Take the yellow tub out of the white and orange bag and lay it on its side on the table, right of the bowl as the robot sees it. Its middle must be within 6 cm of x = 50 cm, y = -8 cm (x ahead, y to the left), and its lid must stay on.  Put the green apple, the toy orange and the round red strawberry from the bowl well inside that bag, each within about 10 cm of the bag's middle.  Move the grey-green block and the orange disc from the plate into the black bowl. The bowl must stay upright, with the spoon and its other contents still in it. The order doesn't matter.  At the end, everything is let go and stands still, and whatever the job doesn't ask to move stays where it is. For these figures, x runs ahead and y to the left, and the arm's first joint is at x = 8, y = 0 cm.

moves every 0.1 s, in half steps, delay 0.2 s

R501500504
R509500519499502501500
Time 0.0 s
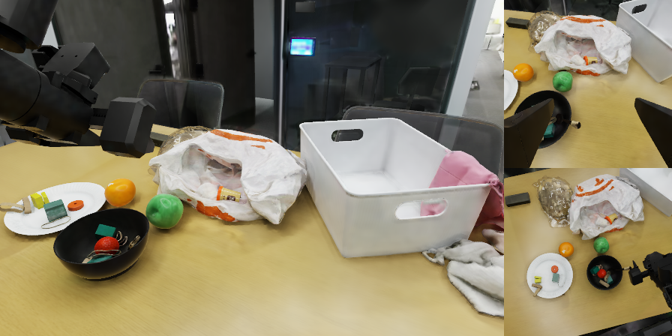C527 R454541351528565571594498465086

R517500539
R525502559497504503500
R531510575496506504500
R536518589496508504500
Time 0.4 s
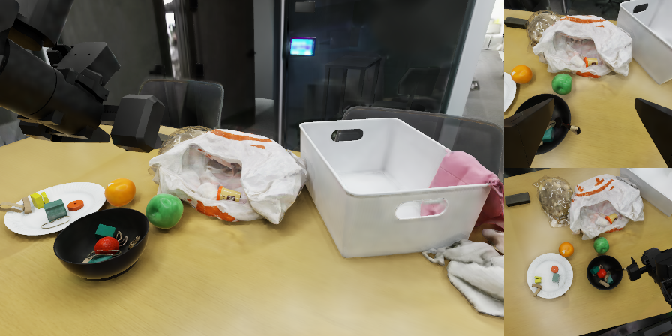C527 R456541356527566569594498465086

R542528601496508504500
R544540606497508506500
R546554611497508506500
R547568612494510505500
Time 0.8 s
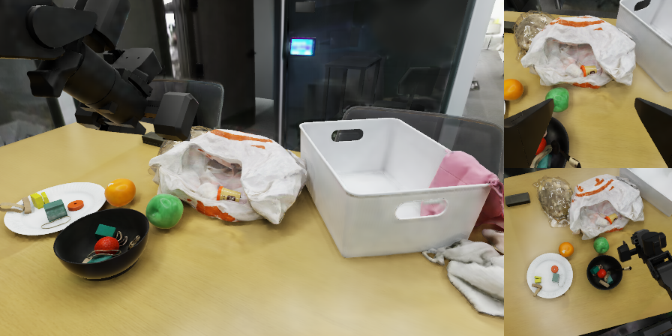C527 R464546374529570565592499460086

R543580608494510505500
R540588599496510504500
R536592589496508504500
R531592578496506504500
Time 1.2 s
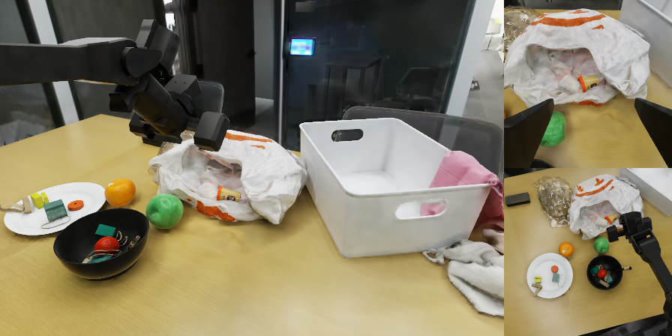C527 R473562396530574561589501454086

R523586563496506504500
R521572549497506503500
R514554533
R508532520
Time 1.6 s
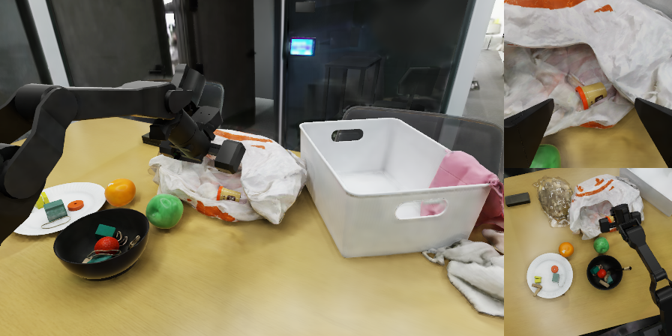C527 R478581410531577556587502450086

R503512509
hold
hold
hold
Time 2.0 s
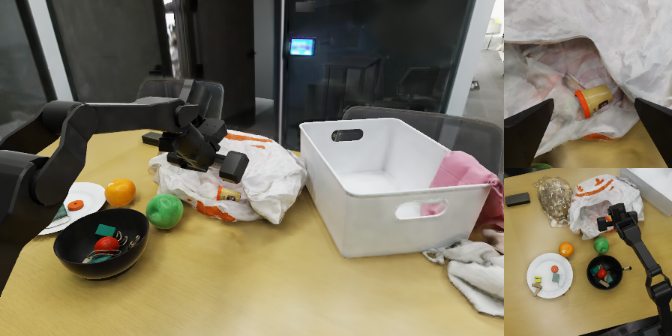C527 R480587413531577556586502449086

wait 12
R504510504500500500495
R507524507499498501495
R504518504
R506518503
R507520504500496500500
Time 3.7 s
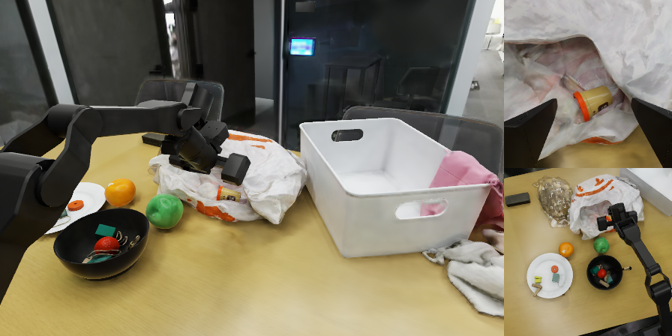C527 R481589414531577555586502449080

R503518506
R503520506499498499493
R505518506500498500493
R504518504
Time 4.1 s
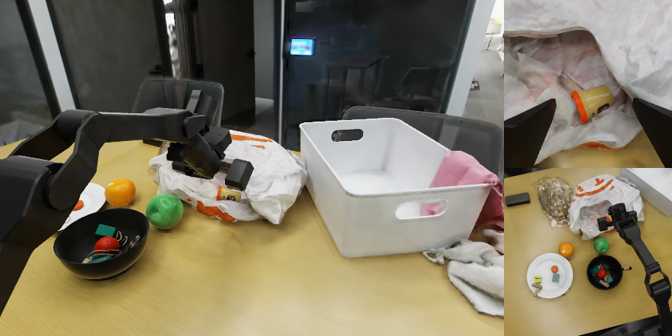C527 R481593415530577556587502451078

R503516506
R503516506
R501516504
R501512504
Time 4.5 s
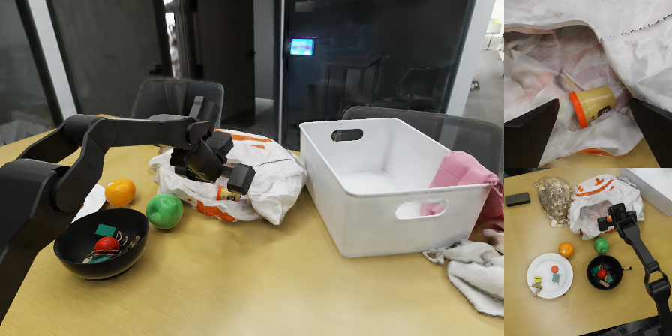C527 R482595415529577556587502452075

R501512504
R501512504
R501510504
R501510504
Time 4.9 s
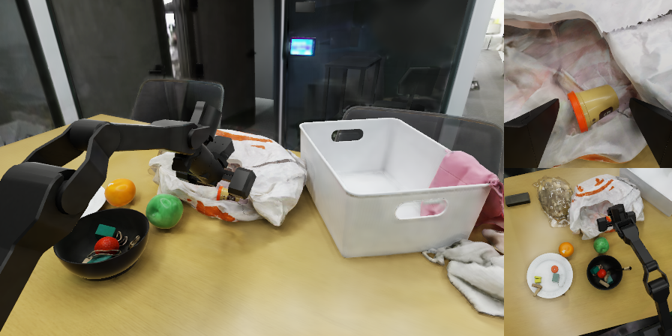C527 R482599416529577556588502452075

R503508503
R501508501
R500506503
R500506503
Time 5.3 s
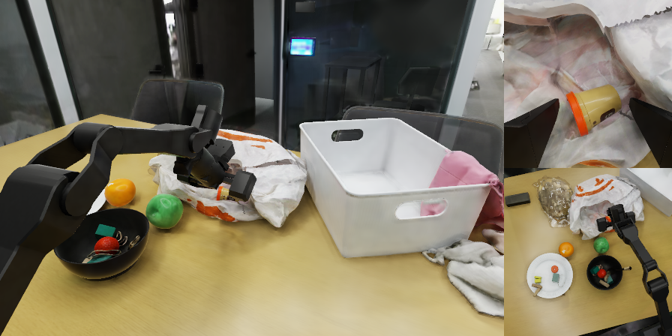C527 R483600417529577556588502452075

R500506503
R501508504
R501508504
R500510503
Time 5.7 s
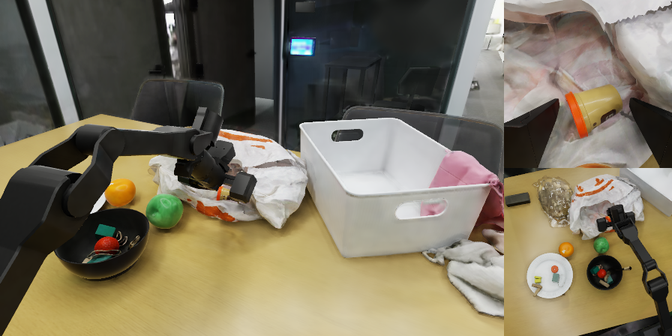C527 R483602417529577556588502452075

R500506503
R501508501
R500508503
hold
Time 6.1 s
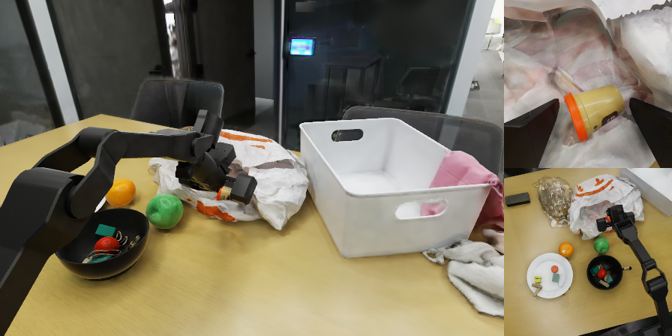C527 R483603418529577556588502452075

hold
hold
hold
R500500500500500500460
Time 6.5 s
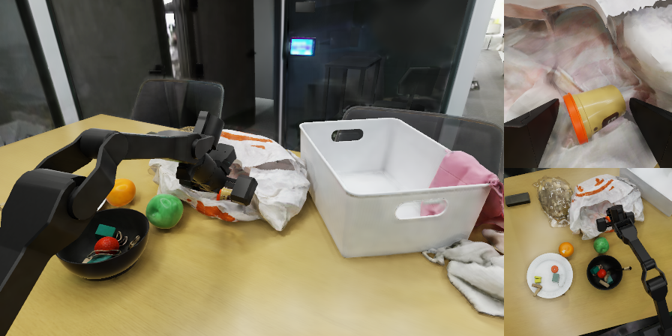C527 R483604418529577556588502452075

R499502499500500500460
R500500500500500500473
R500500500500500500477
R500500500500500500477
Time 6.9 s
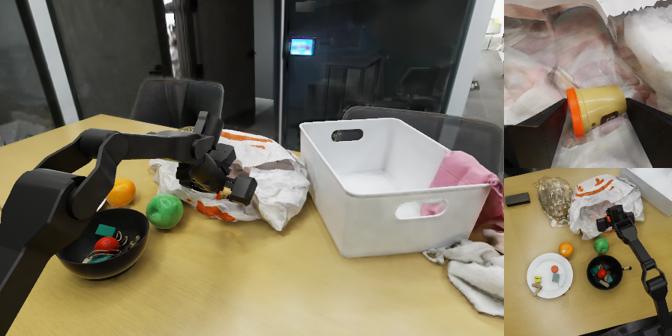C527 R483604418529577556588502452057

R499500499500500500477
R496478493
R495460486
R492430474503500497490
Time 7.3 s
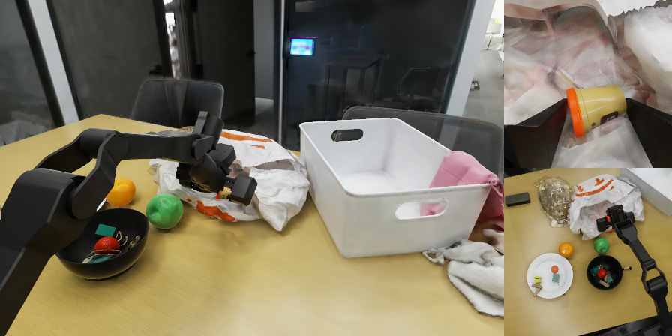C527 R483604418529577556588502452057

R490410466509500495490
R493402454520500492490
R495400450527500488490
R499416455526500490490
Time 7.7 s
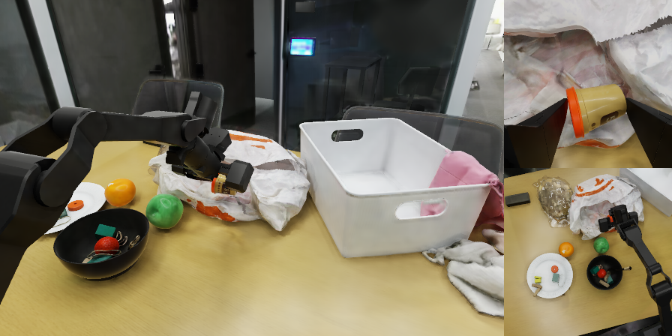C527 R481590412531575559588502452057

R499430460522500491490
R497462479512498495490
R499488493
hold
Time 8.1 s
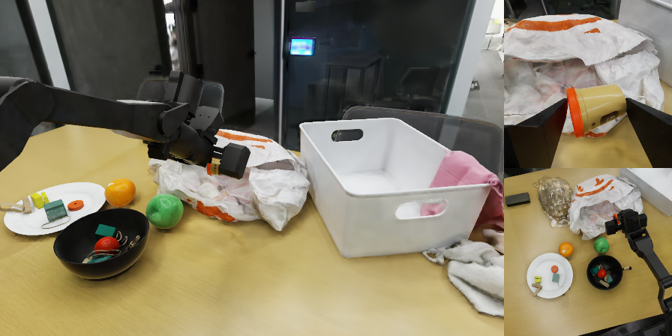C527 R481574404535562570588504452057

hold
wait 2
R502504496497500503490
R503522483488502505490
R507542466477502508490
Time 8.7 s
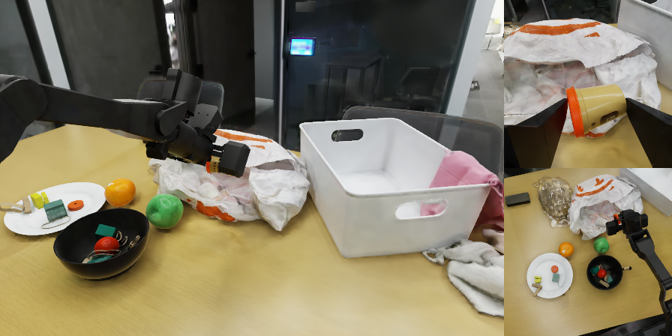C527 R481573404535562570588504453057

R508560446466502510490
R507570428456502514490
R503574415451502518490
R498570404450502519490
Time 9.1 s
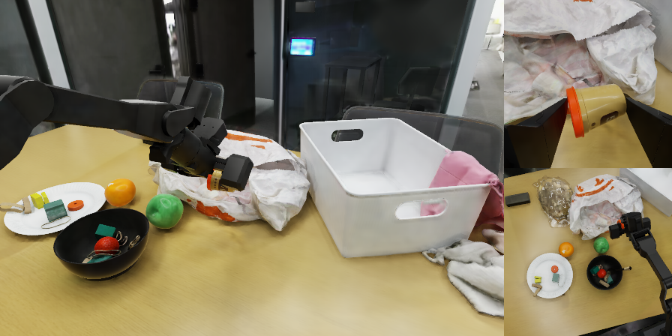C527 R482582395531575558587501451057

R492560398448500521490
R488548399451500521490
R482536405457500521490
R483524417464500520490
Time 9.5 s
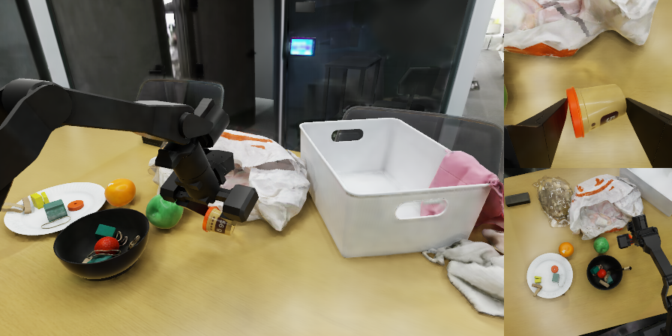C527 R481594376520594527587496451057

R485514437473500515490
R491506461484500509490
R498502486493500504490
hold
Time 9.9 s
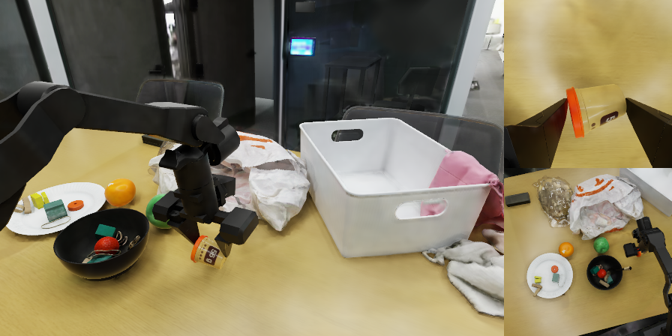C527 R478598360508600505588495452057

hold
hold
hold
R499512501
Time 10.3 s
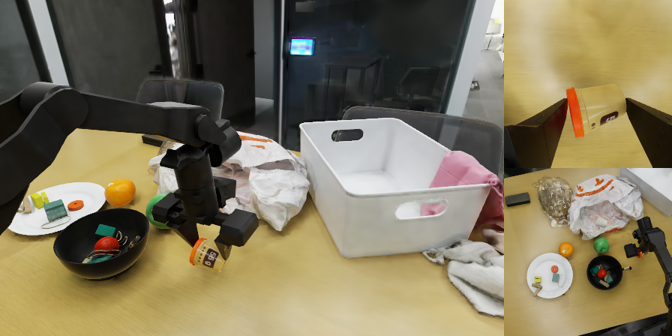C527 R478598359507600503588495452057

R499536501
R500544500
R501526499
R501506501
hold
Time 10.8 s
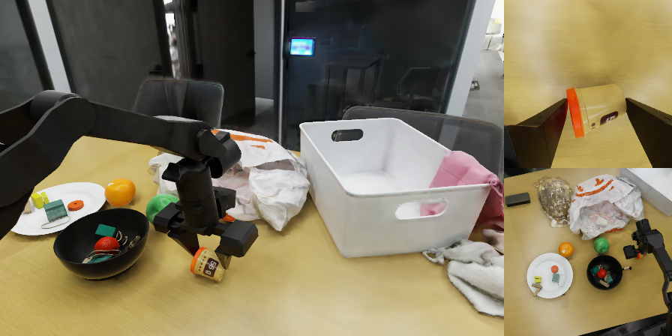C527 R478604360507600503588495452057

hold
hold
R500502500500500500516
R500502500500500500516
R500500500500500500515
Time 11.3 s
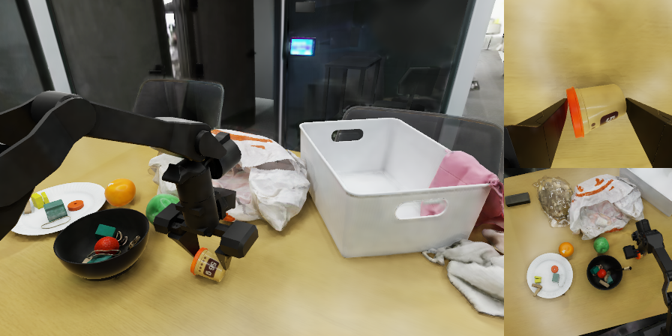C527 R478604360507600503588495452057

hold
hold
hold
hold
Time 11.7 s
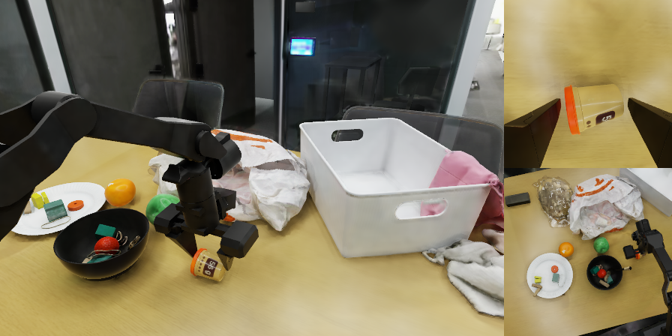C527 R478604360507600503588495452071

R499478499
R499458499
R493426507507500496500
R484408509512500495500
R472402523522496491509
R466402531527496488509
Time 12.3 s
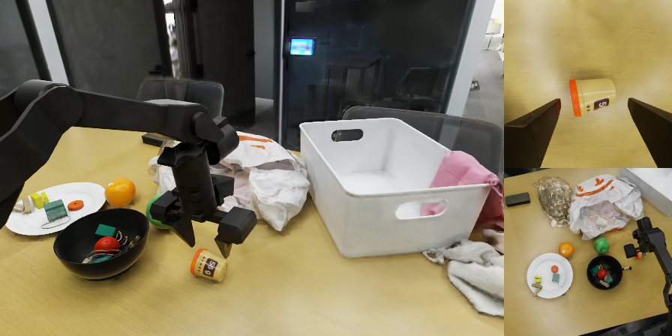C527 R477595360508600505588495453071

R466418531527498488508
R471430527524498491500
R485462514513498496500
R497486503
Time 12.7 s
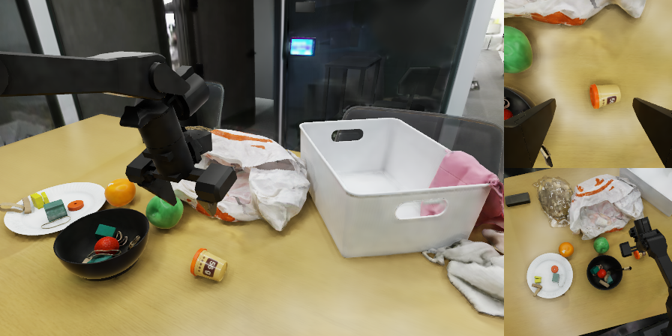C527 R471577367515596522589497454083

hold
hold
hold
hold
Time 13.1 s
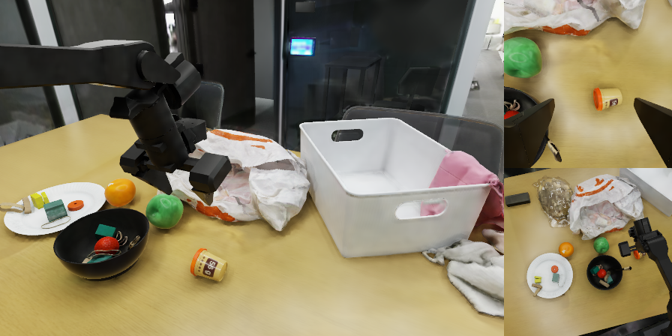C527 R470574368516595526589498454085

R494504517502500496500
R475510559504500493500
R445520614512498489500
R407532655519498485500
R368542675525498485500
R332548672530498488500
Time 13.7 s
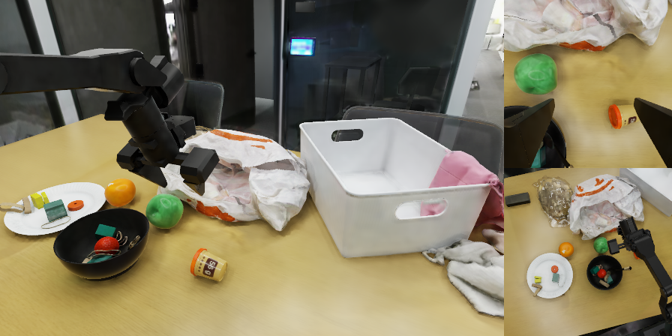C527 R462577383521593531589495455085

R309550650533496491500
R310548616531498495500
R340538581525498501500
R401524543515500502500
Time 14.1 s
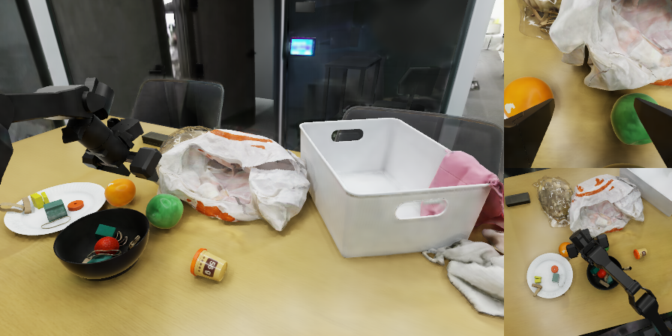C527 R428588415528582549590496457085

R460510516506500500500
R497502503
hold
hold
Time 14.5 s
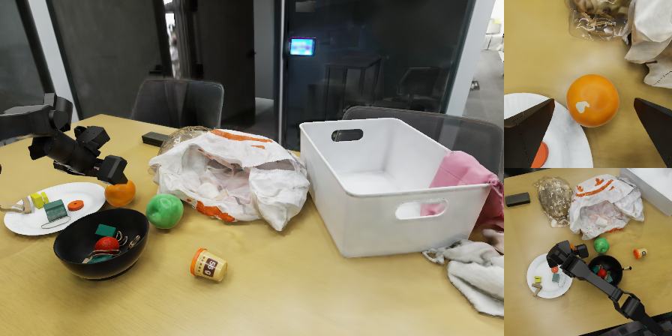C527 R410593423528578557590499457085

hold
hold
R500510506503500500500
R501520510
R503516509
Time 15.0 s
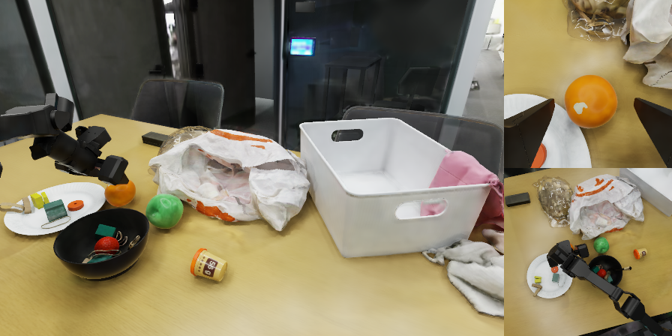C527 R411593423528577557590499457085

R503518509
R502522511
R501518507
R503520506
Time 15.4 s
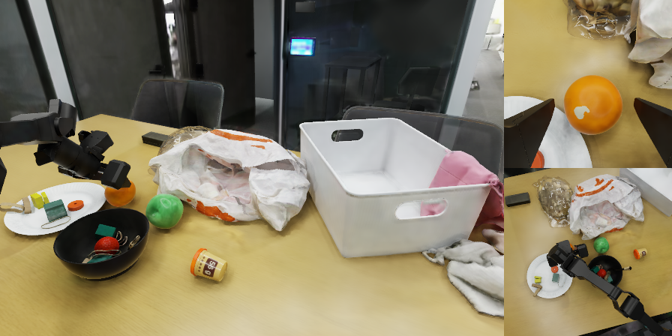C527 R411597425528577558590500457085

R503522509
R504518507
R501518504
R501516507
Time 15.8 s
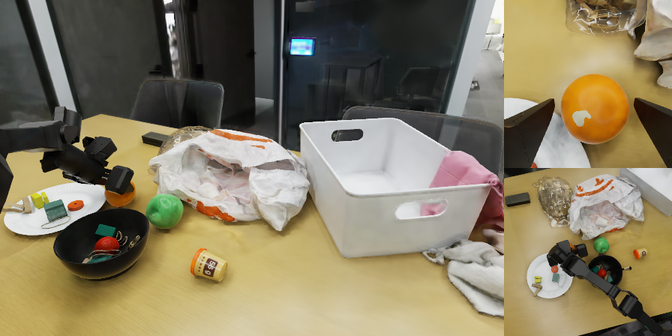C527 R412601426528577558590500457085

R503514506
R501510504
R501504501500500500463
R501500501500500500463
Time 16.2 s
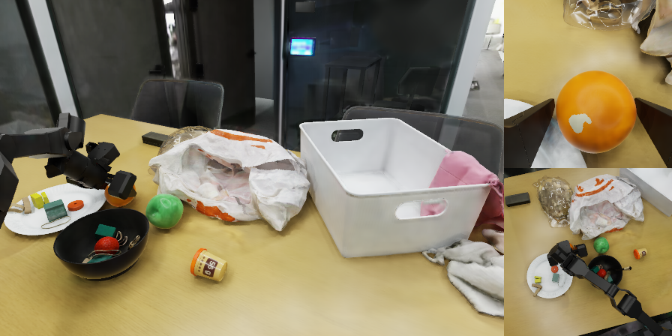C527 R412605427528577557590500457085

R499500501500500500476
R500500500500500500479
R499500499500500500480
R499500499500500500480
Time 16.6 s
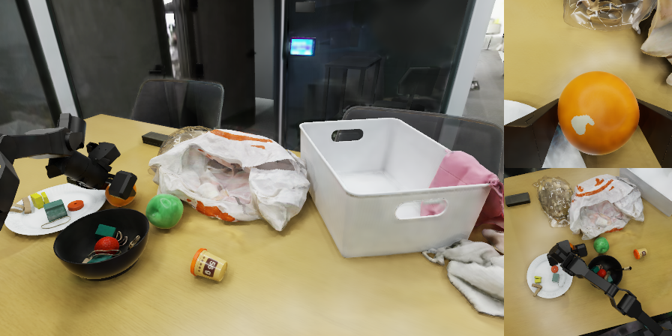C527 R412605427528577558590500457069

R496482493
R496464487
R502434485506500500490
R506414483508500500490
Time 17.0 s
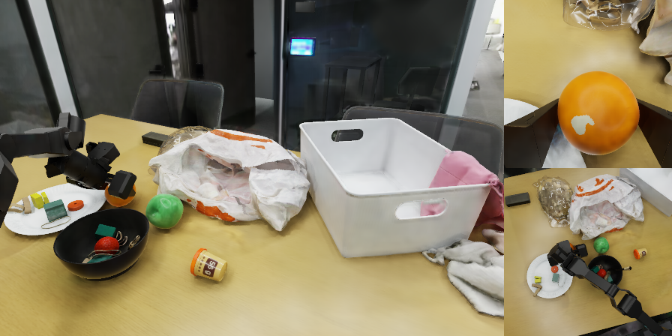C527 R412605427528577557590499457069

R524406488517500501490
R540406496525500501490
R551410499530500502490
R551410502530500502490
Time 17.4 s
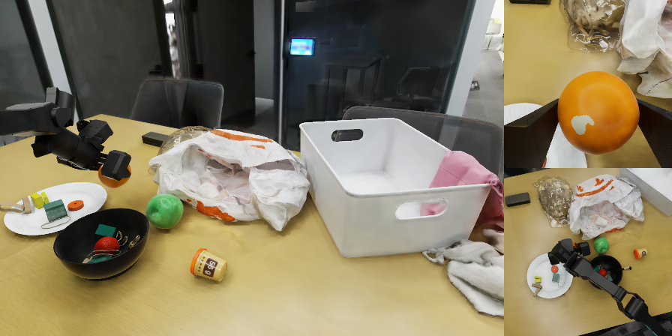C527 R415587424528572563590504457069

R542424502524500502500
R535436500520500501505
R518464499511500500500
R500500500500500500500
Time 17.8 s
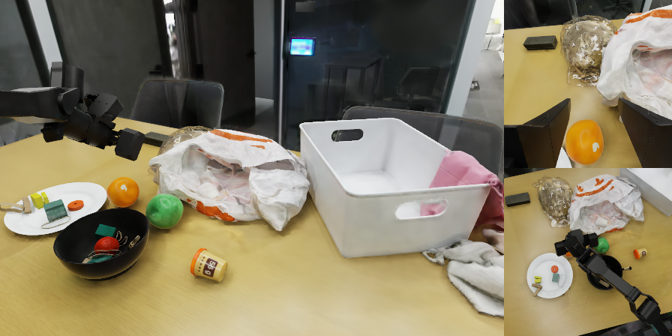C527 R424572425527561575590512458050

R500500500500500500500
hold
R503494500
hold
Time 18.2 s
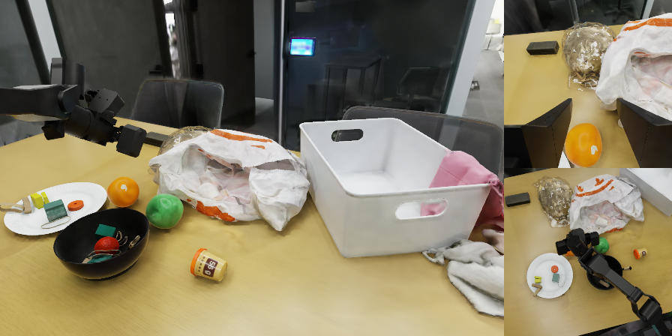C527 R425569425526558577590514459047

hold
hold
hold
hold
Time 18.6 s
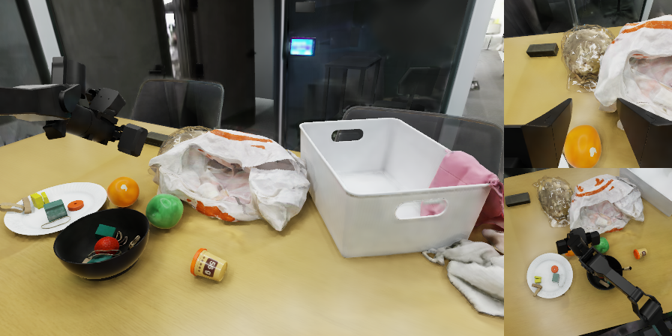C527 R426568425527558577590514459047

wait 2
R496508498496500501508
R489520497492498500508
R486526497489496500500
R489522497492498500500
R489520497492498500512
R487522498489498500512
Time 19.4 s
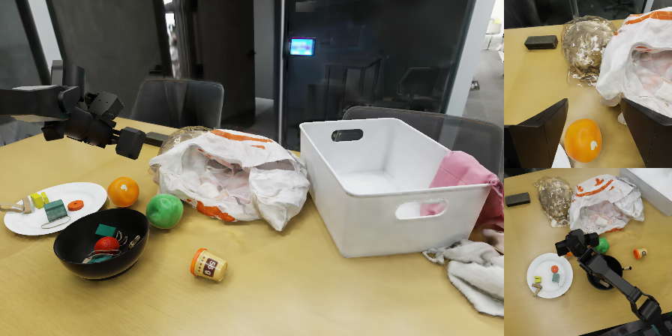C527 R424572424526562575591512459055

R486530497487498501506
R485530495487498501500
R487528495489498500500
R487528495489496500500
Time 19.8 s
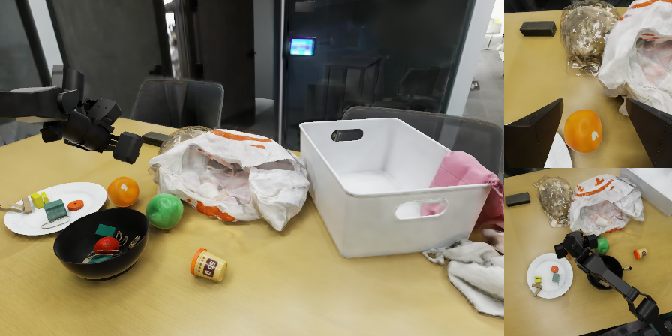C527 R421576423525567570591509460067

R492520497492498500500
R490520498492498500513
R490520498492498500513
R492522497492498500500
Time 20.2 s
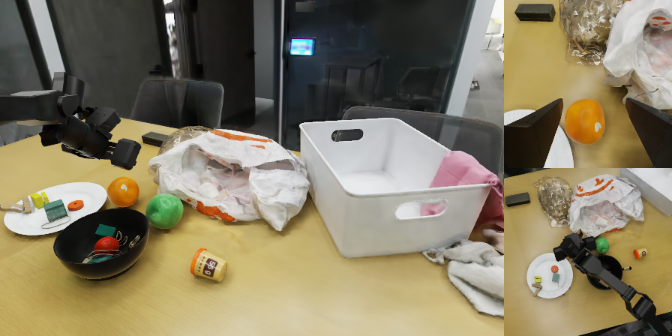C527 R419581422523571566592506461071

R489520497492498500500
R490518498493498501500
R490516498493498501500
R493514498494498500500
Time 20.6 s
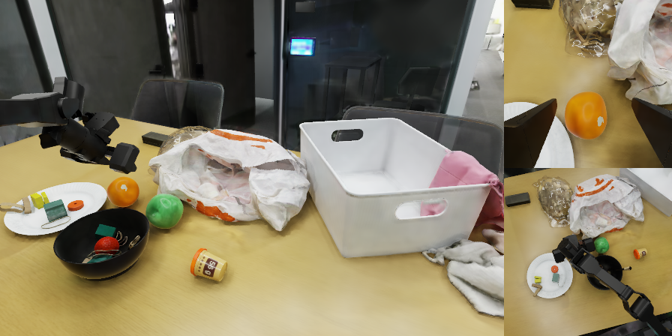C527 R417584422523575562592504462080

R494514497494500500500
R493512498494500500500
R494512497
R496510498497498500500
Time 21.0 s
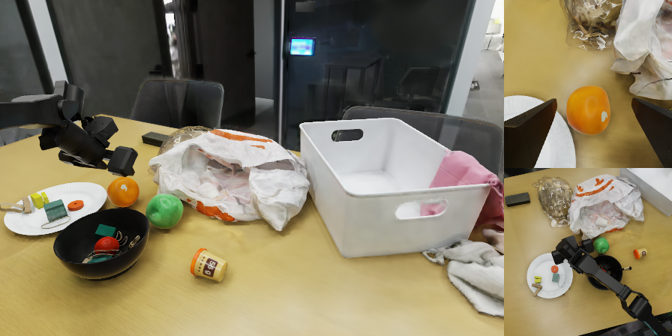C527 R416587421522578559593503462080

R496510498496498501505
R497508500496500501505
R496510498496500498500
R496510498496498498500
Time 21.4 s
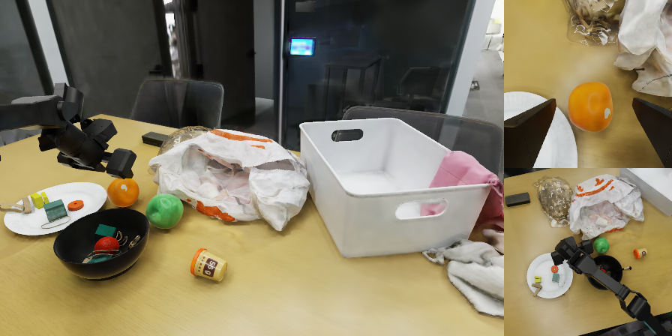C527 R415589421521579557593502463084

R496510498
R494510500496500501500
R496512498
R496506498497498500500
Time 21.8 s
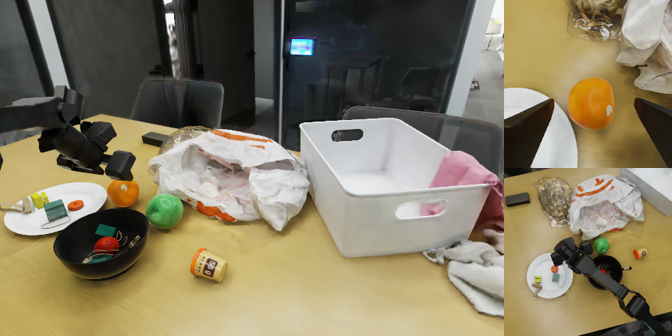C527 R414590421521580556593501463085

R496510498497498500500
R497506500
R497504500
hold
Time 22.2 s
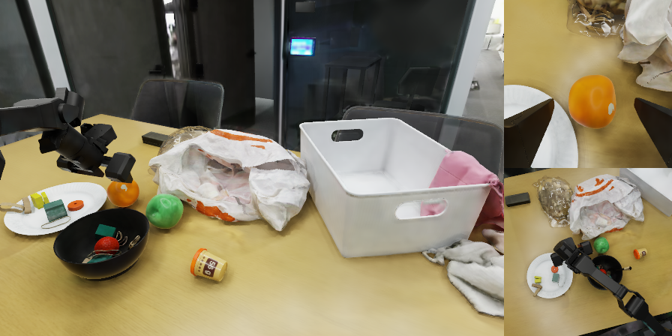C527 R414592420521581554593500463085

hold
hold
R506512503497500500500
R505524506
R504520504
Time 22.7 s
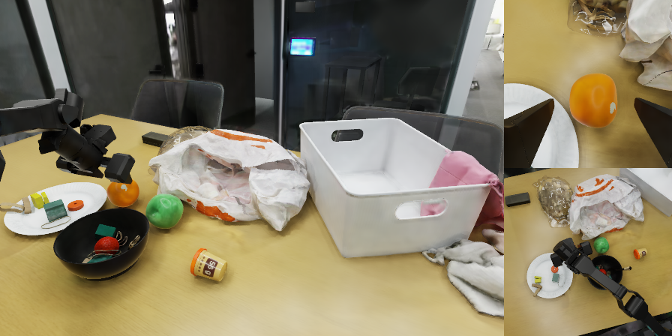C527 R413592420521582554593500464085

R504522504
R505526506
R504522504
R504524504
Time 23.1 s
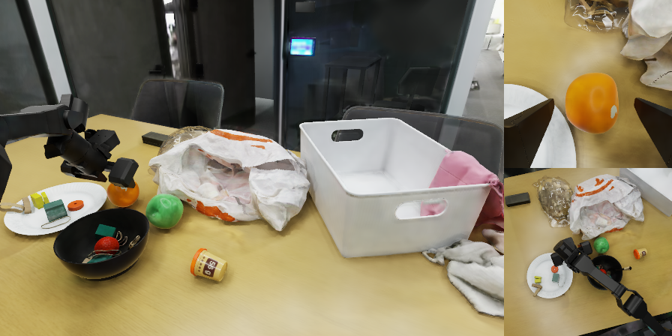C527 R414596421521582553593500463085

R501526507
R503520506
R503520506
R503520506
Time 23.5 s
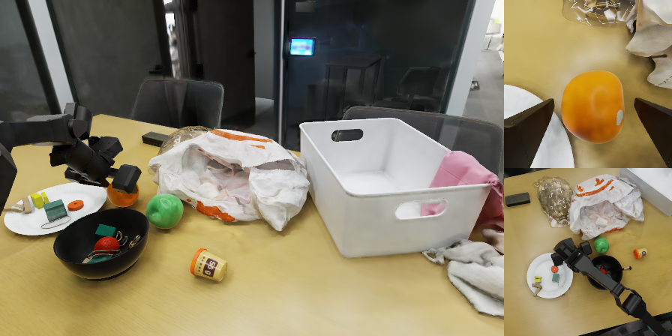C527 R415601422521582553593500463085

R501516504
R503512503
R500506500499500499462
R499504501499500499462
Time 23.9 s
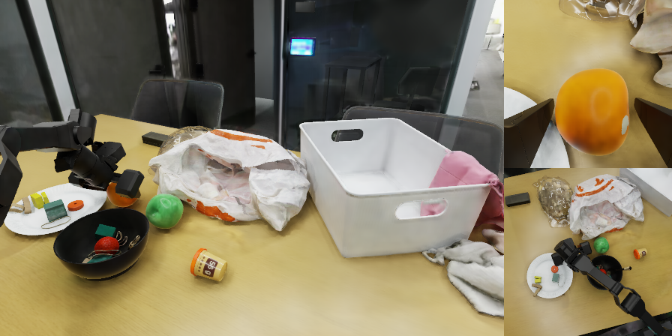C527 R415604423521582553593500463085

R500502500500500500478
R500500500500500500491
R500502500500500500492
R500500500500500500492
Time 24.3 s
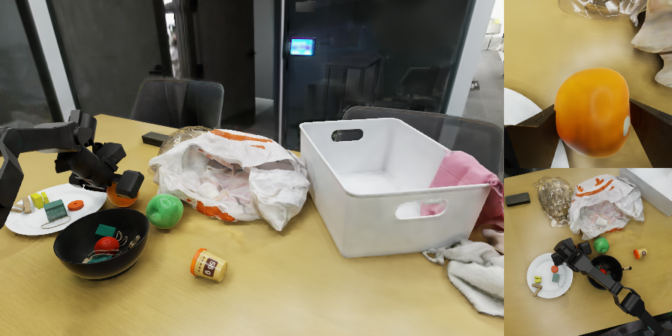C527 R415605423521582553593499463057

R497482494
R498462489
R502434485503500500490
R508416485507500502490
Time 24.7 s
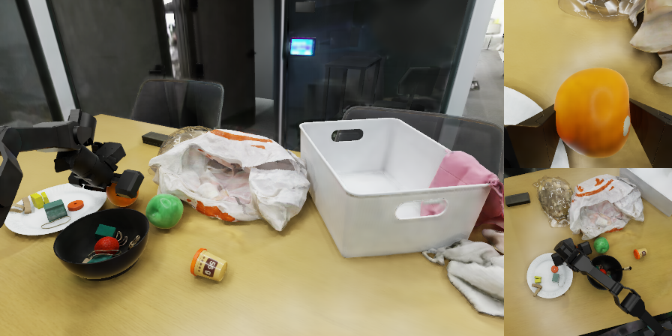C527 R415603423521583552593499463057

R526408492517500501490
R541410500525500501490
R548412505528500501490
R548412505528500501490
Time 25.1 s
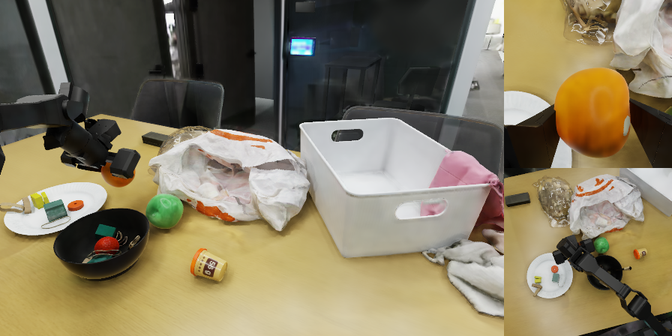C527 R418587421521578559593503463057

R541424503525500501490
R535438503521500499490
R518466502511500500490
R504488502
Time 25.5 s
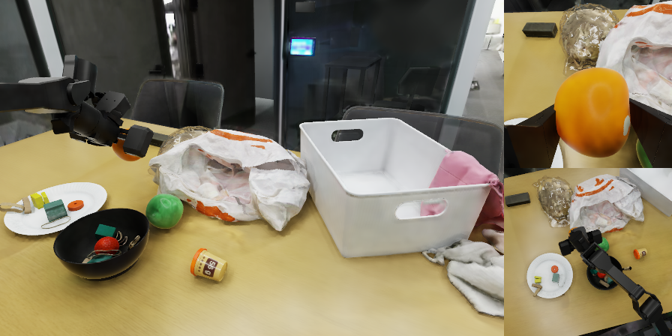C527 R428570422520566572593510464057

hold
hold
hold
hold
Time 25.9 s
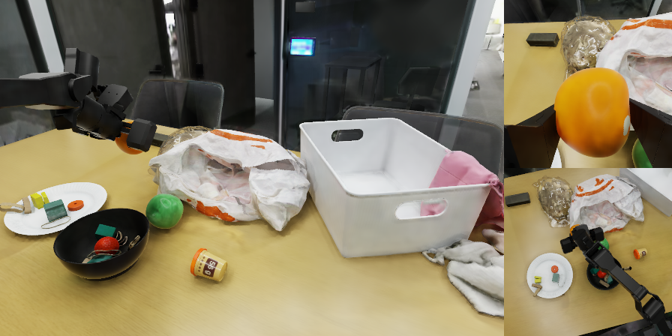C527 R429567423520564574593511465057

R518508505503504500490
R570530517507518502490
R631556523511534503490
R676576519515544502490
R685578505517546501490
R662568492514540501490
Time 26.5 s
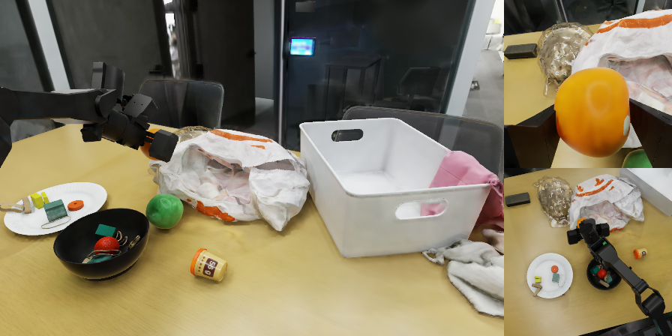C527 R446575426531560574586515452057

R607544488508528500490
R541518494504512499490
R506504500
hold
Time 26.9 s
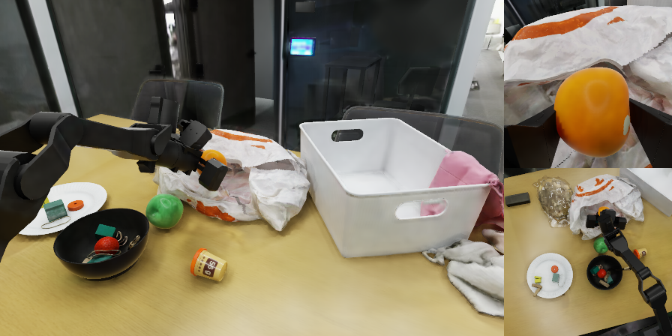C527 R474587425549554569572519434057

hold
hold
hold
hold
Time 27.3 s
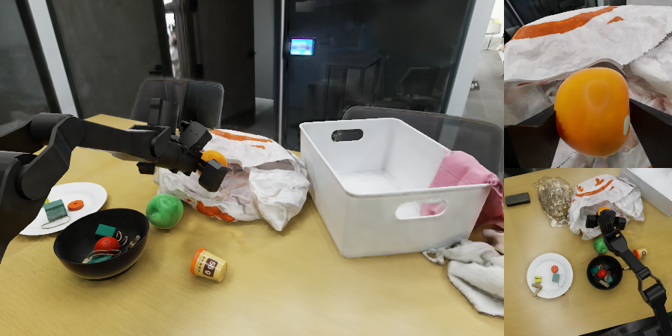C527 R474587425549553569572519434057

hold
R505506506
R511514515
R508512512
R507514513
R511518515
R508514512
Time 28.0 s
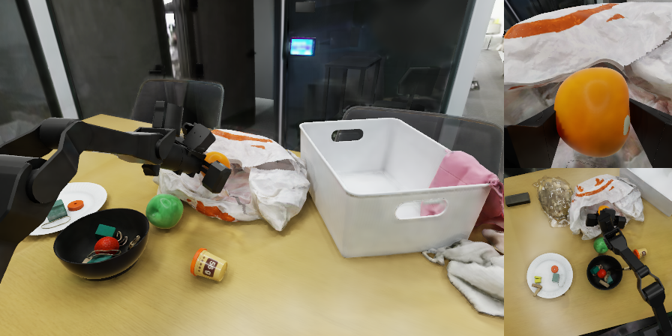C527 R475589427549553569572520433057

R507516510
R508516512501498501490
R508516512
R507514513
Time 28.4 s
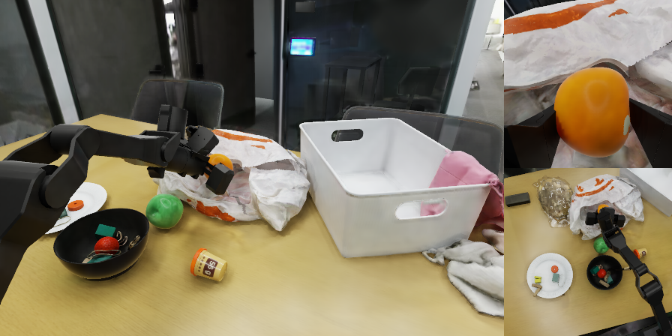C527 R477592429549553569572520433057

R507512513
R504514510
R507512507
R504512507
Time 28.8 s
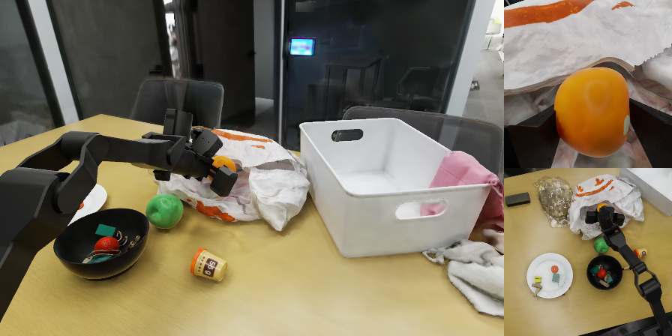C527 R479594431548553570572521434057

R504510507
R504510507
R505508506
R503506506
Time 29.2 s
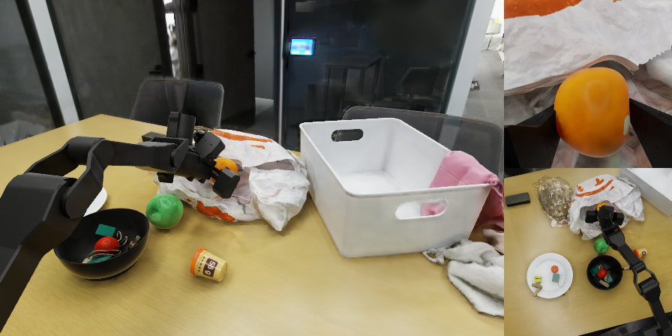C527 R480596433548553570572521434056

R503508506
R503508503
R501506504
R503508506
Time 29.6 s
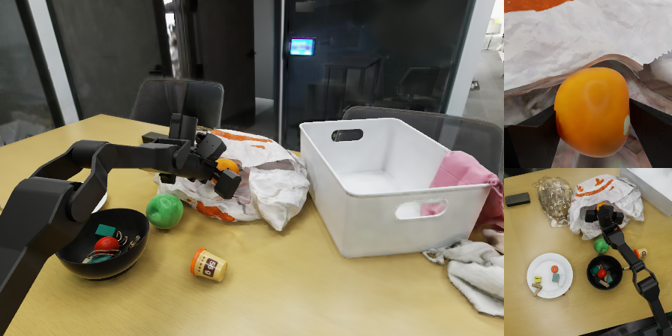C527 R480597434548553570572521434056

R504508504
R503510506
R504508504
R503508506
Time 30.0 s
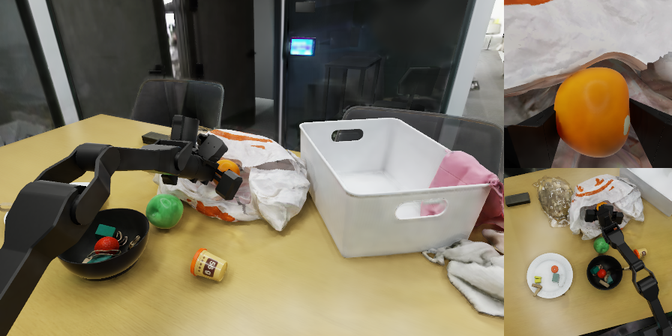C527 R481598435548553570572521434056

R501508504
R501506501
R500504500
hold
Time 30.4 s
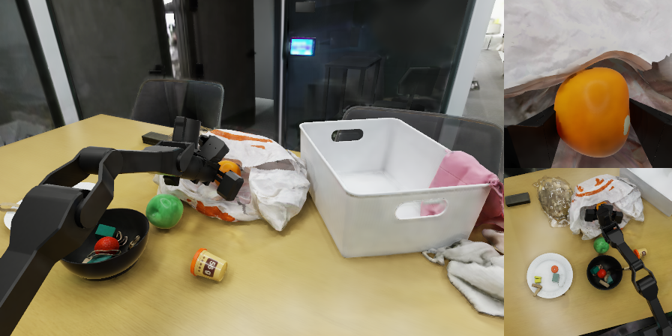C527 R482600436548553569572521434056

hold
R499504501
hold
hold
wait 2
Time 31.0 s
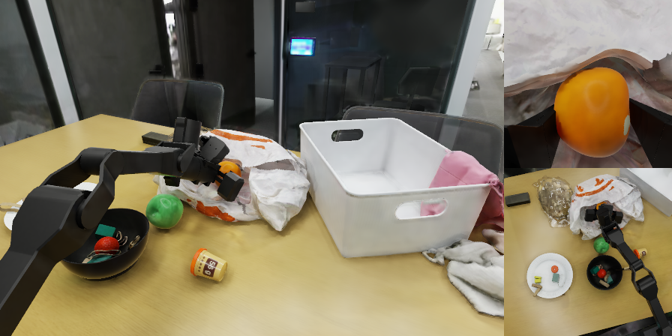C527 R482600436548553569572521434056

R499498501500500500517
R500500500500500500517
R500502500500500500511
hold
hold
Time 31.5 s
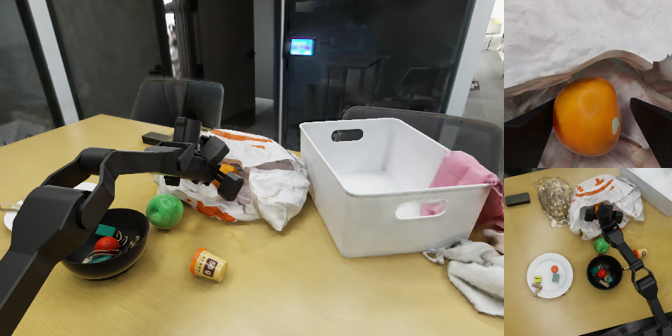C527 R482600436548553569572521434073

hold
hold
R491484487
R481470474
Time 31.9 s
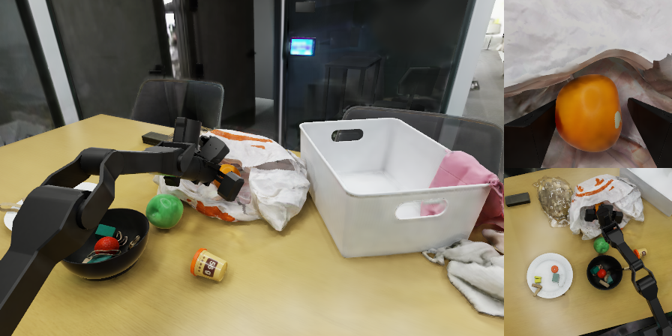C527 R482600436548553569572521434071

R468448456
R459428448
R458418446489490502496
R458412452479480503500
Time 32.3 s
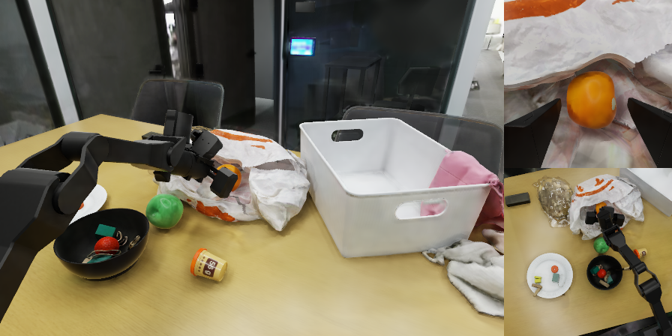C527 R477593430548554569572520434071

R458408455474476505492
R459410456473478503500
R465420462476480503493
R467436468480482502500
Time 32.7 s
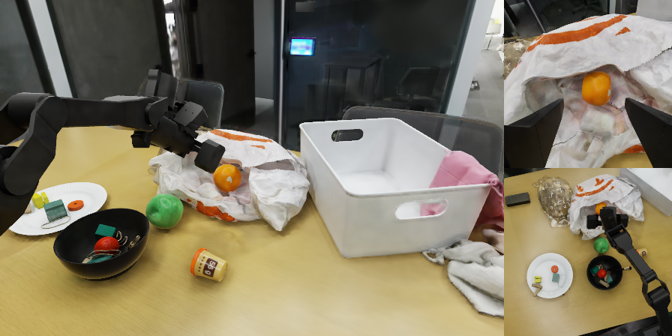C527 R470577421539562567579515440065

R484464482490490501500
R495490494
hold
hold
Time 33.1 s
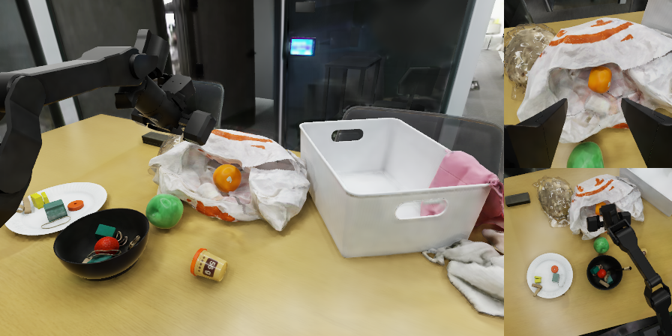C527 R464563415530572563585509448057

hold
hold
hold
hold
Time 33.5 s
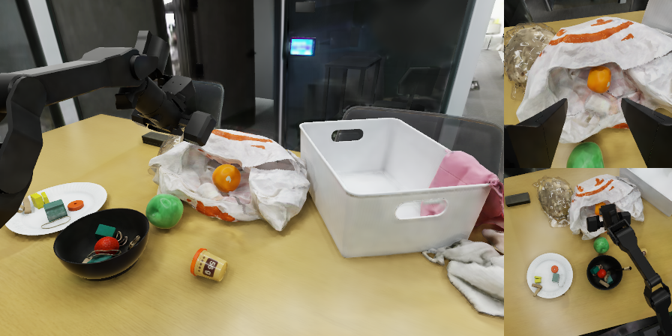C527 R464564416530572563585509448057

hold
hold
R488512492493496501500
R453540473477482502500
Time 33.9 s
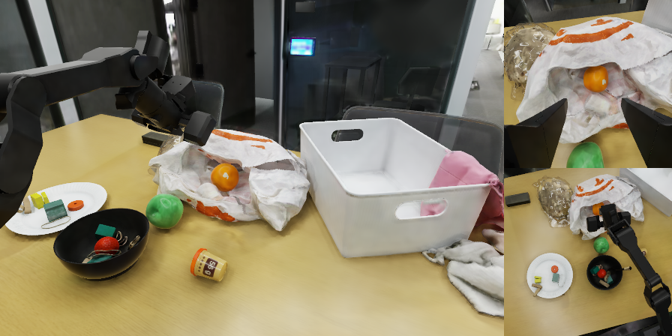C527 R464564416530572563585509448057

R413578445456464505500
R379602411439448508500
R364604380432440512500
R368590361433438513500
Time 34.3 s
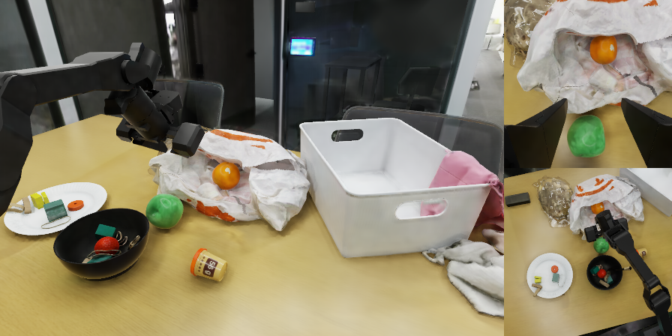C527 R453574407519584550592502461057

R385568359440444515500
R412544379451456515500
R448522420470474512500
R479508468488488505500
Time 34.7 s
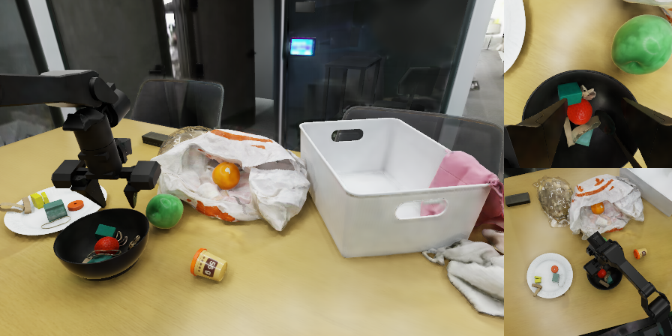C527 R428589380496599512600504500057

R496500496
hold
hold
hold
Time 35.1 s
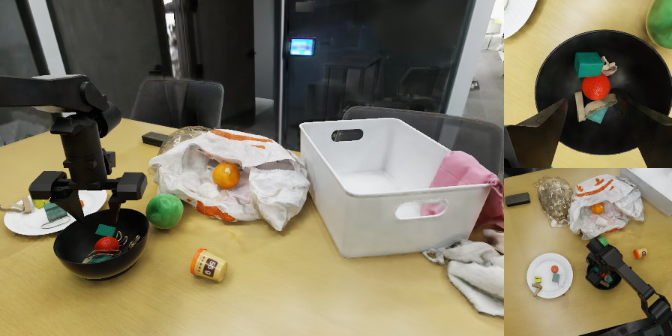C527 R423590373492600503599508507057

hold
R500512500
R501526499
R501522499
R501520499
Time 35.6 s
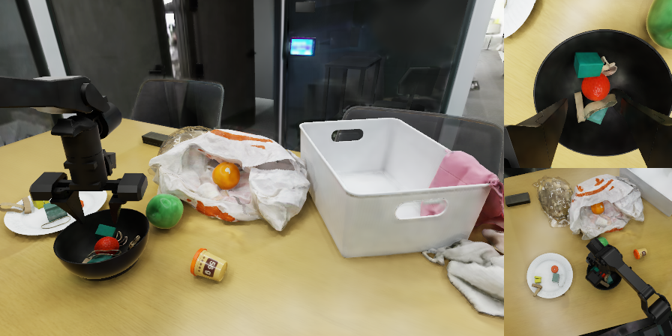C527 R423591373492600503599508507057

R500524500500502500500
R501522499
R500522500
R500526500
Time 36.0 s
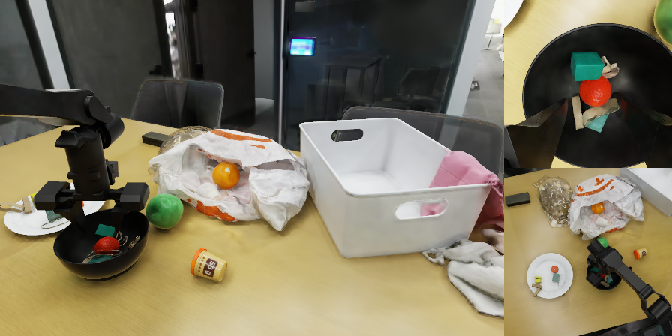C527 R423596373492600503599508507057

R501522501
R500522500
R500526500
R500520500
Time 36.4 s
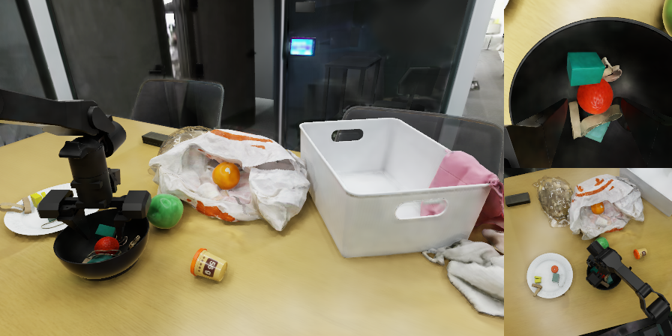C527 R423600373492600503599508507057

R500518500
R501520501
R501520501
R500512500
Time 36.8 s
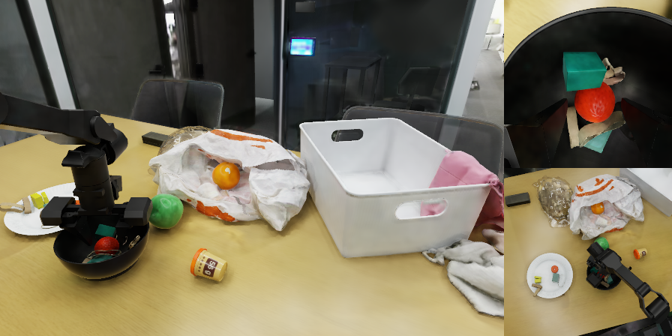C527 R423604373492600503599508507057

R499504499500500500462
R500502500500500500462
R500500500500500500477
R500500500500500500480
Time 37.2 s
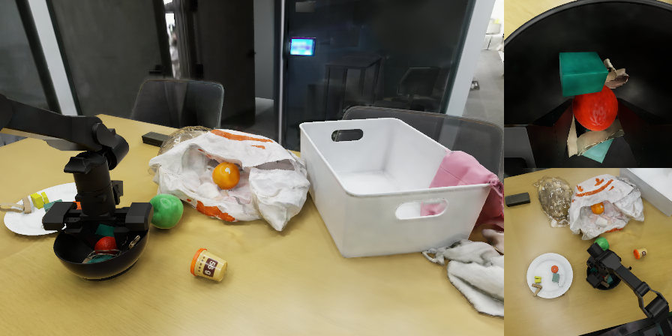C527 R423606373492600503599508507042

R500500500500500500480
R500500500500500500480
R500480500
R501462499
R510436507503504497490
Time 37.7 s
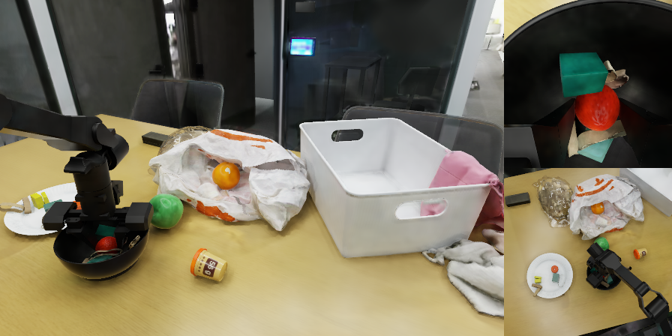C527 R423606373492600503599508507040

R519422515506506497490
R540420528512516495490
R555428539517522492490
R561434545520524492490
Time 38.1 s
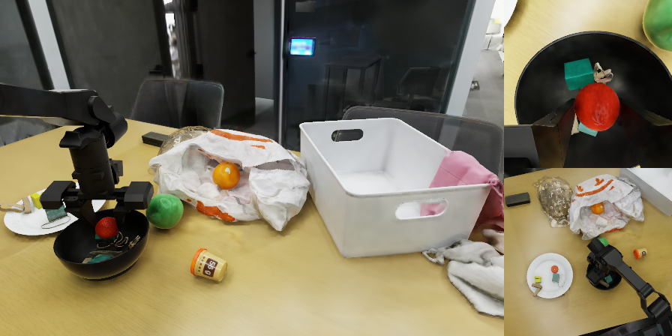C527 R426593375493600506600506504040

R562436546520524492490
R554444540516520493490
R546454531513518493490
R523478516507510496490
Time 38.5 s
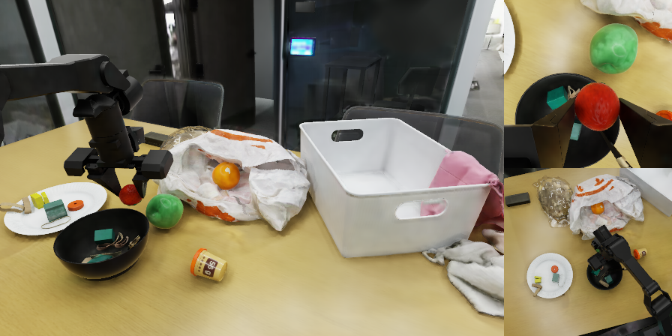C527 R438580385501598519599501488040

R505494506
hold
hold
hold
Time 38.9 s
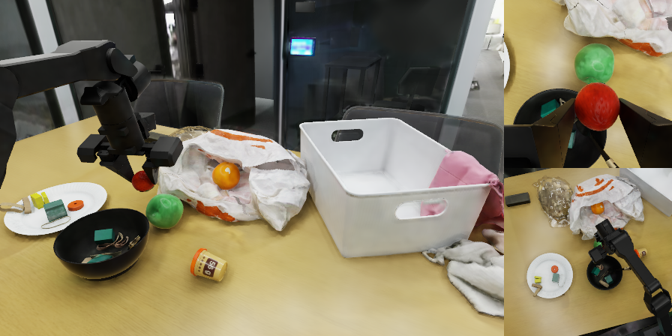C527 R443576388505597523598499482040

hold
R505502506501502499490
R519508520507508496490
R535518538513518493490
R553526554519528488490
R566532565525534485490
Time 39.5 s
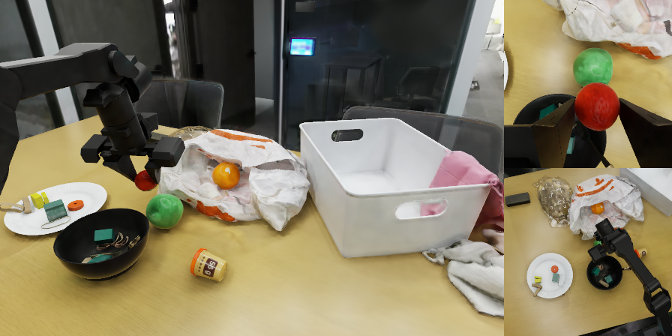C527 R445578391507596526598498479040

R577532568529538484490
R582530568533542486490
R583526562536544486490
R579522552536542489490
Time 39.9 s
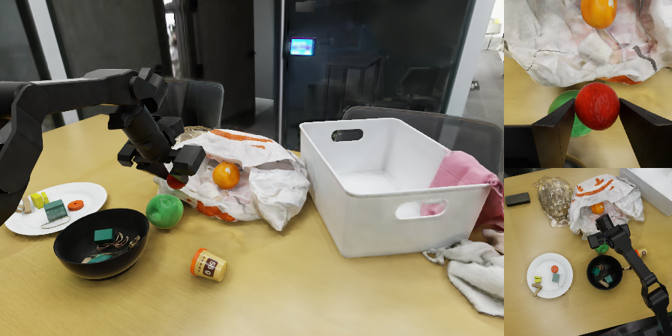C527 R458584403525589539589494456040

R569516542534538490490
R560514532529532493490
R545510521521524494490
R526506511513514496490
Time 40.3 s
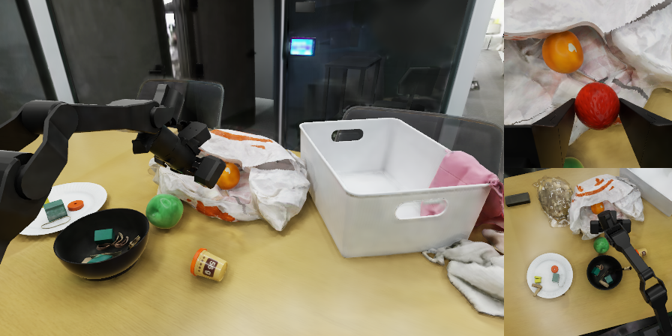C527 R473589413545575549573501432040

R510502505506506497490
hold
hold
hold
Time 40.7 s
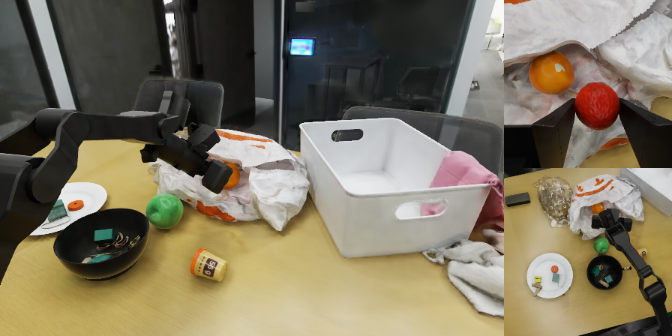C527 R478590416551570550567504426040

hold
R511520512
R530556532
R536570535
R522540518
R505508506
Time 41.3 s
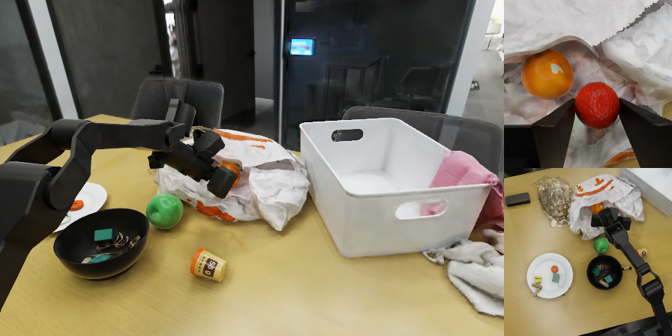C527 R482597419551570550566504425040

R497496503
hold
hold
hold
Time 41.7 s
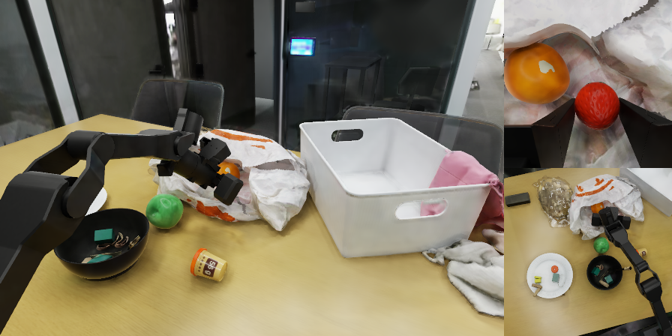C527 R483601420551570550567504426040

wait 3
R501500499500500500516
R500498500500500500516
R500500500500500500514
hold
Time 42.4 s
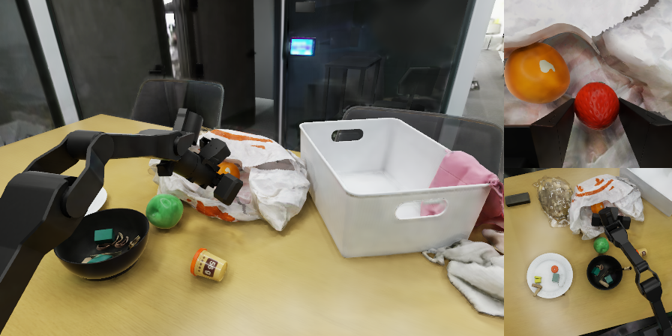C527 R483600420551570550567504426049

hold
hold
hold
R495486491
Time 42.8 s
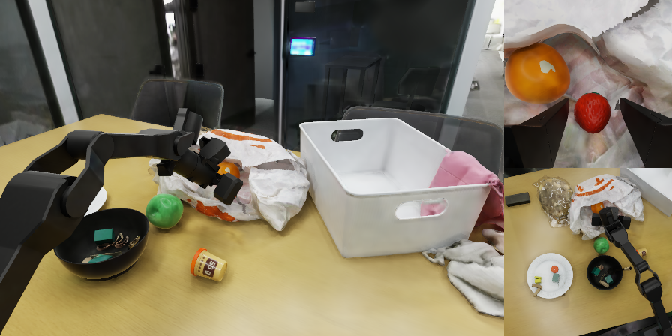C527 R483600420551570550567504426054

R484472485
R474450475
R467438468
R460430466493492504519
R459424470487484507519
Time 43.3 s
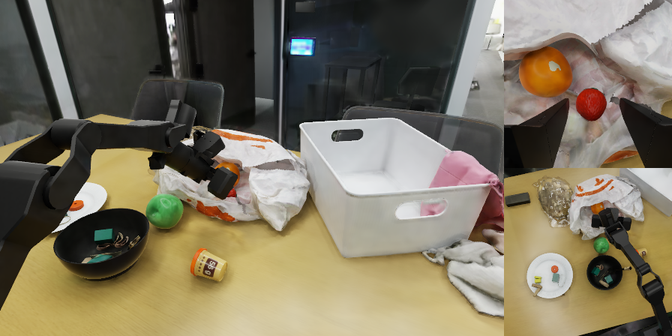C527 R480593417551570550567504426054

R463432477486482508520
R470444482487484507510
R485470490493492504506
R494490497
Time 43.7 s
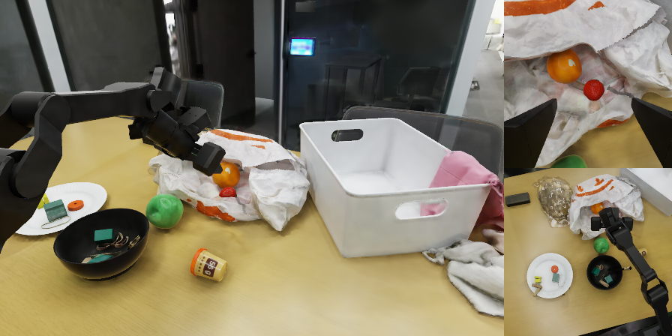C527 R472579412543576549573502432083

hold
hold
hold
hold
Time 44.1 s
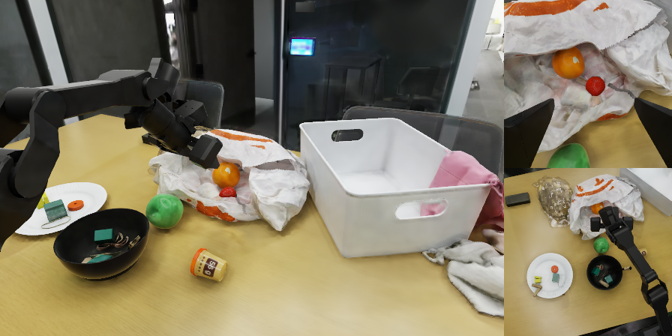C527 R471577411541577548575501434085

R472518491488486505500
R408556463463456516500
R355578433445434526500
R371564435454442524500
R440526465478474512500
R489504491496496501500
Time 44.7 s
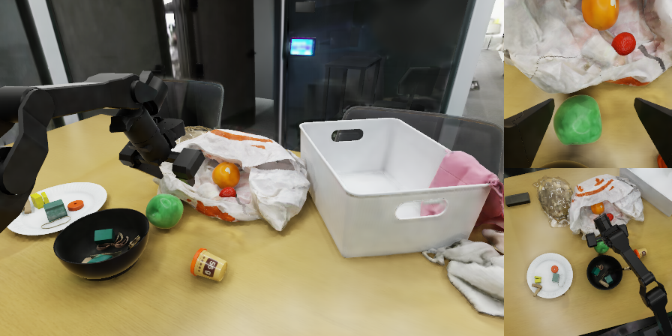C527 R452587402517592536591499460085

hold
hold
hold
hold
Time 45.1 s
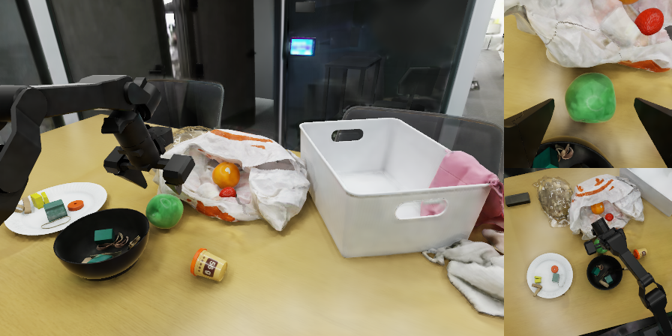C527 R447588400512594532594499465085

hold
R501508499499508501500
R501518501500516503500
R503524503500520503500
R500528500499518501500
R500528500500510500500
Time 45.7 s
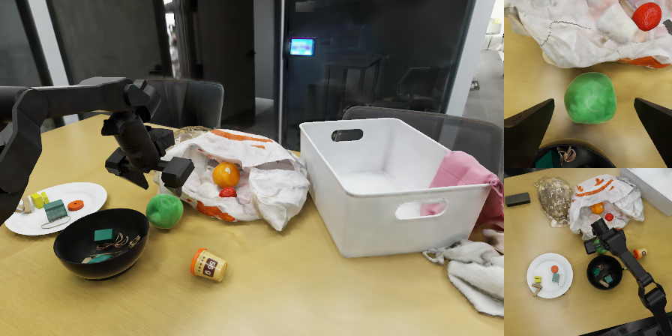C527 R448590400514594531591500459085

R499530501
R500524503
R500520503
R500526500
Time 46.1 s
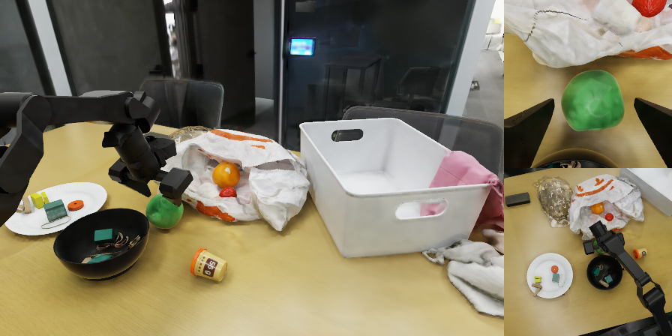C527 R447595400516594530588500453085

R500524500
R500522500
R500522503
R500518503
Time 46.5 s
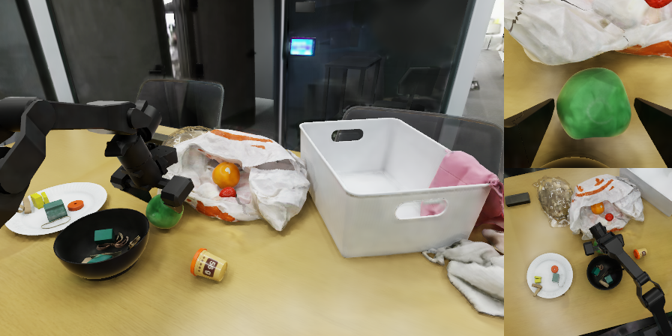C527 R447600400516594530588500453085

R500514500
R499506499500500500464
R500502500500500500464
R499500501500500500479
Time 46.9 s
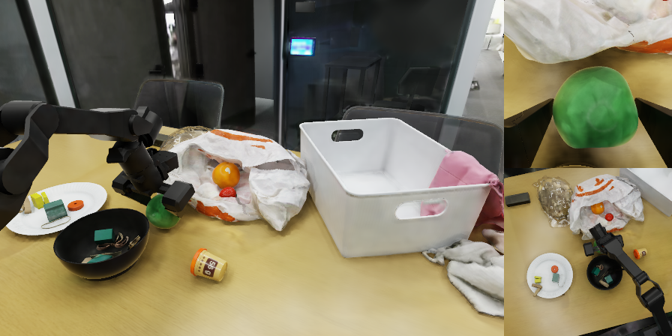C527 R447603400516594530588500453079

R500500500500500500483
R501500501500500500483
R500500500500500500484
R500478500
R499458499
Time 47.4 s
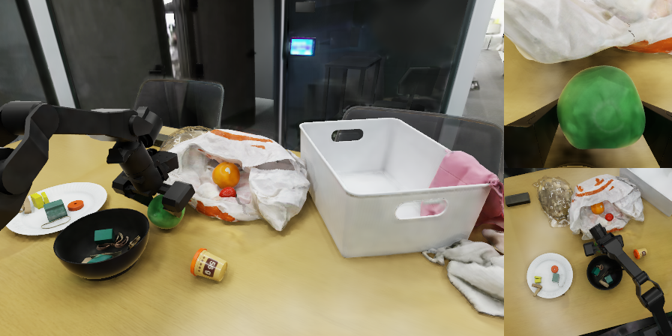C527 R447603400516594530588500453067

R507424507506500500490
R512406513513498499490
R523402525524496499490
R530402535530494500490
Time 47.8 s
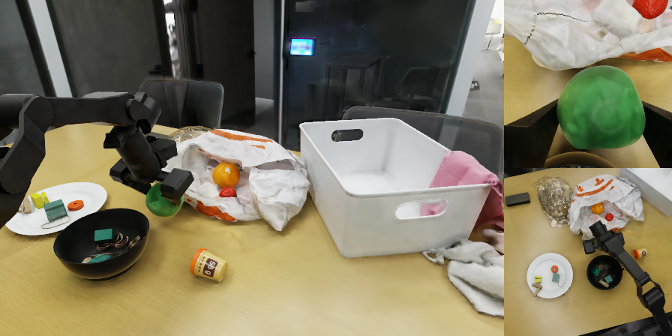C527 R448593401516594532588501453067

R527416535528494498490
R523426531526496498490
R509462516514498501490
R505486506
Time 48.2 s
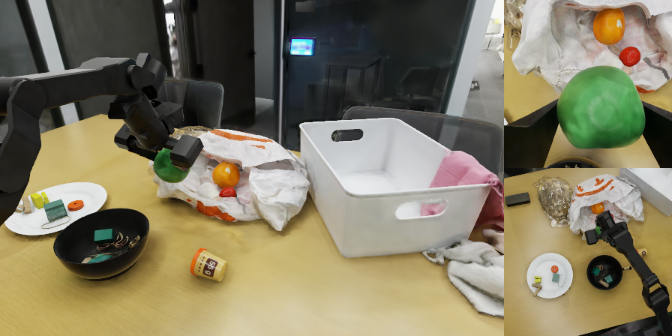C527 R454575407515586549590509457067

hold
hold
hold
R505508509501506501490
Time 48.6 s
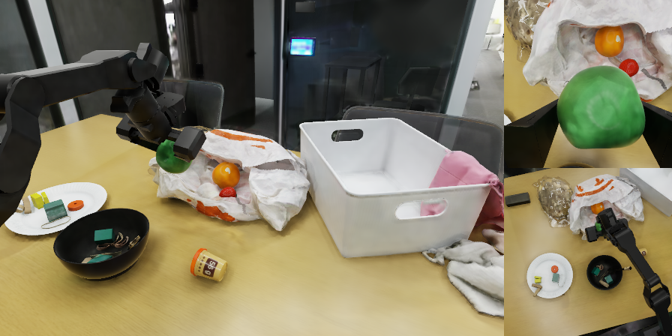C527 R455572409514584553590511458067

R516526529510522507490
R536546551519540515490
R547562563525552521490
R549568561526554522490
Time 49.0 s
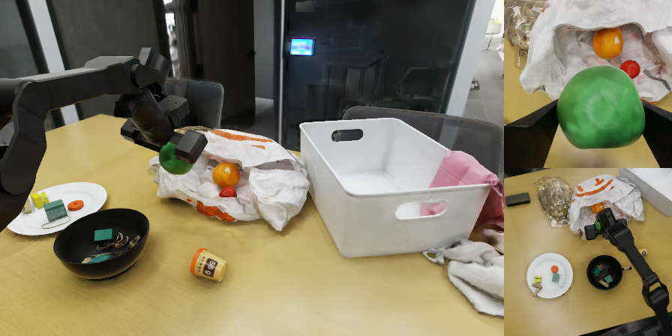C527 R457575413517582555585516450067

R541560550525546521490
R529536534518530513490
R512514513507512504490
R504500502
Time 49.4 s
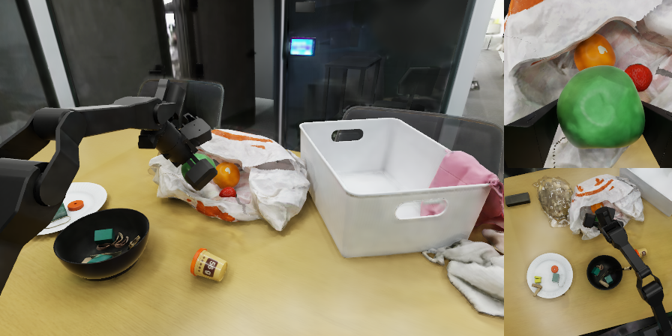C527 R465589423527576560561535429067

hold
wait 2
R504520507
R509556522
R510568523
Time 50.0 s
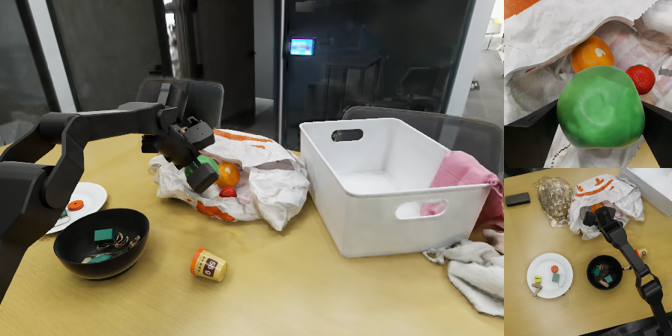C527 R466590424528575560558537428067

R505544512
R503512503
hold
hold
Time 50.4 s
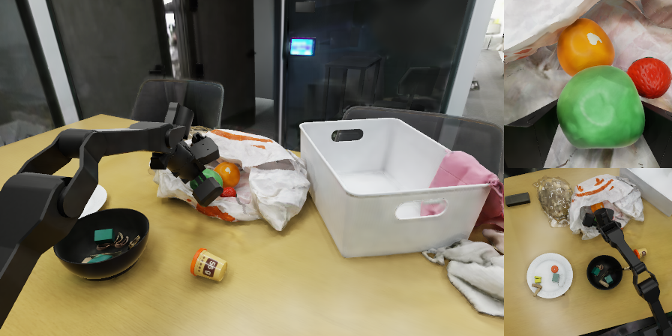C527 R468600427528575560558536427067

hold
hold
hold
hold
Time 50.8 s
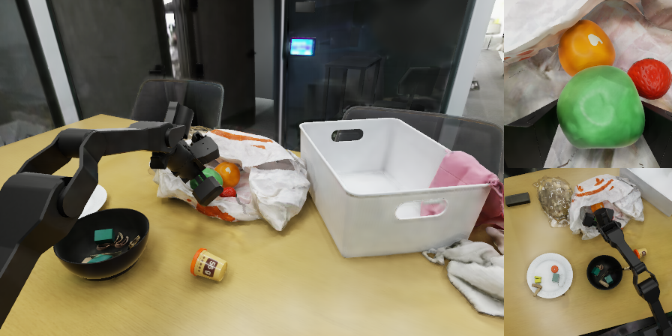C527 R468600427528575560558537427067

hold
R500498500500500500519
R500498500500500500519
R501500501501500501515
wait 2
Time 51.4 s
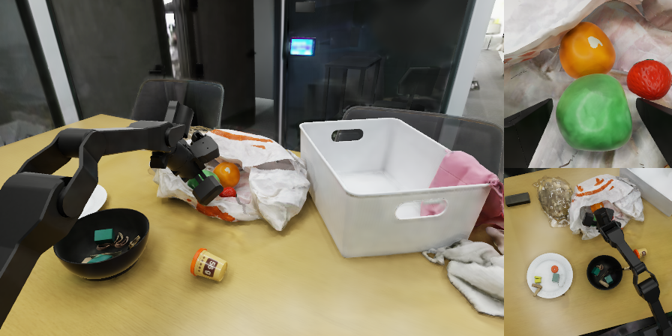C527 R468599427528575560558537427087

hold
hold
R496480493
R492458486
R477434478500496497495
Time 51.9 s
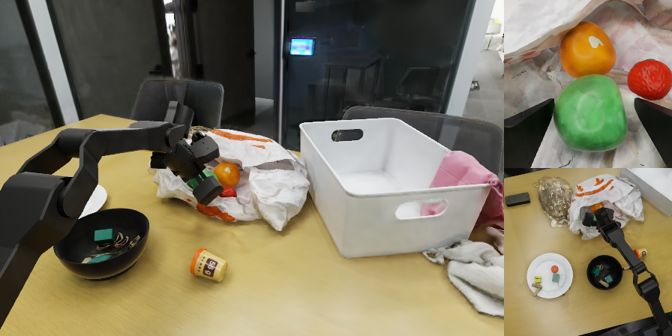C527 R467599427527575560558537428085

R461422476500490494495
R440426477497480491486
R423432482496470490490
R428446485497472491488
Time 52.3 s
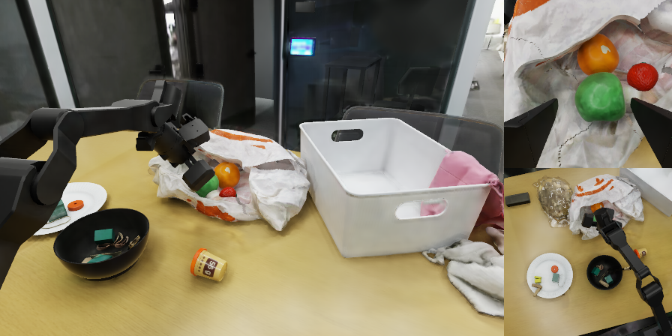C527 R462586423526574562562536430075

R437456488499476493500
R466476493499486496500
R490494498
hold
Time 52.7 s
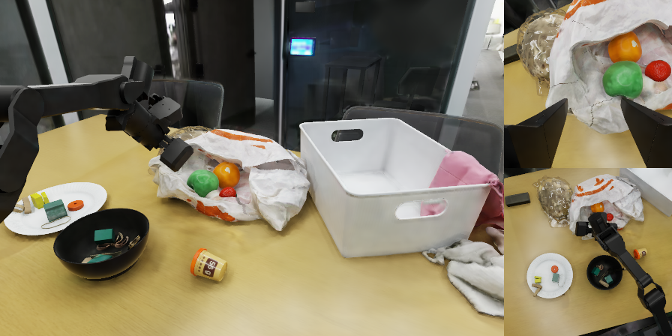C527 R449575421519574565576531443059

hold
hold
hold
R492504500499496499500
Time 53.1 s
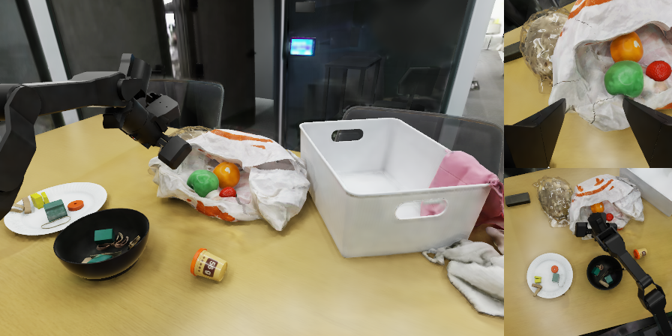C527 R448574421518574565576531443060

R472508502496486496500
R440518504492472491500
R412526505491458484500
R391536503489446480500
R374542497488438478500
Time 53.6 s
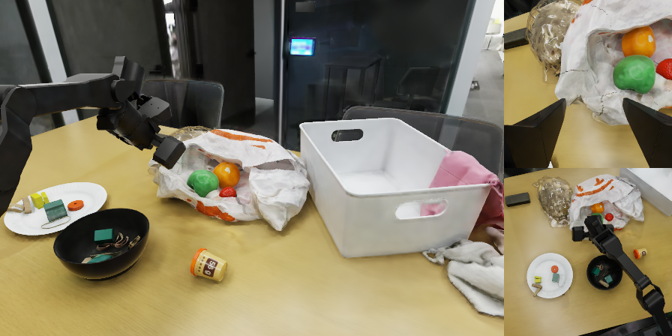C527 R441576421513575564584526453060

R365544489490432477500
R359546481491428476500
R359544475492426477500
R364542468497428479500
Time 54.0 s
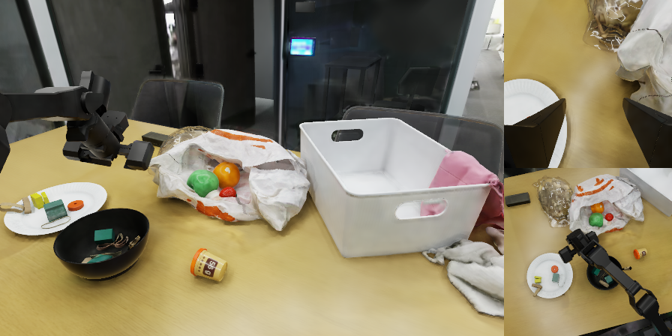C527 R416585420496580560599510493060

R375538463498432480500
R391536462499440484500
R411528466501450486500
R436520472502462490500
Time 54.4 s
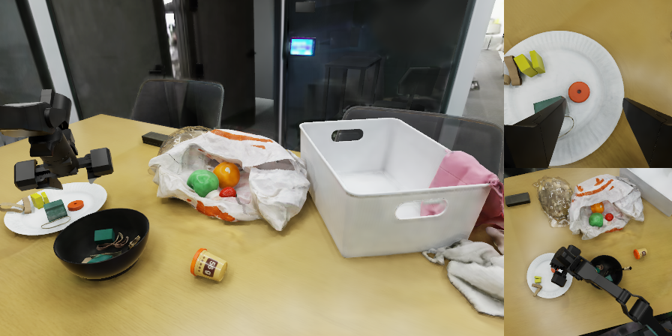C527 R389593413478583551591498542060

R460512483500476494500
R486504494500492497500
hold
hold
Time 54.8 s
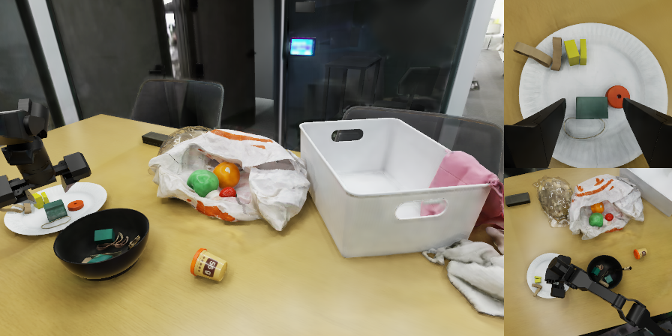C527 R378596408471584545578493562060

hold
hold
hold
R501512501501500501500
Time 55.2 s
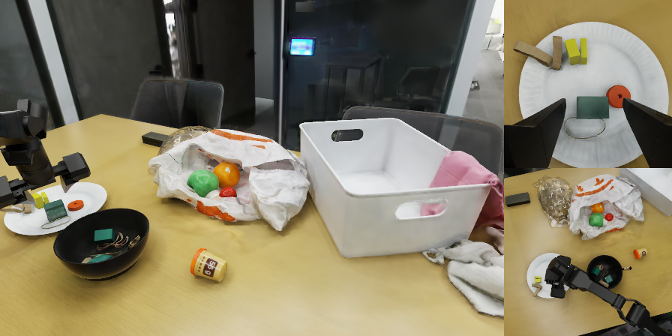C527 R378596408472584545578493562060

R501522501
R501520501
R500522500
R501524501
R500522500
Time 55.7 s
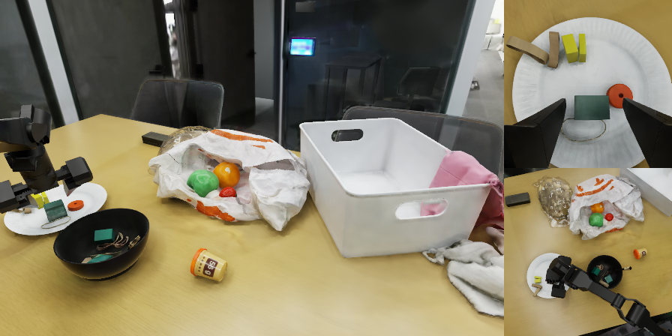C527 R378599408471584546578493562060

R501522499
R501522501
R500518500
R499512499
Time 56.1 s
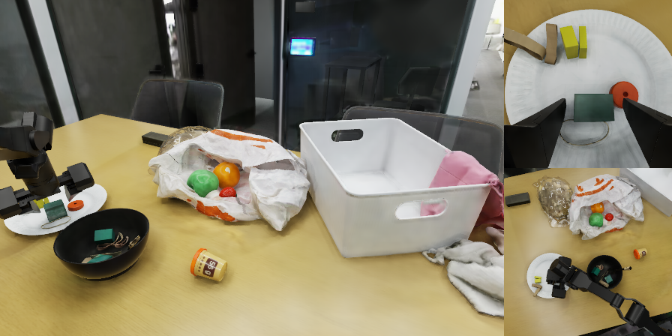C527 R378603408471584546578493562060

R501506499499500501460
R500504500500500500460
R500502500500500500472
R500502500500500500481
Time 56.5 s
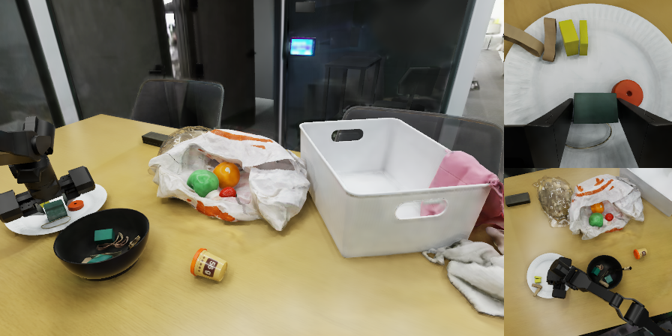C527 R378605408471584546578494562041

R503502500500500500481
R501502499500500500481
R501484499
R500468497
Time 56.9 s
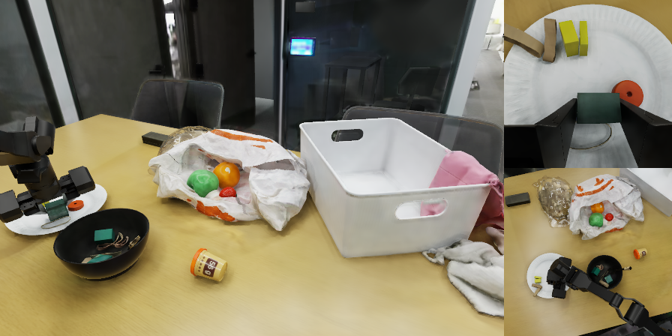C527 R378605408470583546578494562037

R501450499
R500442500
R500462500
R500486500
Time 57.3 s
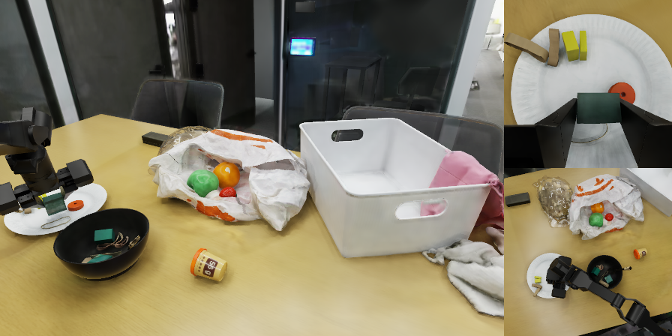C527 R378599408471584546579494562037

hold
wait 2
R514494495499504499490
R552478476494516497490
R598464450489530497490
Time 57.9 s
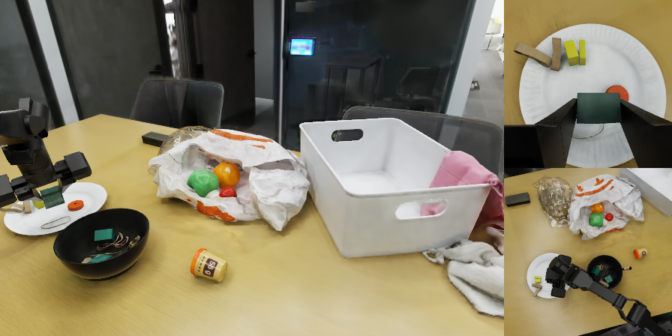C527 R378595408471584546579494562037

R636452423486542497490
R645452398485548495490
R640458381483548494490
R622472378486544494490
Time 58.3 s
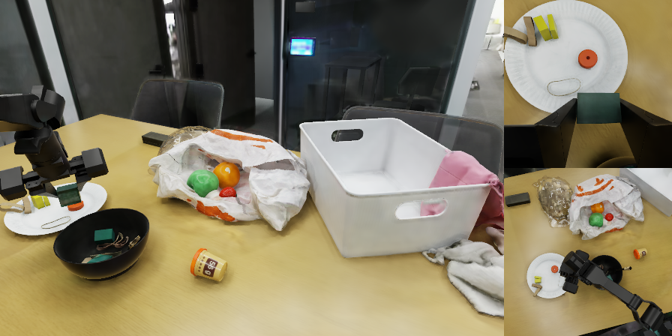C527 R399587397483588545590495543037

R594482396489538494490
R555492433493524498490
R521496470497510500490
R504500493
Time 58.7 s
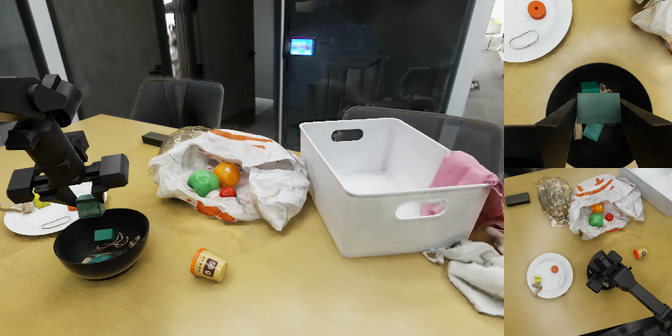C527 R421581375499592539598494516037

hold
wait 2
R500512503
R500548508
R500588508
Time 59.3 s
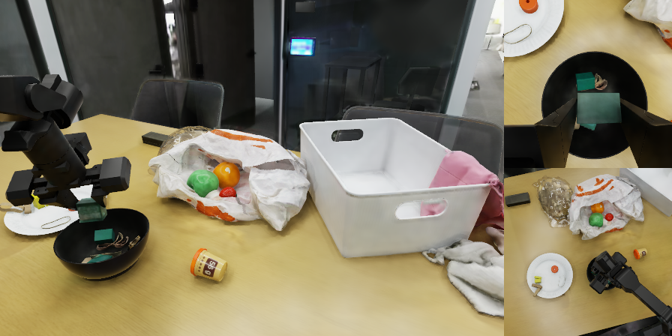C527 R422581373500592539599494514037

R498610504
R499600499
R502568496
R500528497
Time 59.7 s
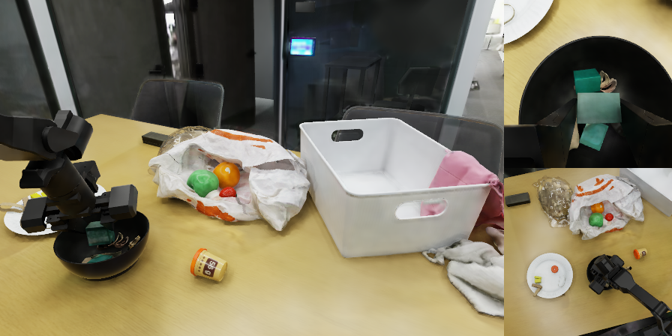C527 R422598373500592539599494514037

R500506500
R501504499
hold
R500504497
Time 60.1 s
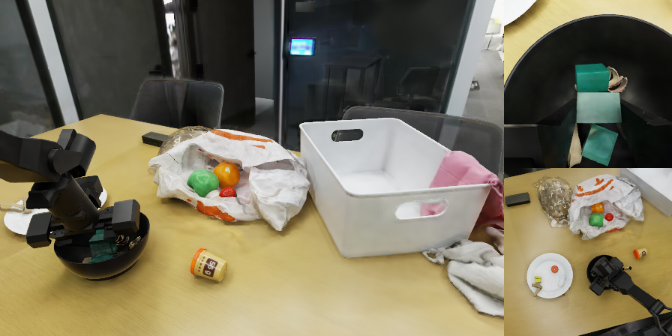C527 R422603373500592540599494514036

R500504497
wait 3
R500502500500500500517
R501502499500500500517
R500502497497500500515
hold
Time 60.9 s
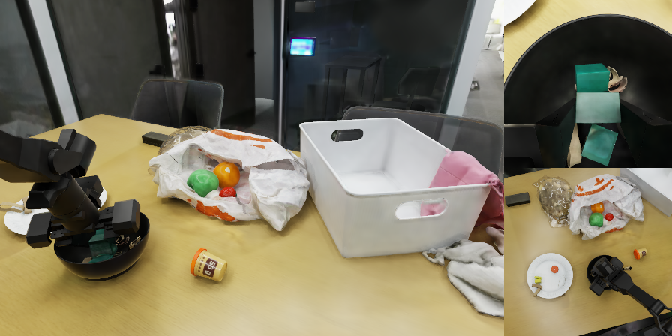C527 R422603373500592539599494514046

R500498503
hold
hold
R500476500
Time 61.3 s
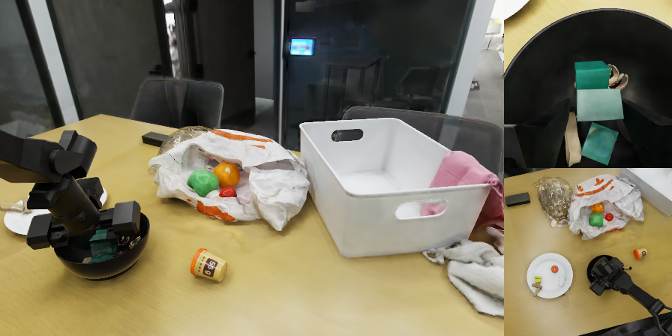C527 R422604373500592538599494514052

R500456500
R496426504
R491410508
R482418519510496505500
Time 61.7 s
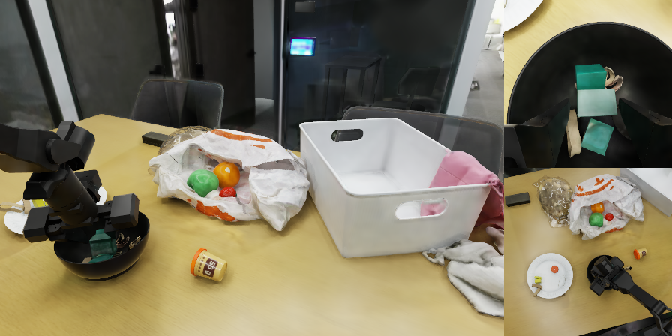C527 R422598373500592538599494514052

R475438529518492508500
R482470519513494505500
R493488507
hold
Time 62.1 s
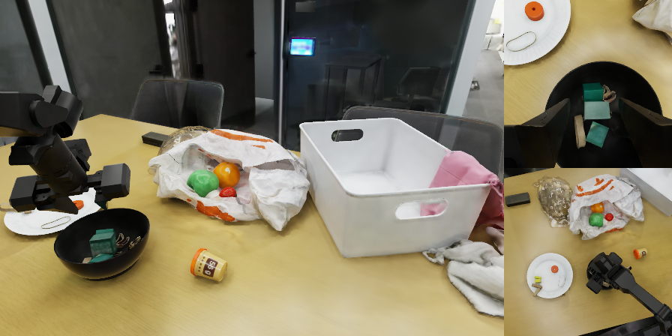C527 R419584377496590544599496516052

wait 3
R494502511
R477506540504498502500
R455512578510496505500
R432520607515494505500
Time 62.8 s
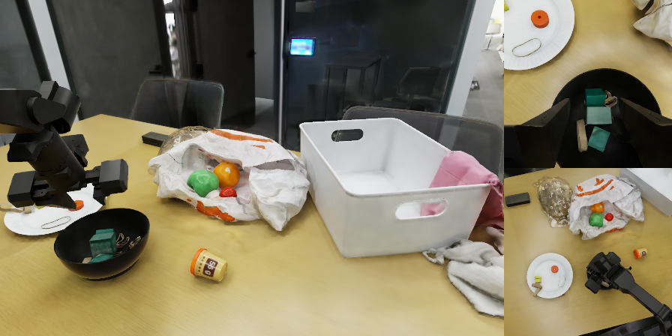C527 R417584380496589546598496518052

R416532622517494506500
R404542622517494506500
R398550611515492508500
R405550591514494509500
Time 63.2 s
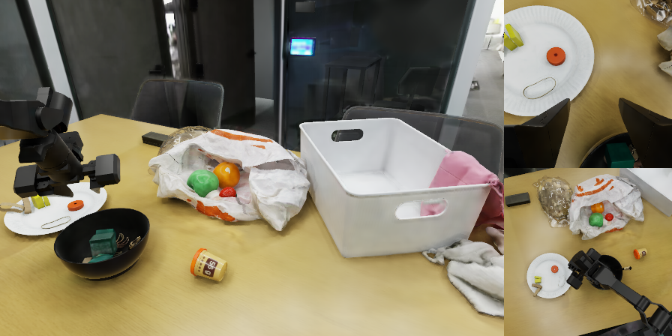C527 R403589401491584554598497521052

R423544567512496508500
R451530538507498504500
R480512516
R497502506
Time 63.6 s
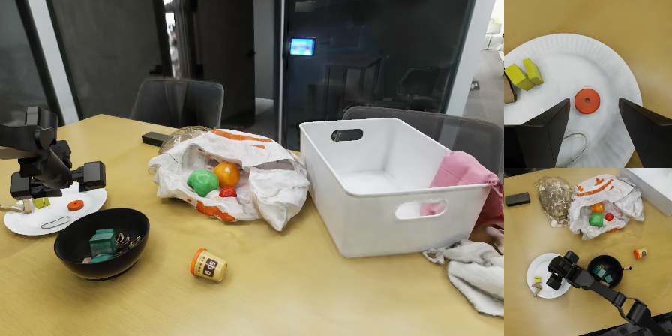C527 R386600417485578560597500525052

hold
hold
hold
R499512499
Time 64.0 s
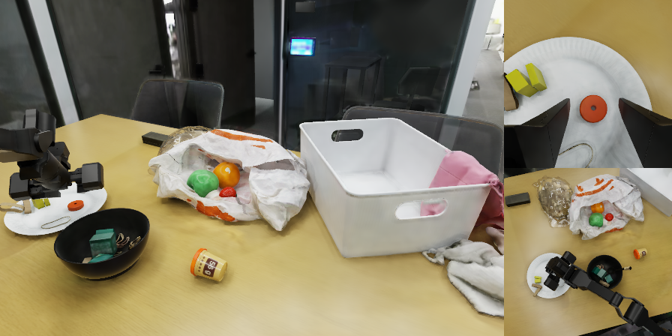C527 R384600418484578561597500525052

R500524497
R501530499
R501530499
R501526501
R501522501
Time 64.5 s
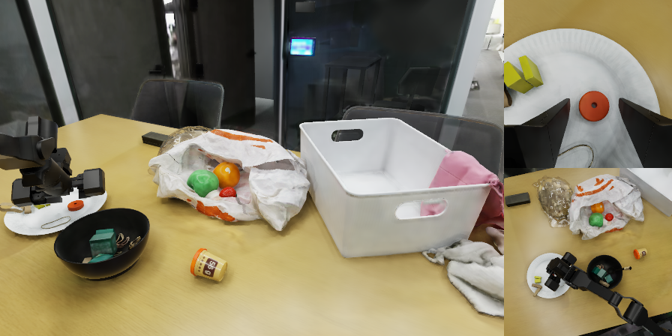C527 R385604418484578561597500525052

R501516501
R500510500
R500504500
hold
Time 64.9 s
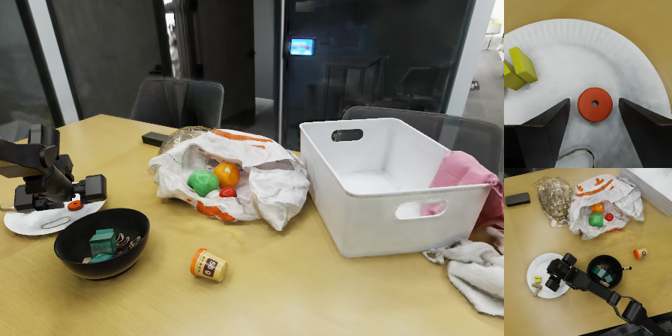C527 R385608418484578561597500525052

R500500500500500500460
R500500500500498500460
R500500500500500500474
R500500500500500500480
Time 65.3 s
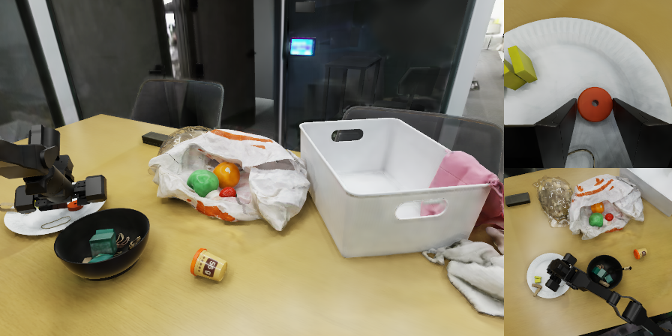C527 R385609418484578561597500525035

R500502500500500500480
R500500500500500500480
R501478499
R500456497
R500424497499508501490
R500404497499518501490
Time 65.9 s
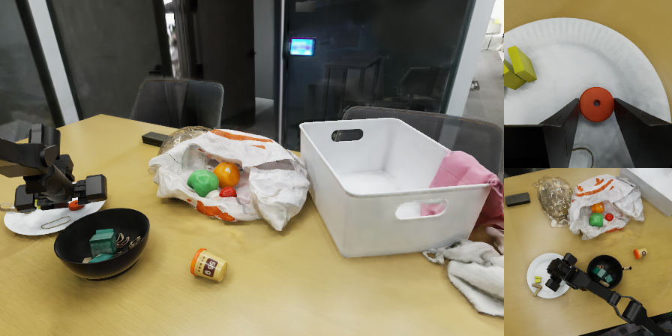C527 R385607417485578560597500525032

R499408496497524503490
R502418496497524503490
R503456497496514501490
R503486500
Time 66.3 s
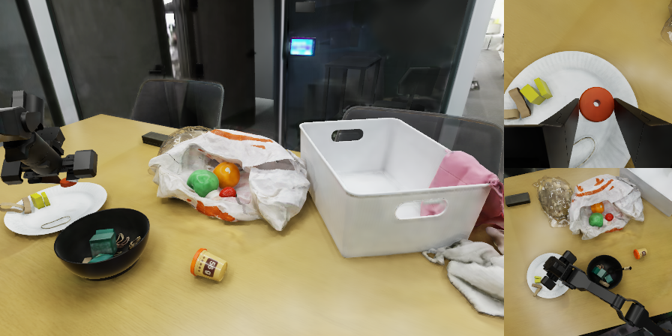C527 R385589417491579561599501513032

hold
hold
hold
hold
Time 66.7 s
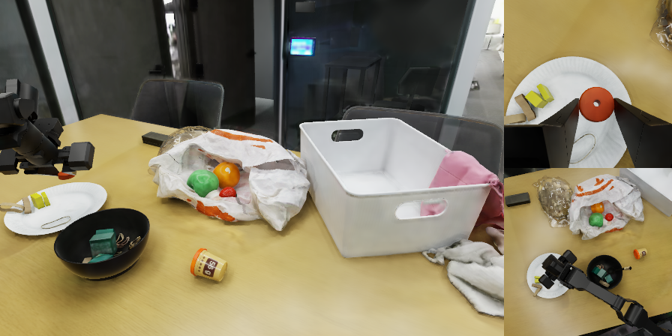C527 R385586417494580560600501509032

hold
R512500495499506501490
R546500479494522503490
R588502456488540505490
R623504432486558505490
R642508409484568507490
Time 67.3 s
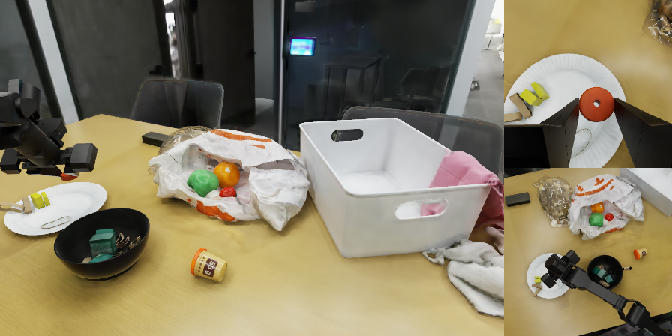C527 R391586414498581558600502500032

R647510391486574505490
R634510383488572505490
R616508387491564503490
R586510404494550500490
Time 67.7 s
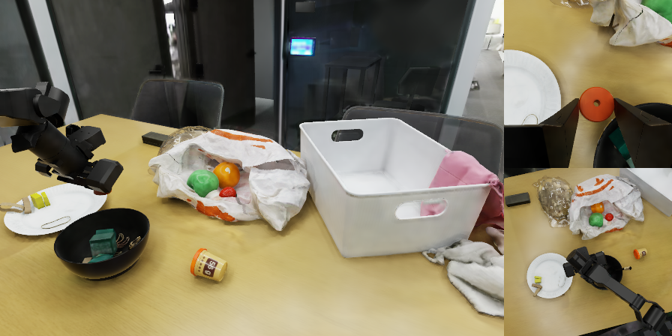C527 R418586396521587545589502454032

R549506438496530498490
R519502474499512499490
R504498493
hold
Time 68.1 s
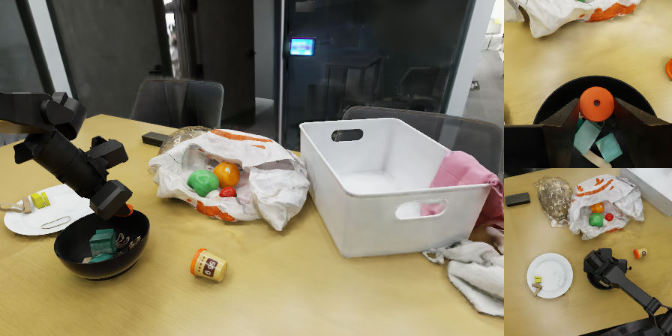C527 R433587380534588534571500429032

hold
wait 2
R500518503496508507490
R504560507488528519490
R504590507481546526490
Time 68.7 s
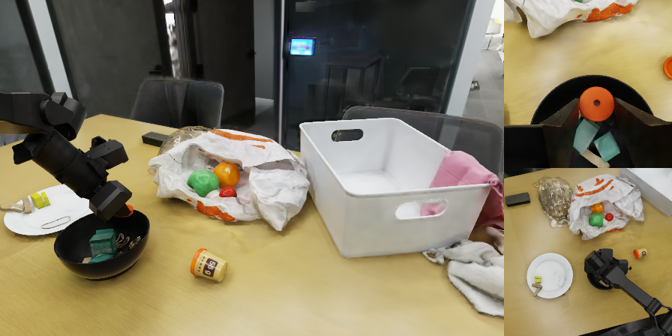C527 R433587379534588533570500429032

R504580502482542522490
R503538500493520510490
R501508501
hold
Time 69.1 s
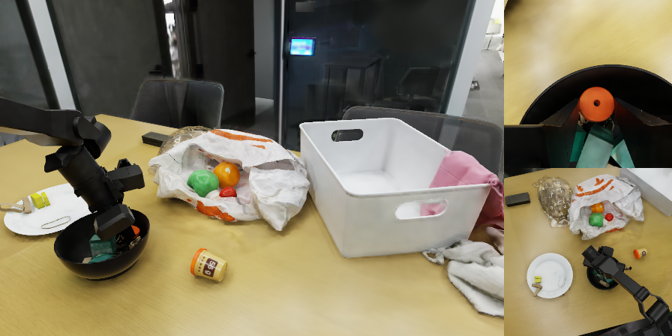C527 R434601380528595516549500413032

hold
hold
R500500500500500500517
R500500500500500500517
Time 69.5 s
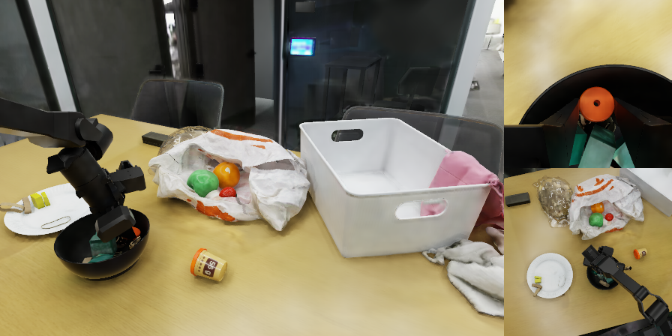C527 R434601380528595516549500413032

R500500500500500500514
hold
hold
hold
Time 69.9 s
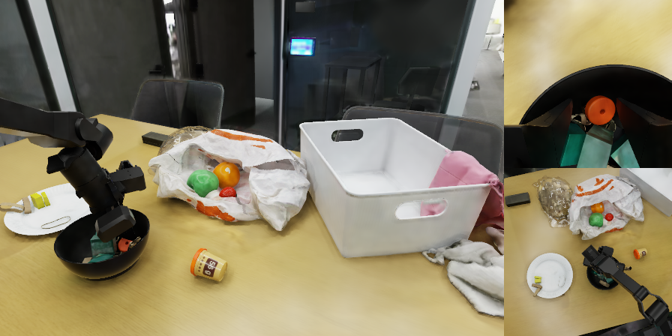C527 R434601380528595516549500413046

hold
R500478500
R501458499
R499430484
R497414470
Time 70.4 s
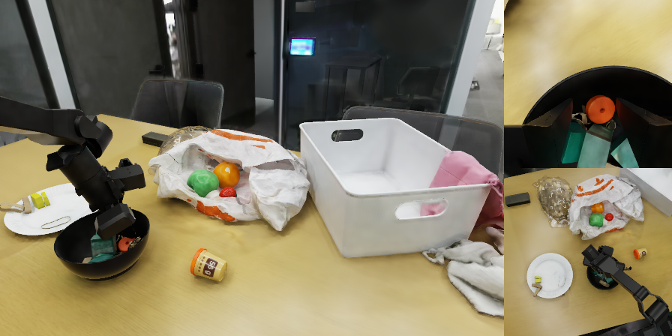C527 R434599380528595516549500413046

R495412450
R494420435
R494436435
R495448445
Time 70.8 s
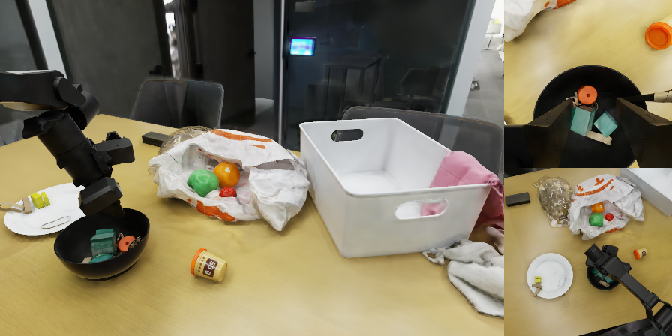C527 R434582373528595516550500413046

R497472470
R499490490
hold
hold
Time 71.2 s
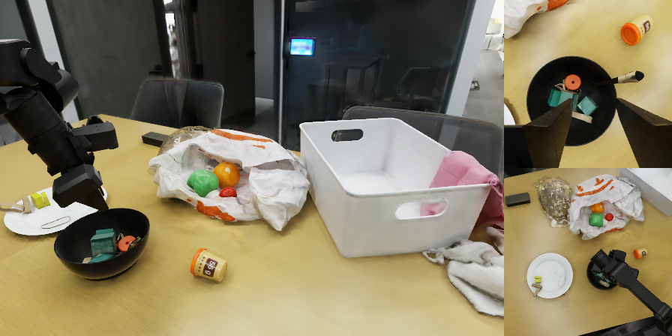C527 R433573365528595516550500413046

hold
hold
hold
hold
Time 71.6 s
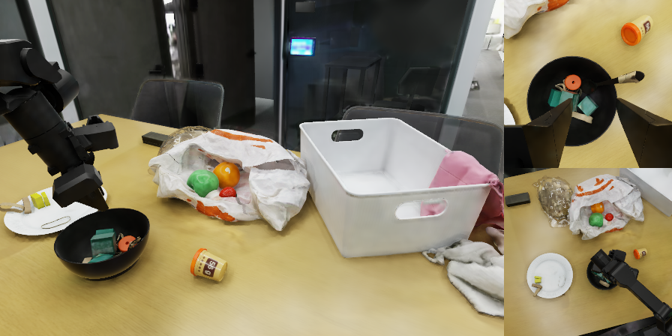C527 R433573365528595516550500413046

hold
hold
hold
hold
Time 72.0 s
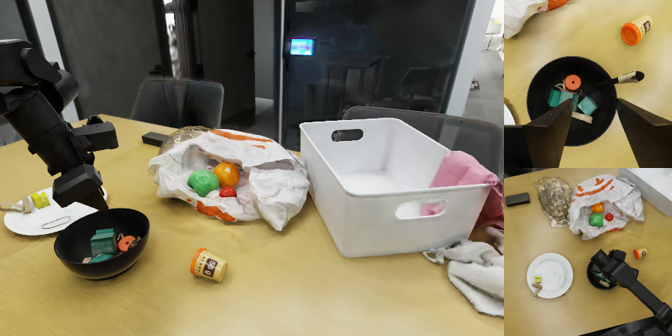C527 R433573365528595516550500413046

hold
hold
hold
hold
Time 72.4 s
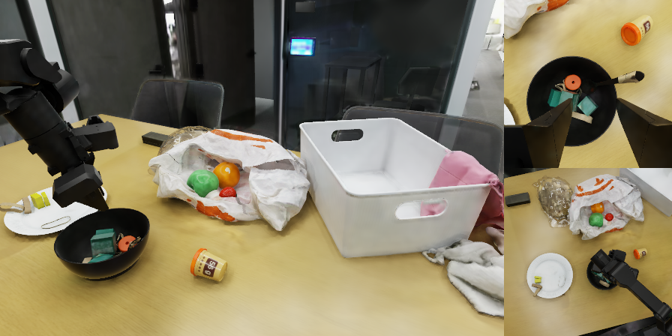C527 R433573365528595516550500413046

done
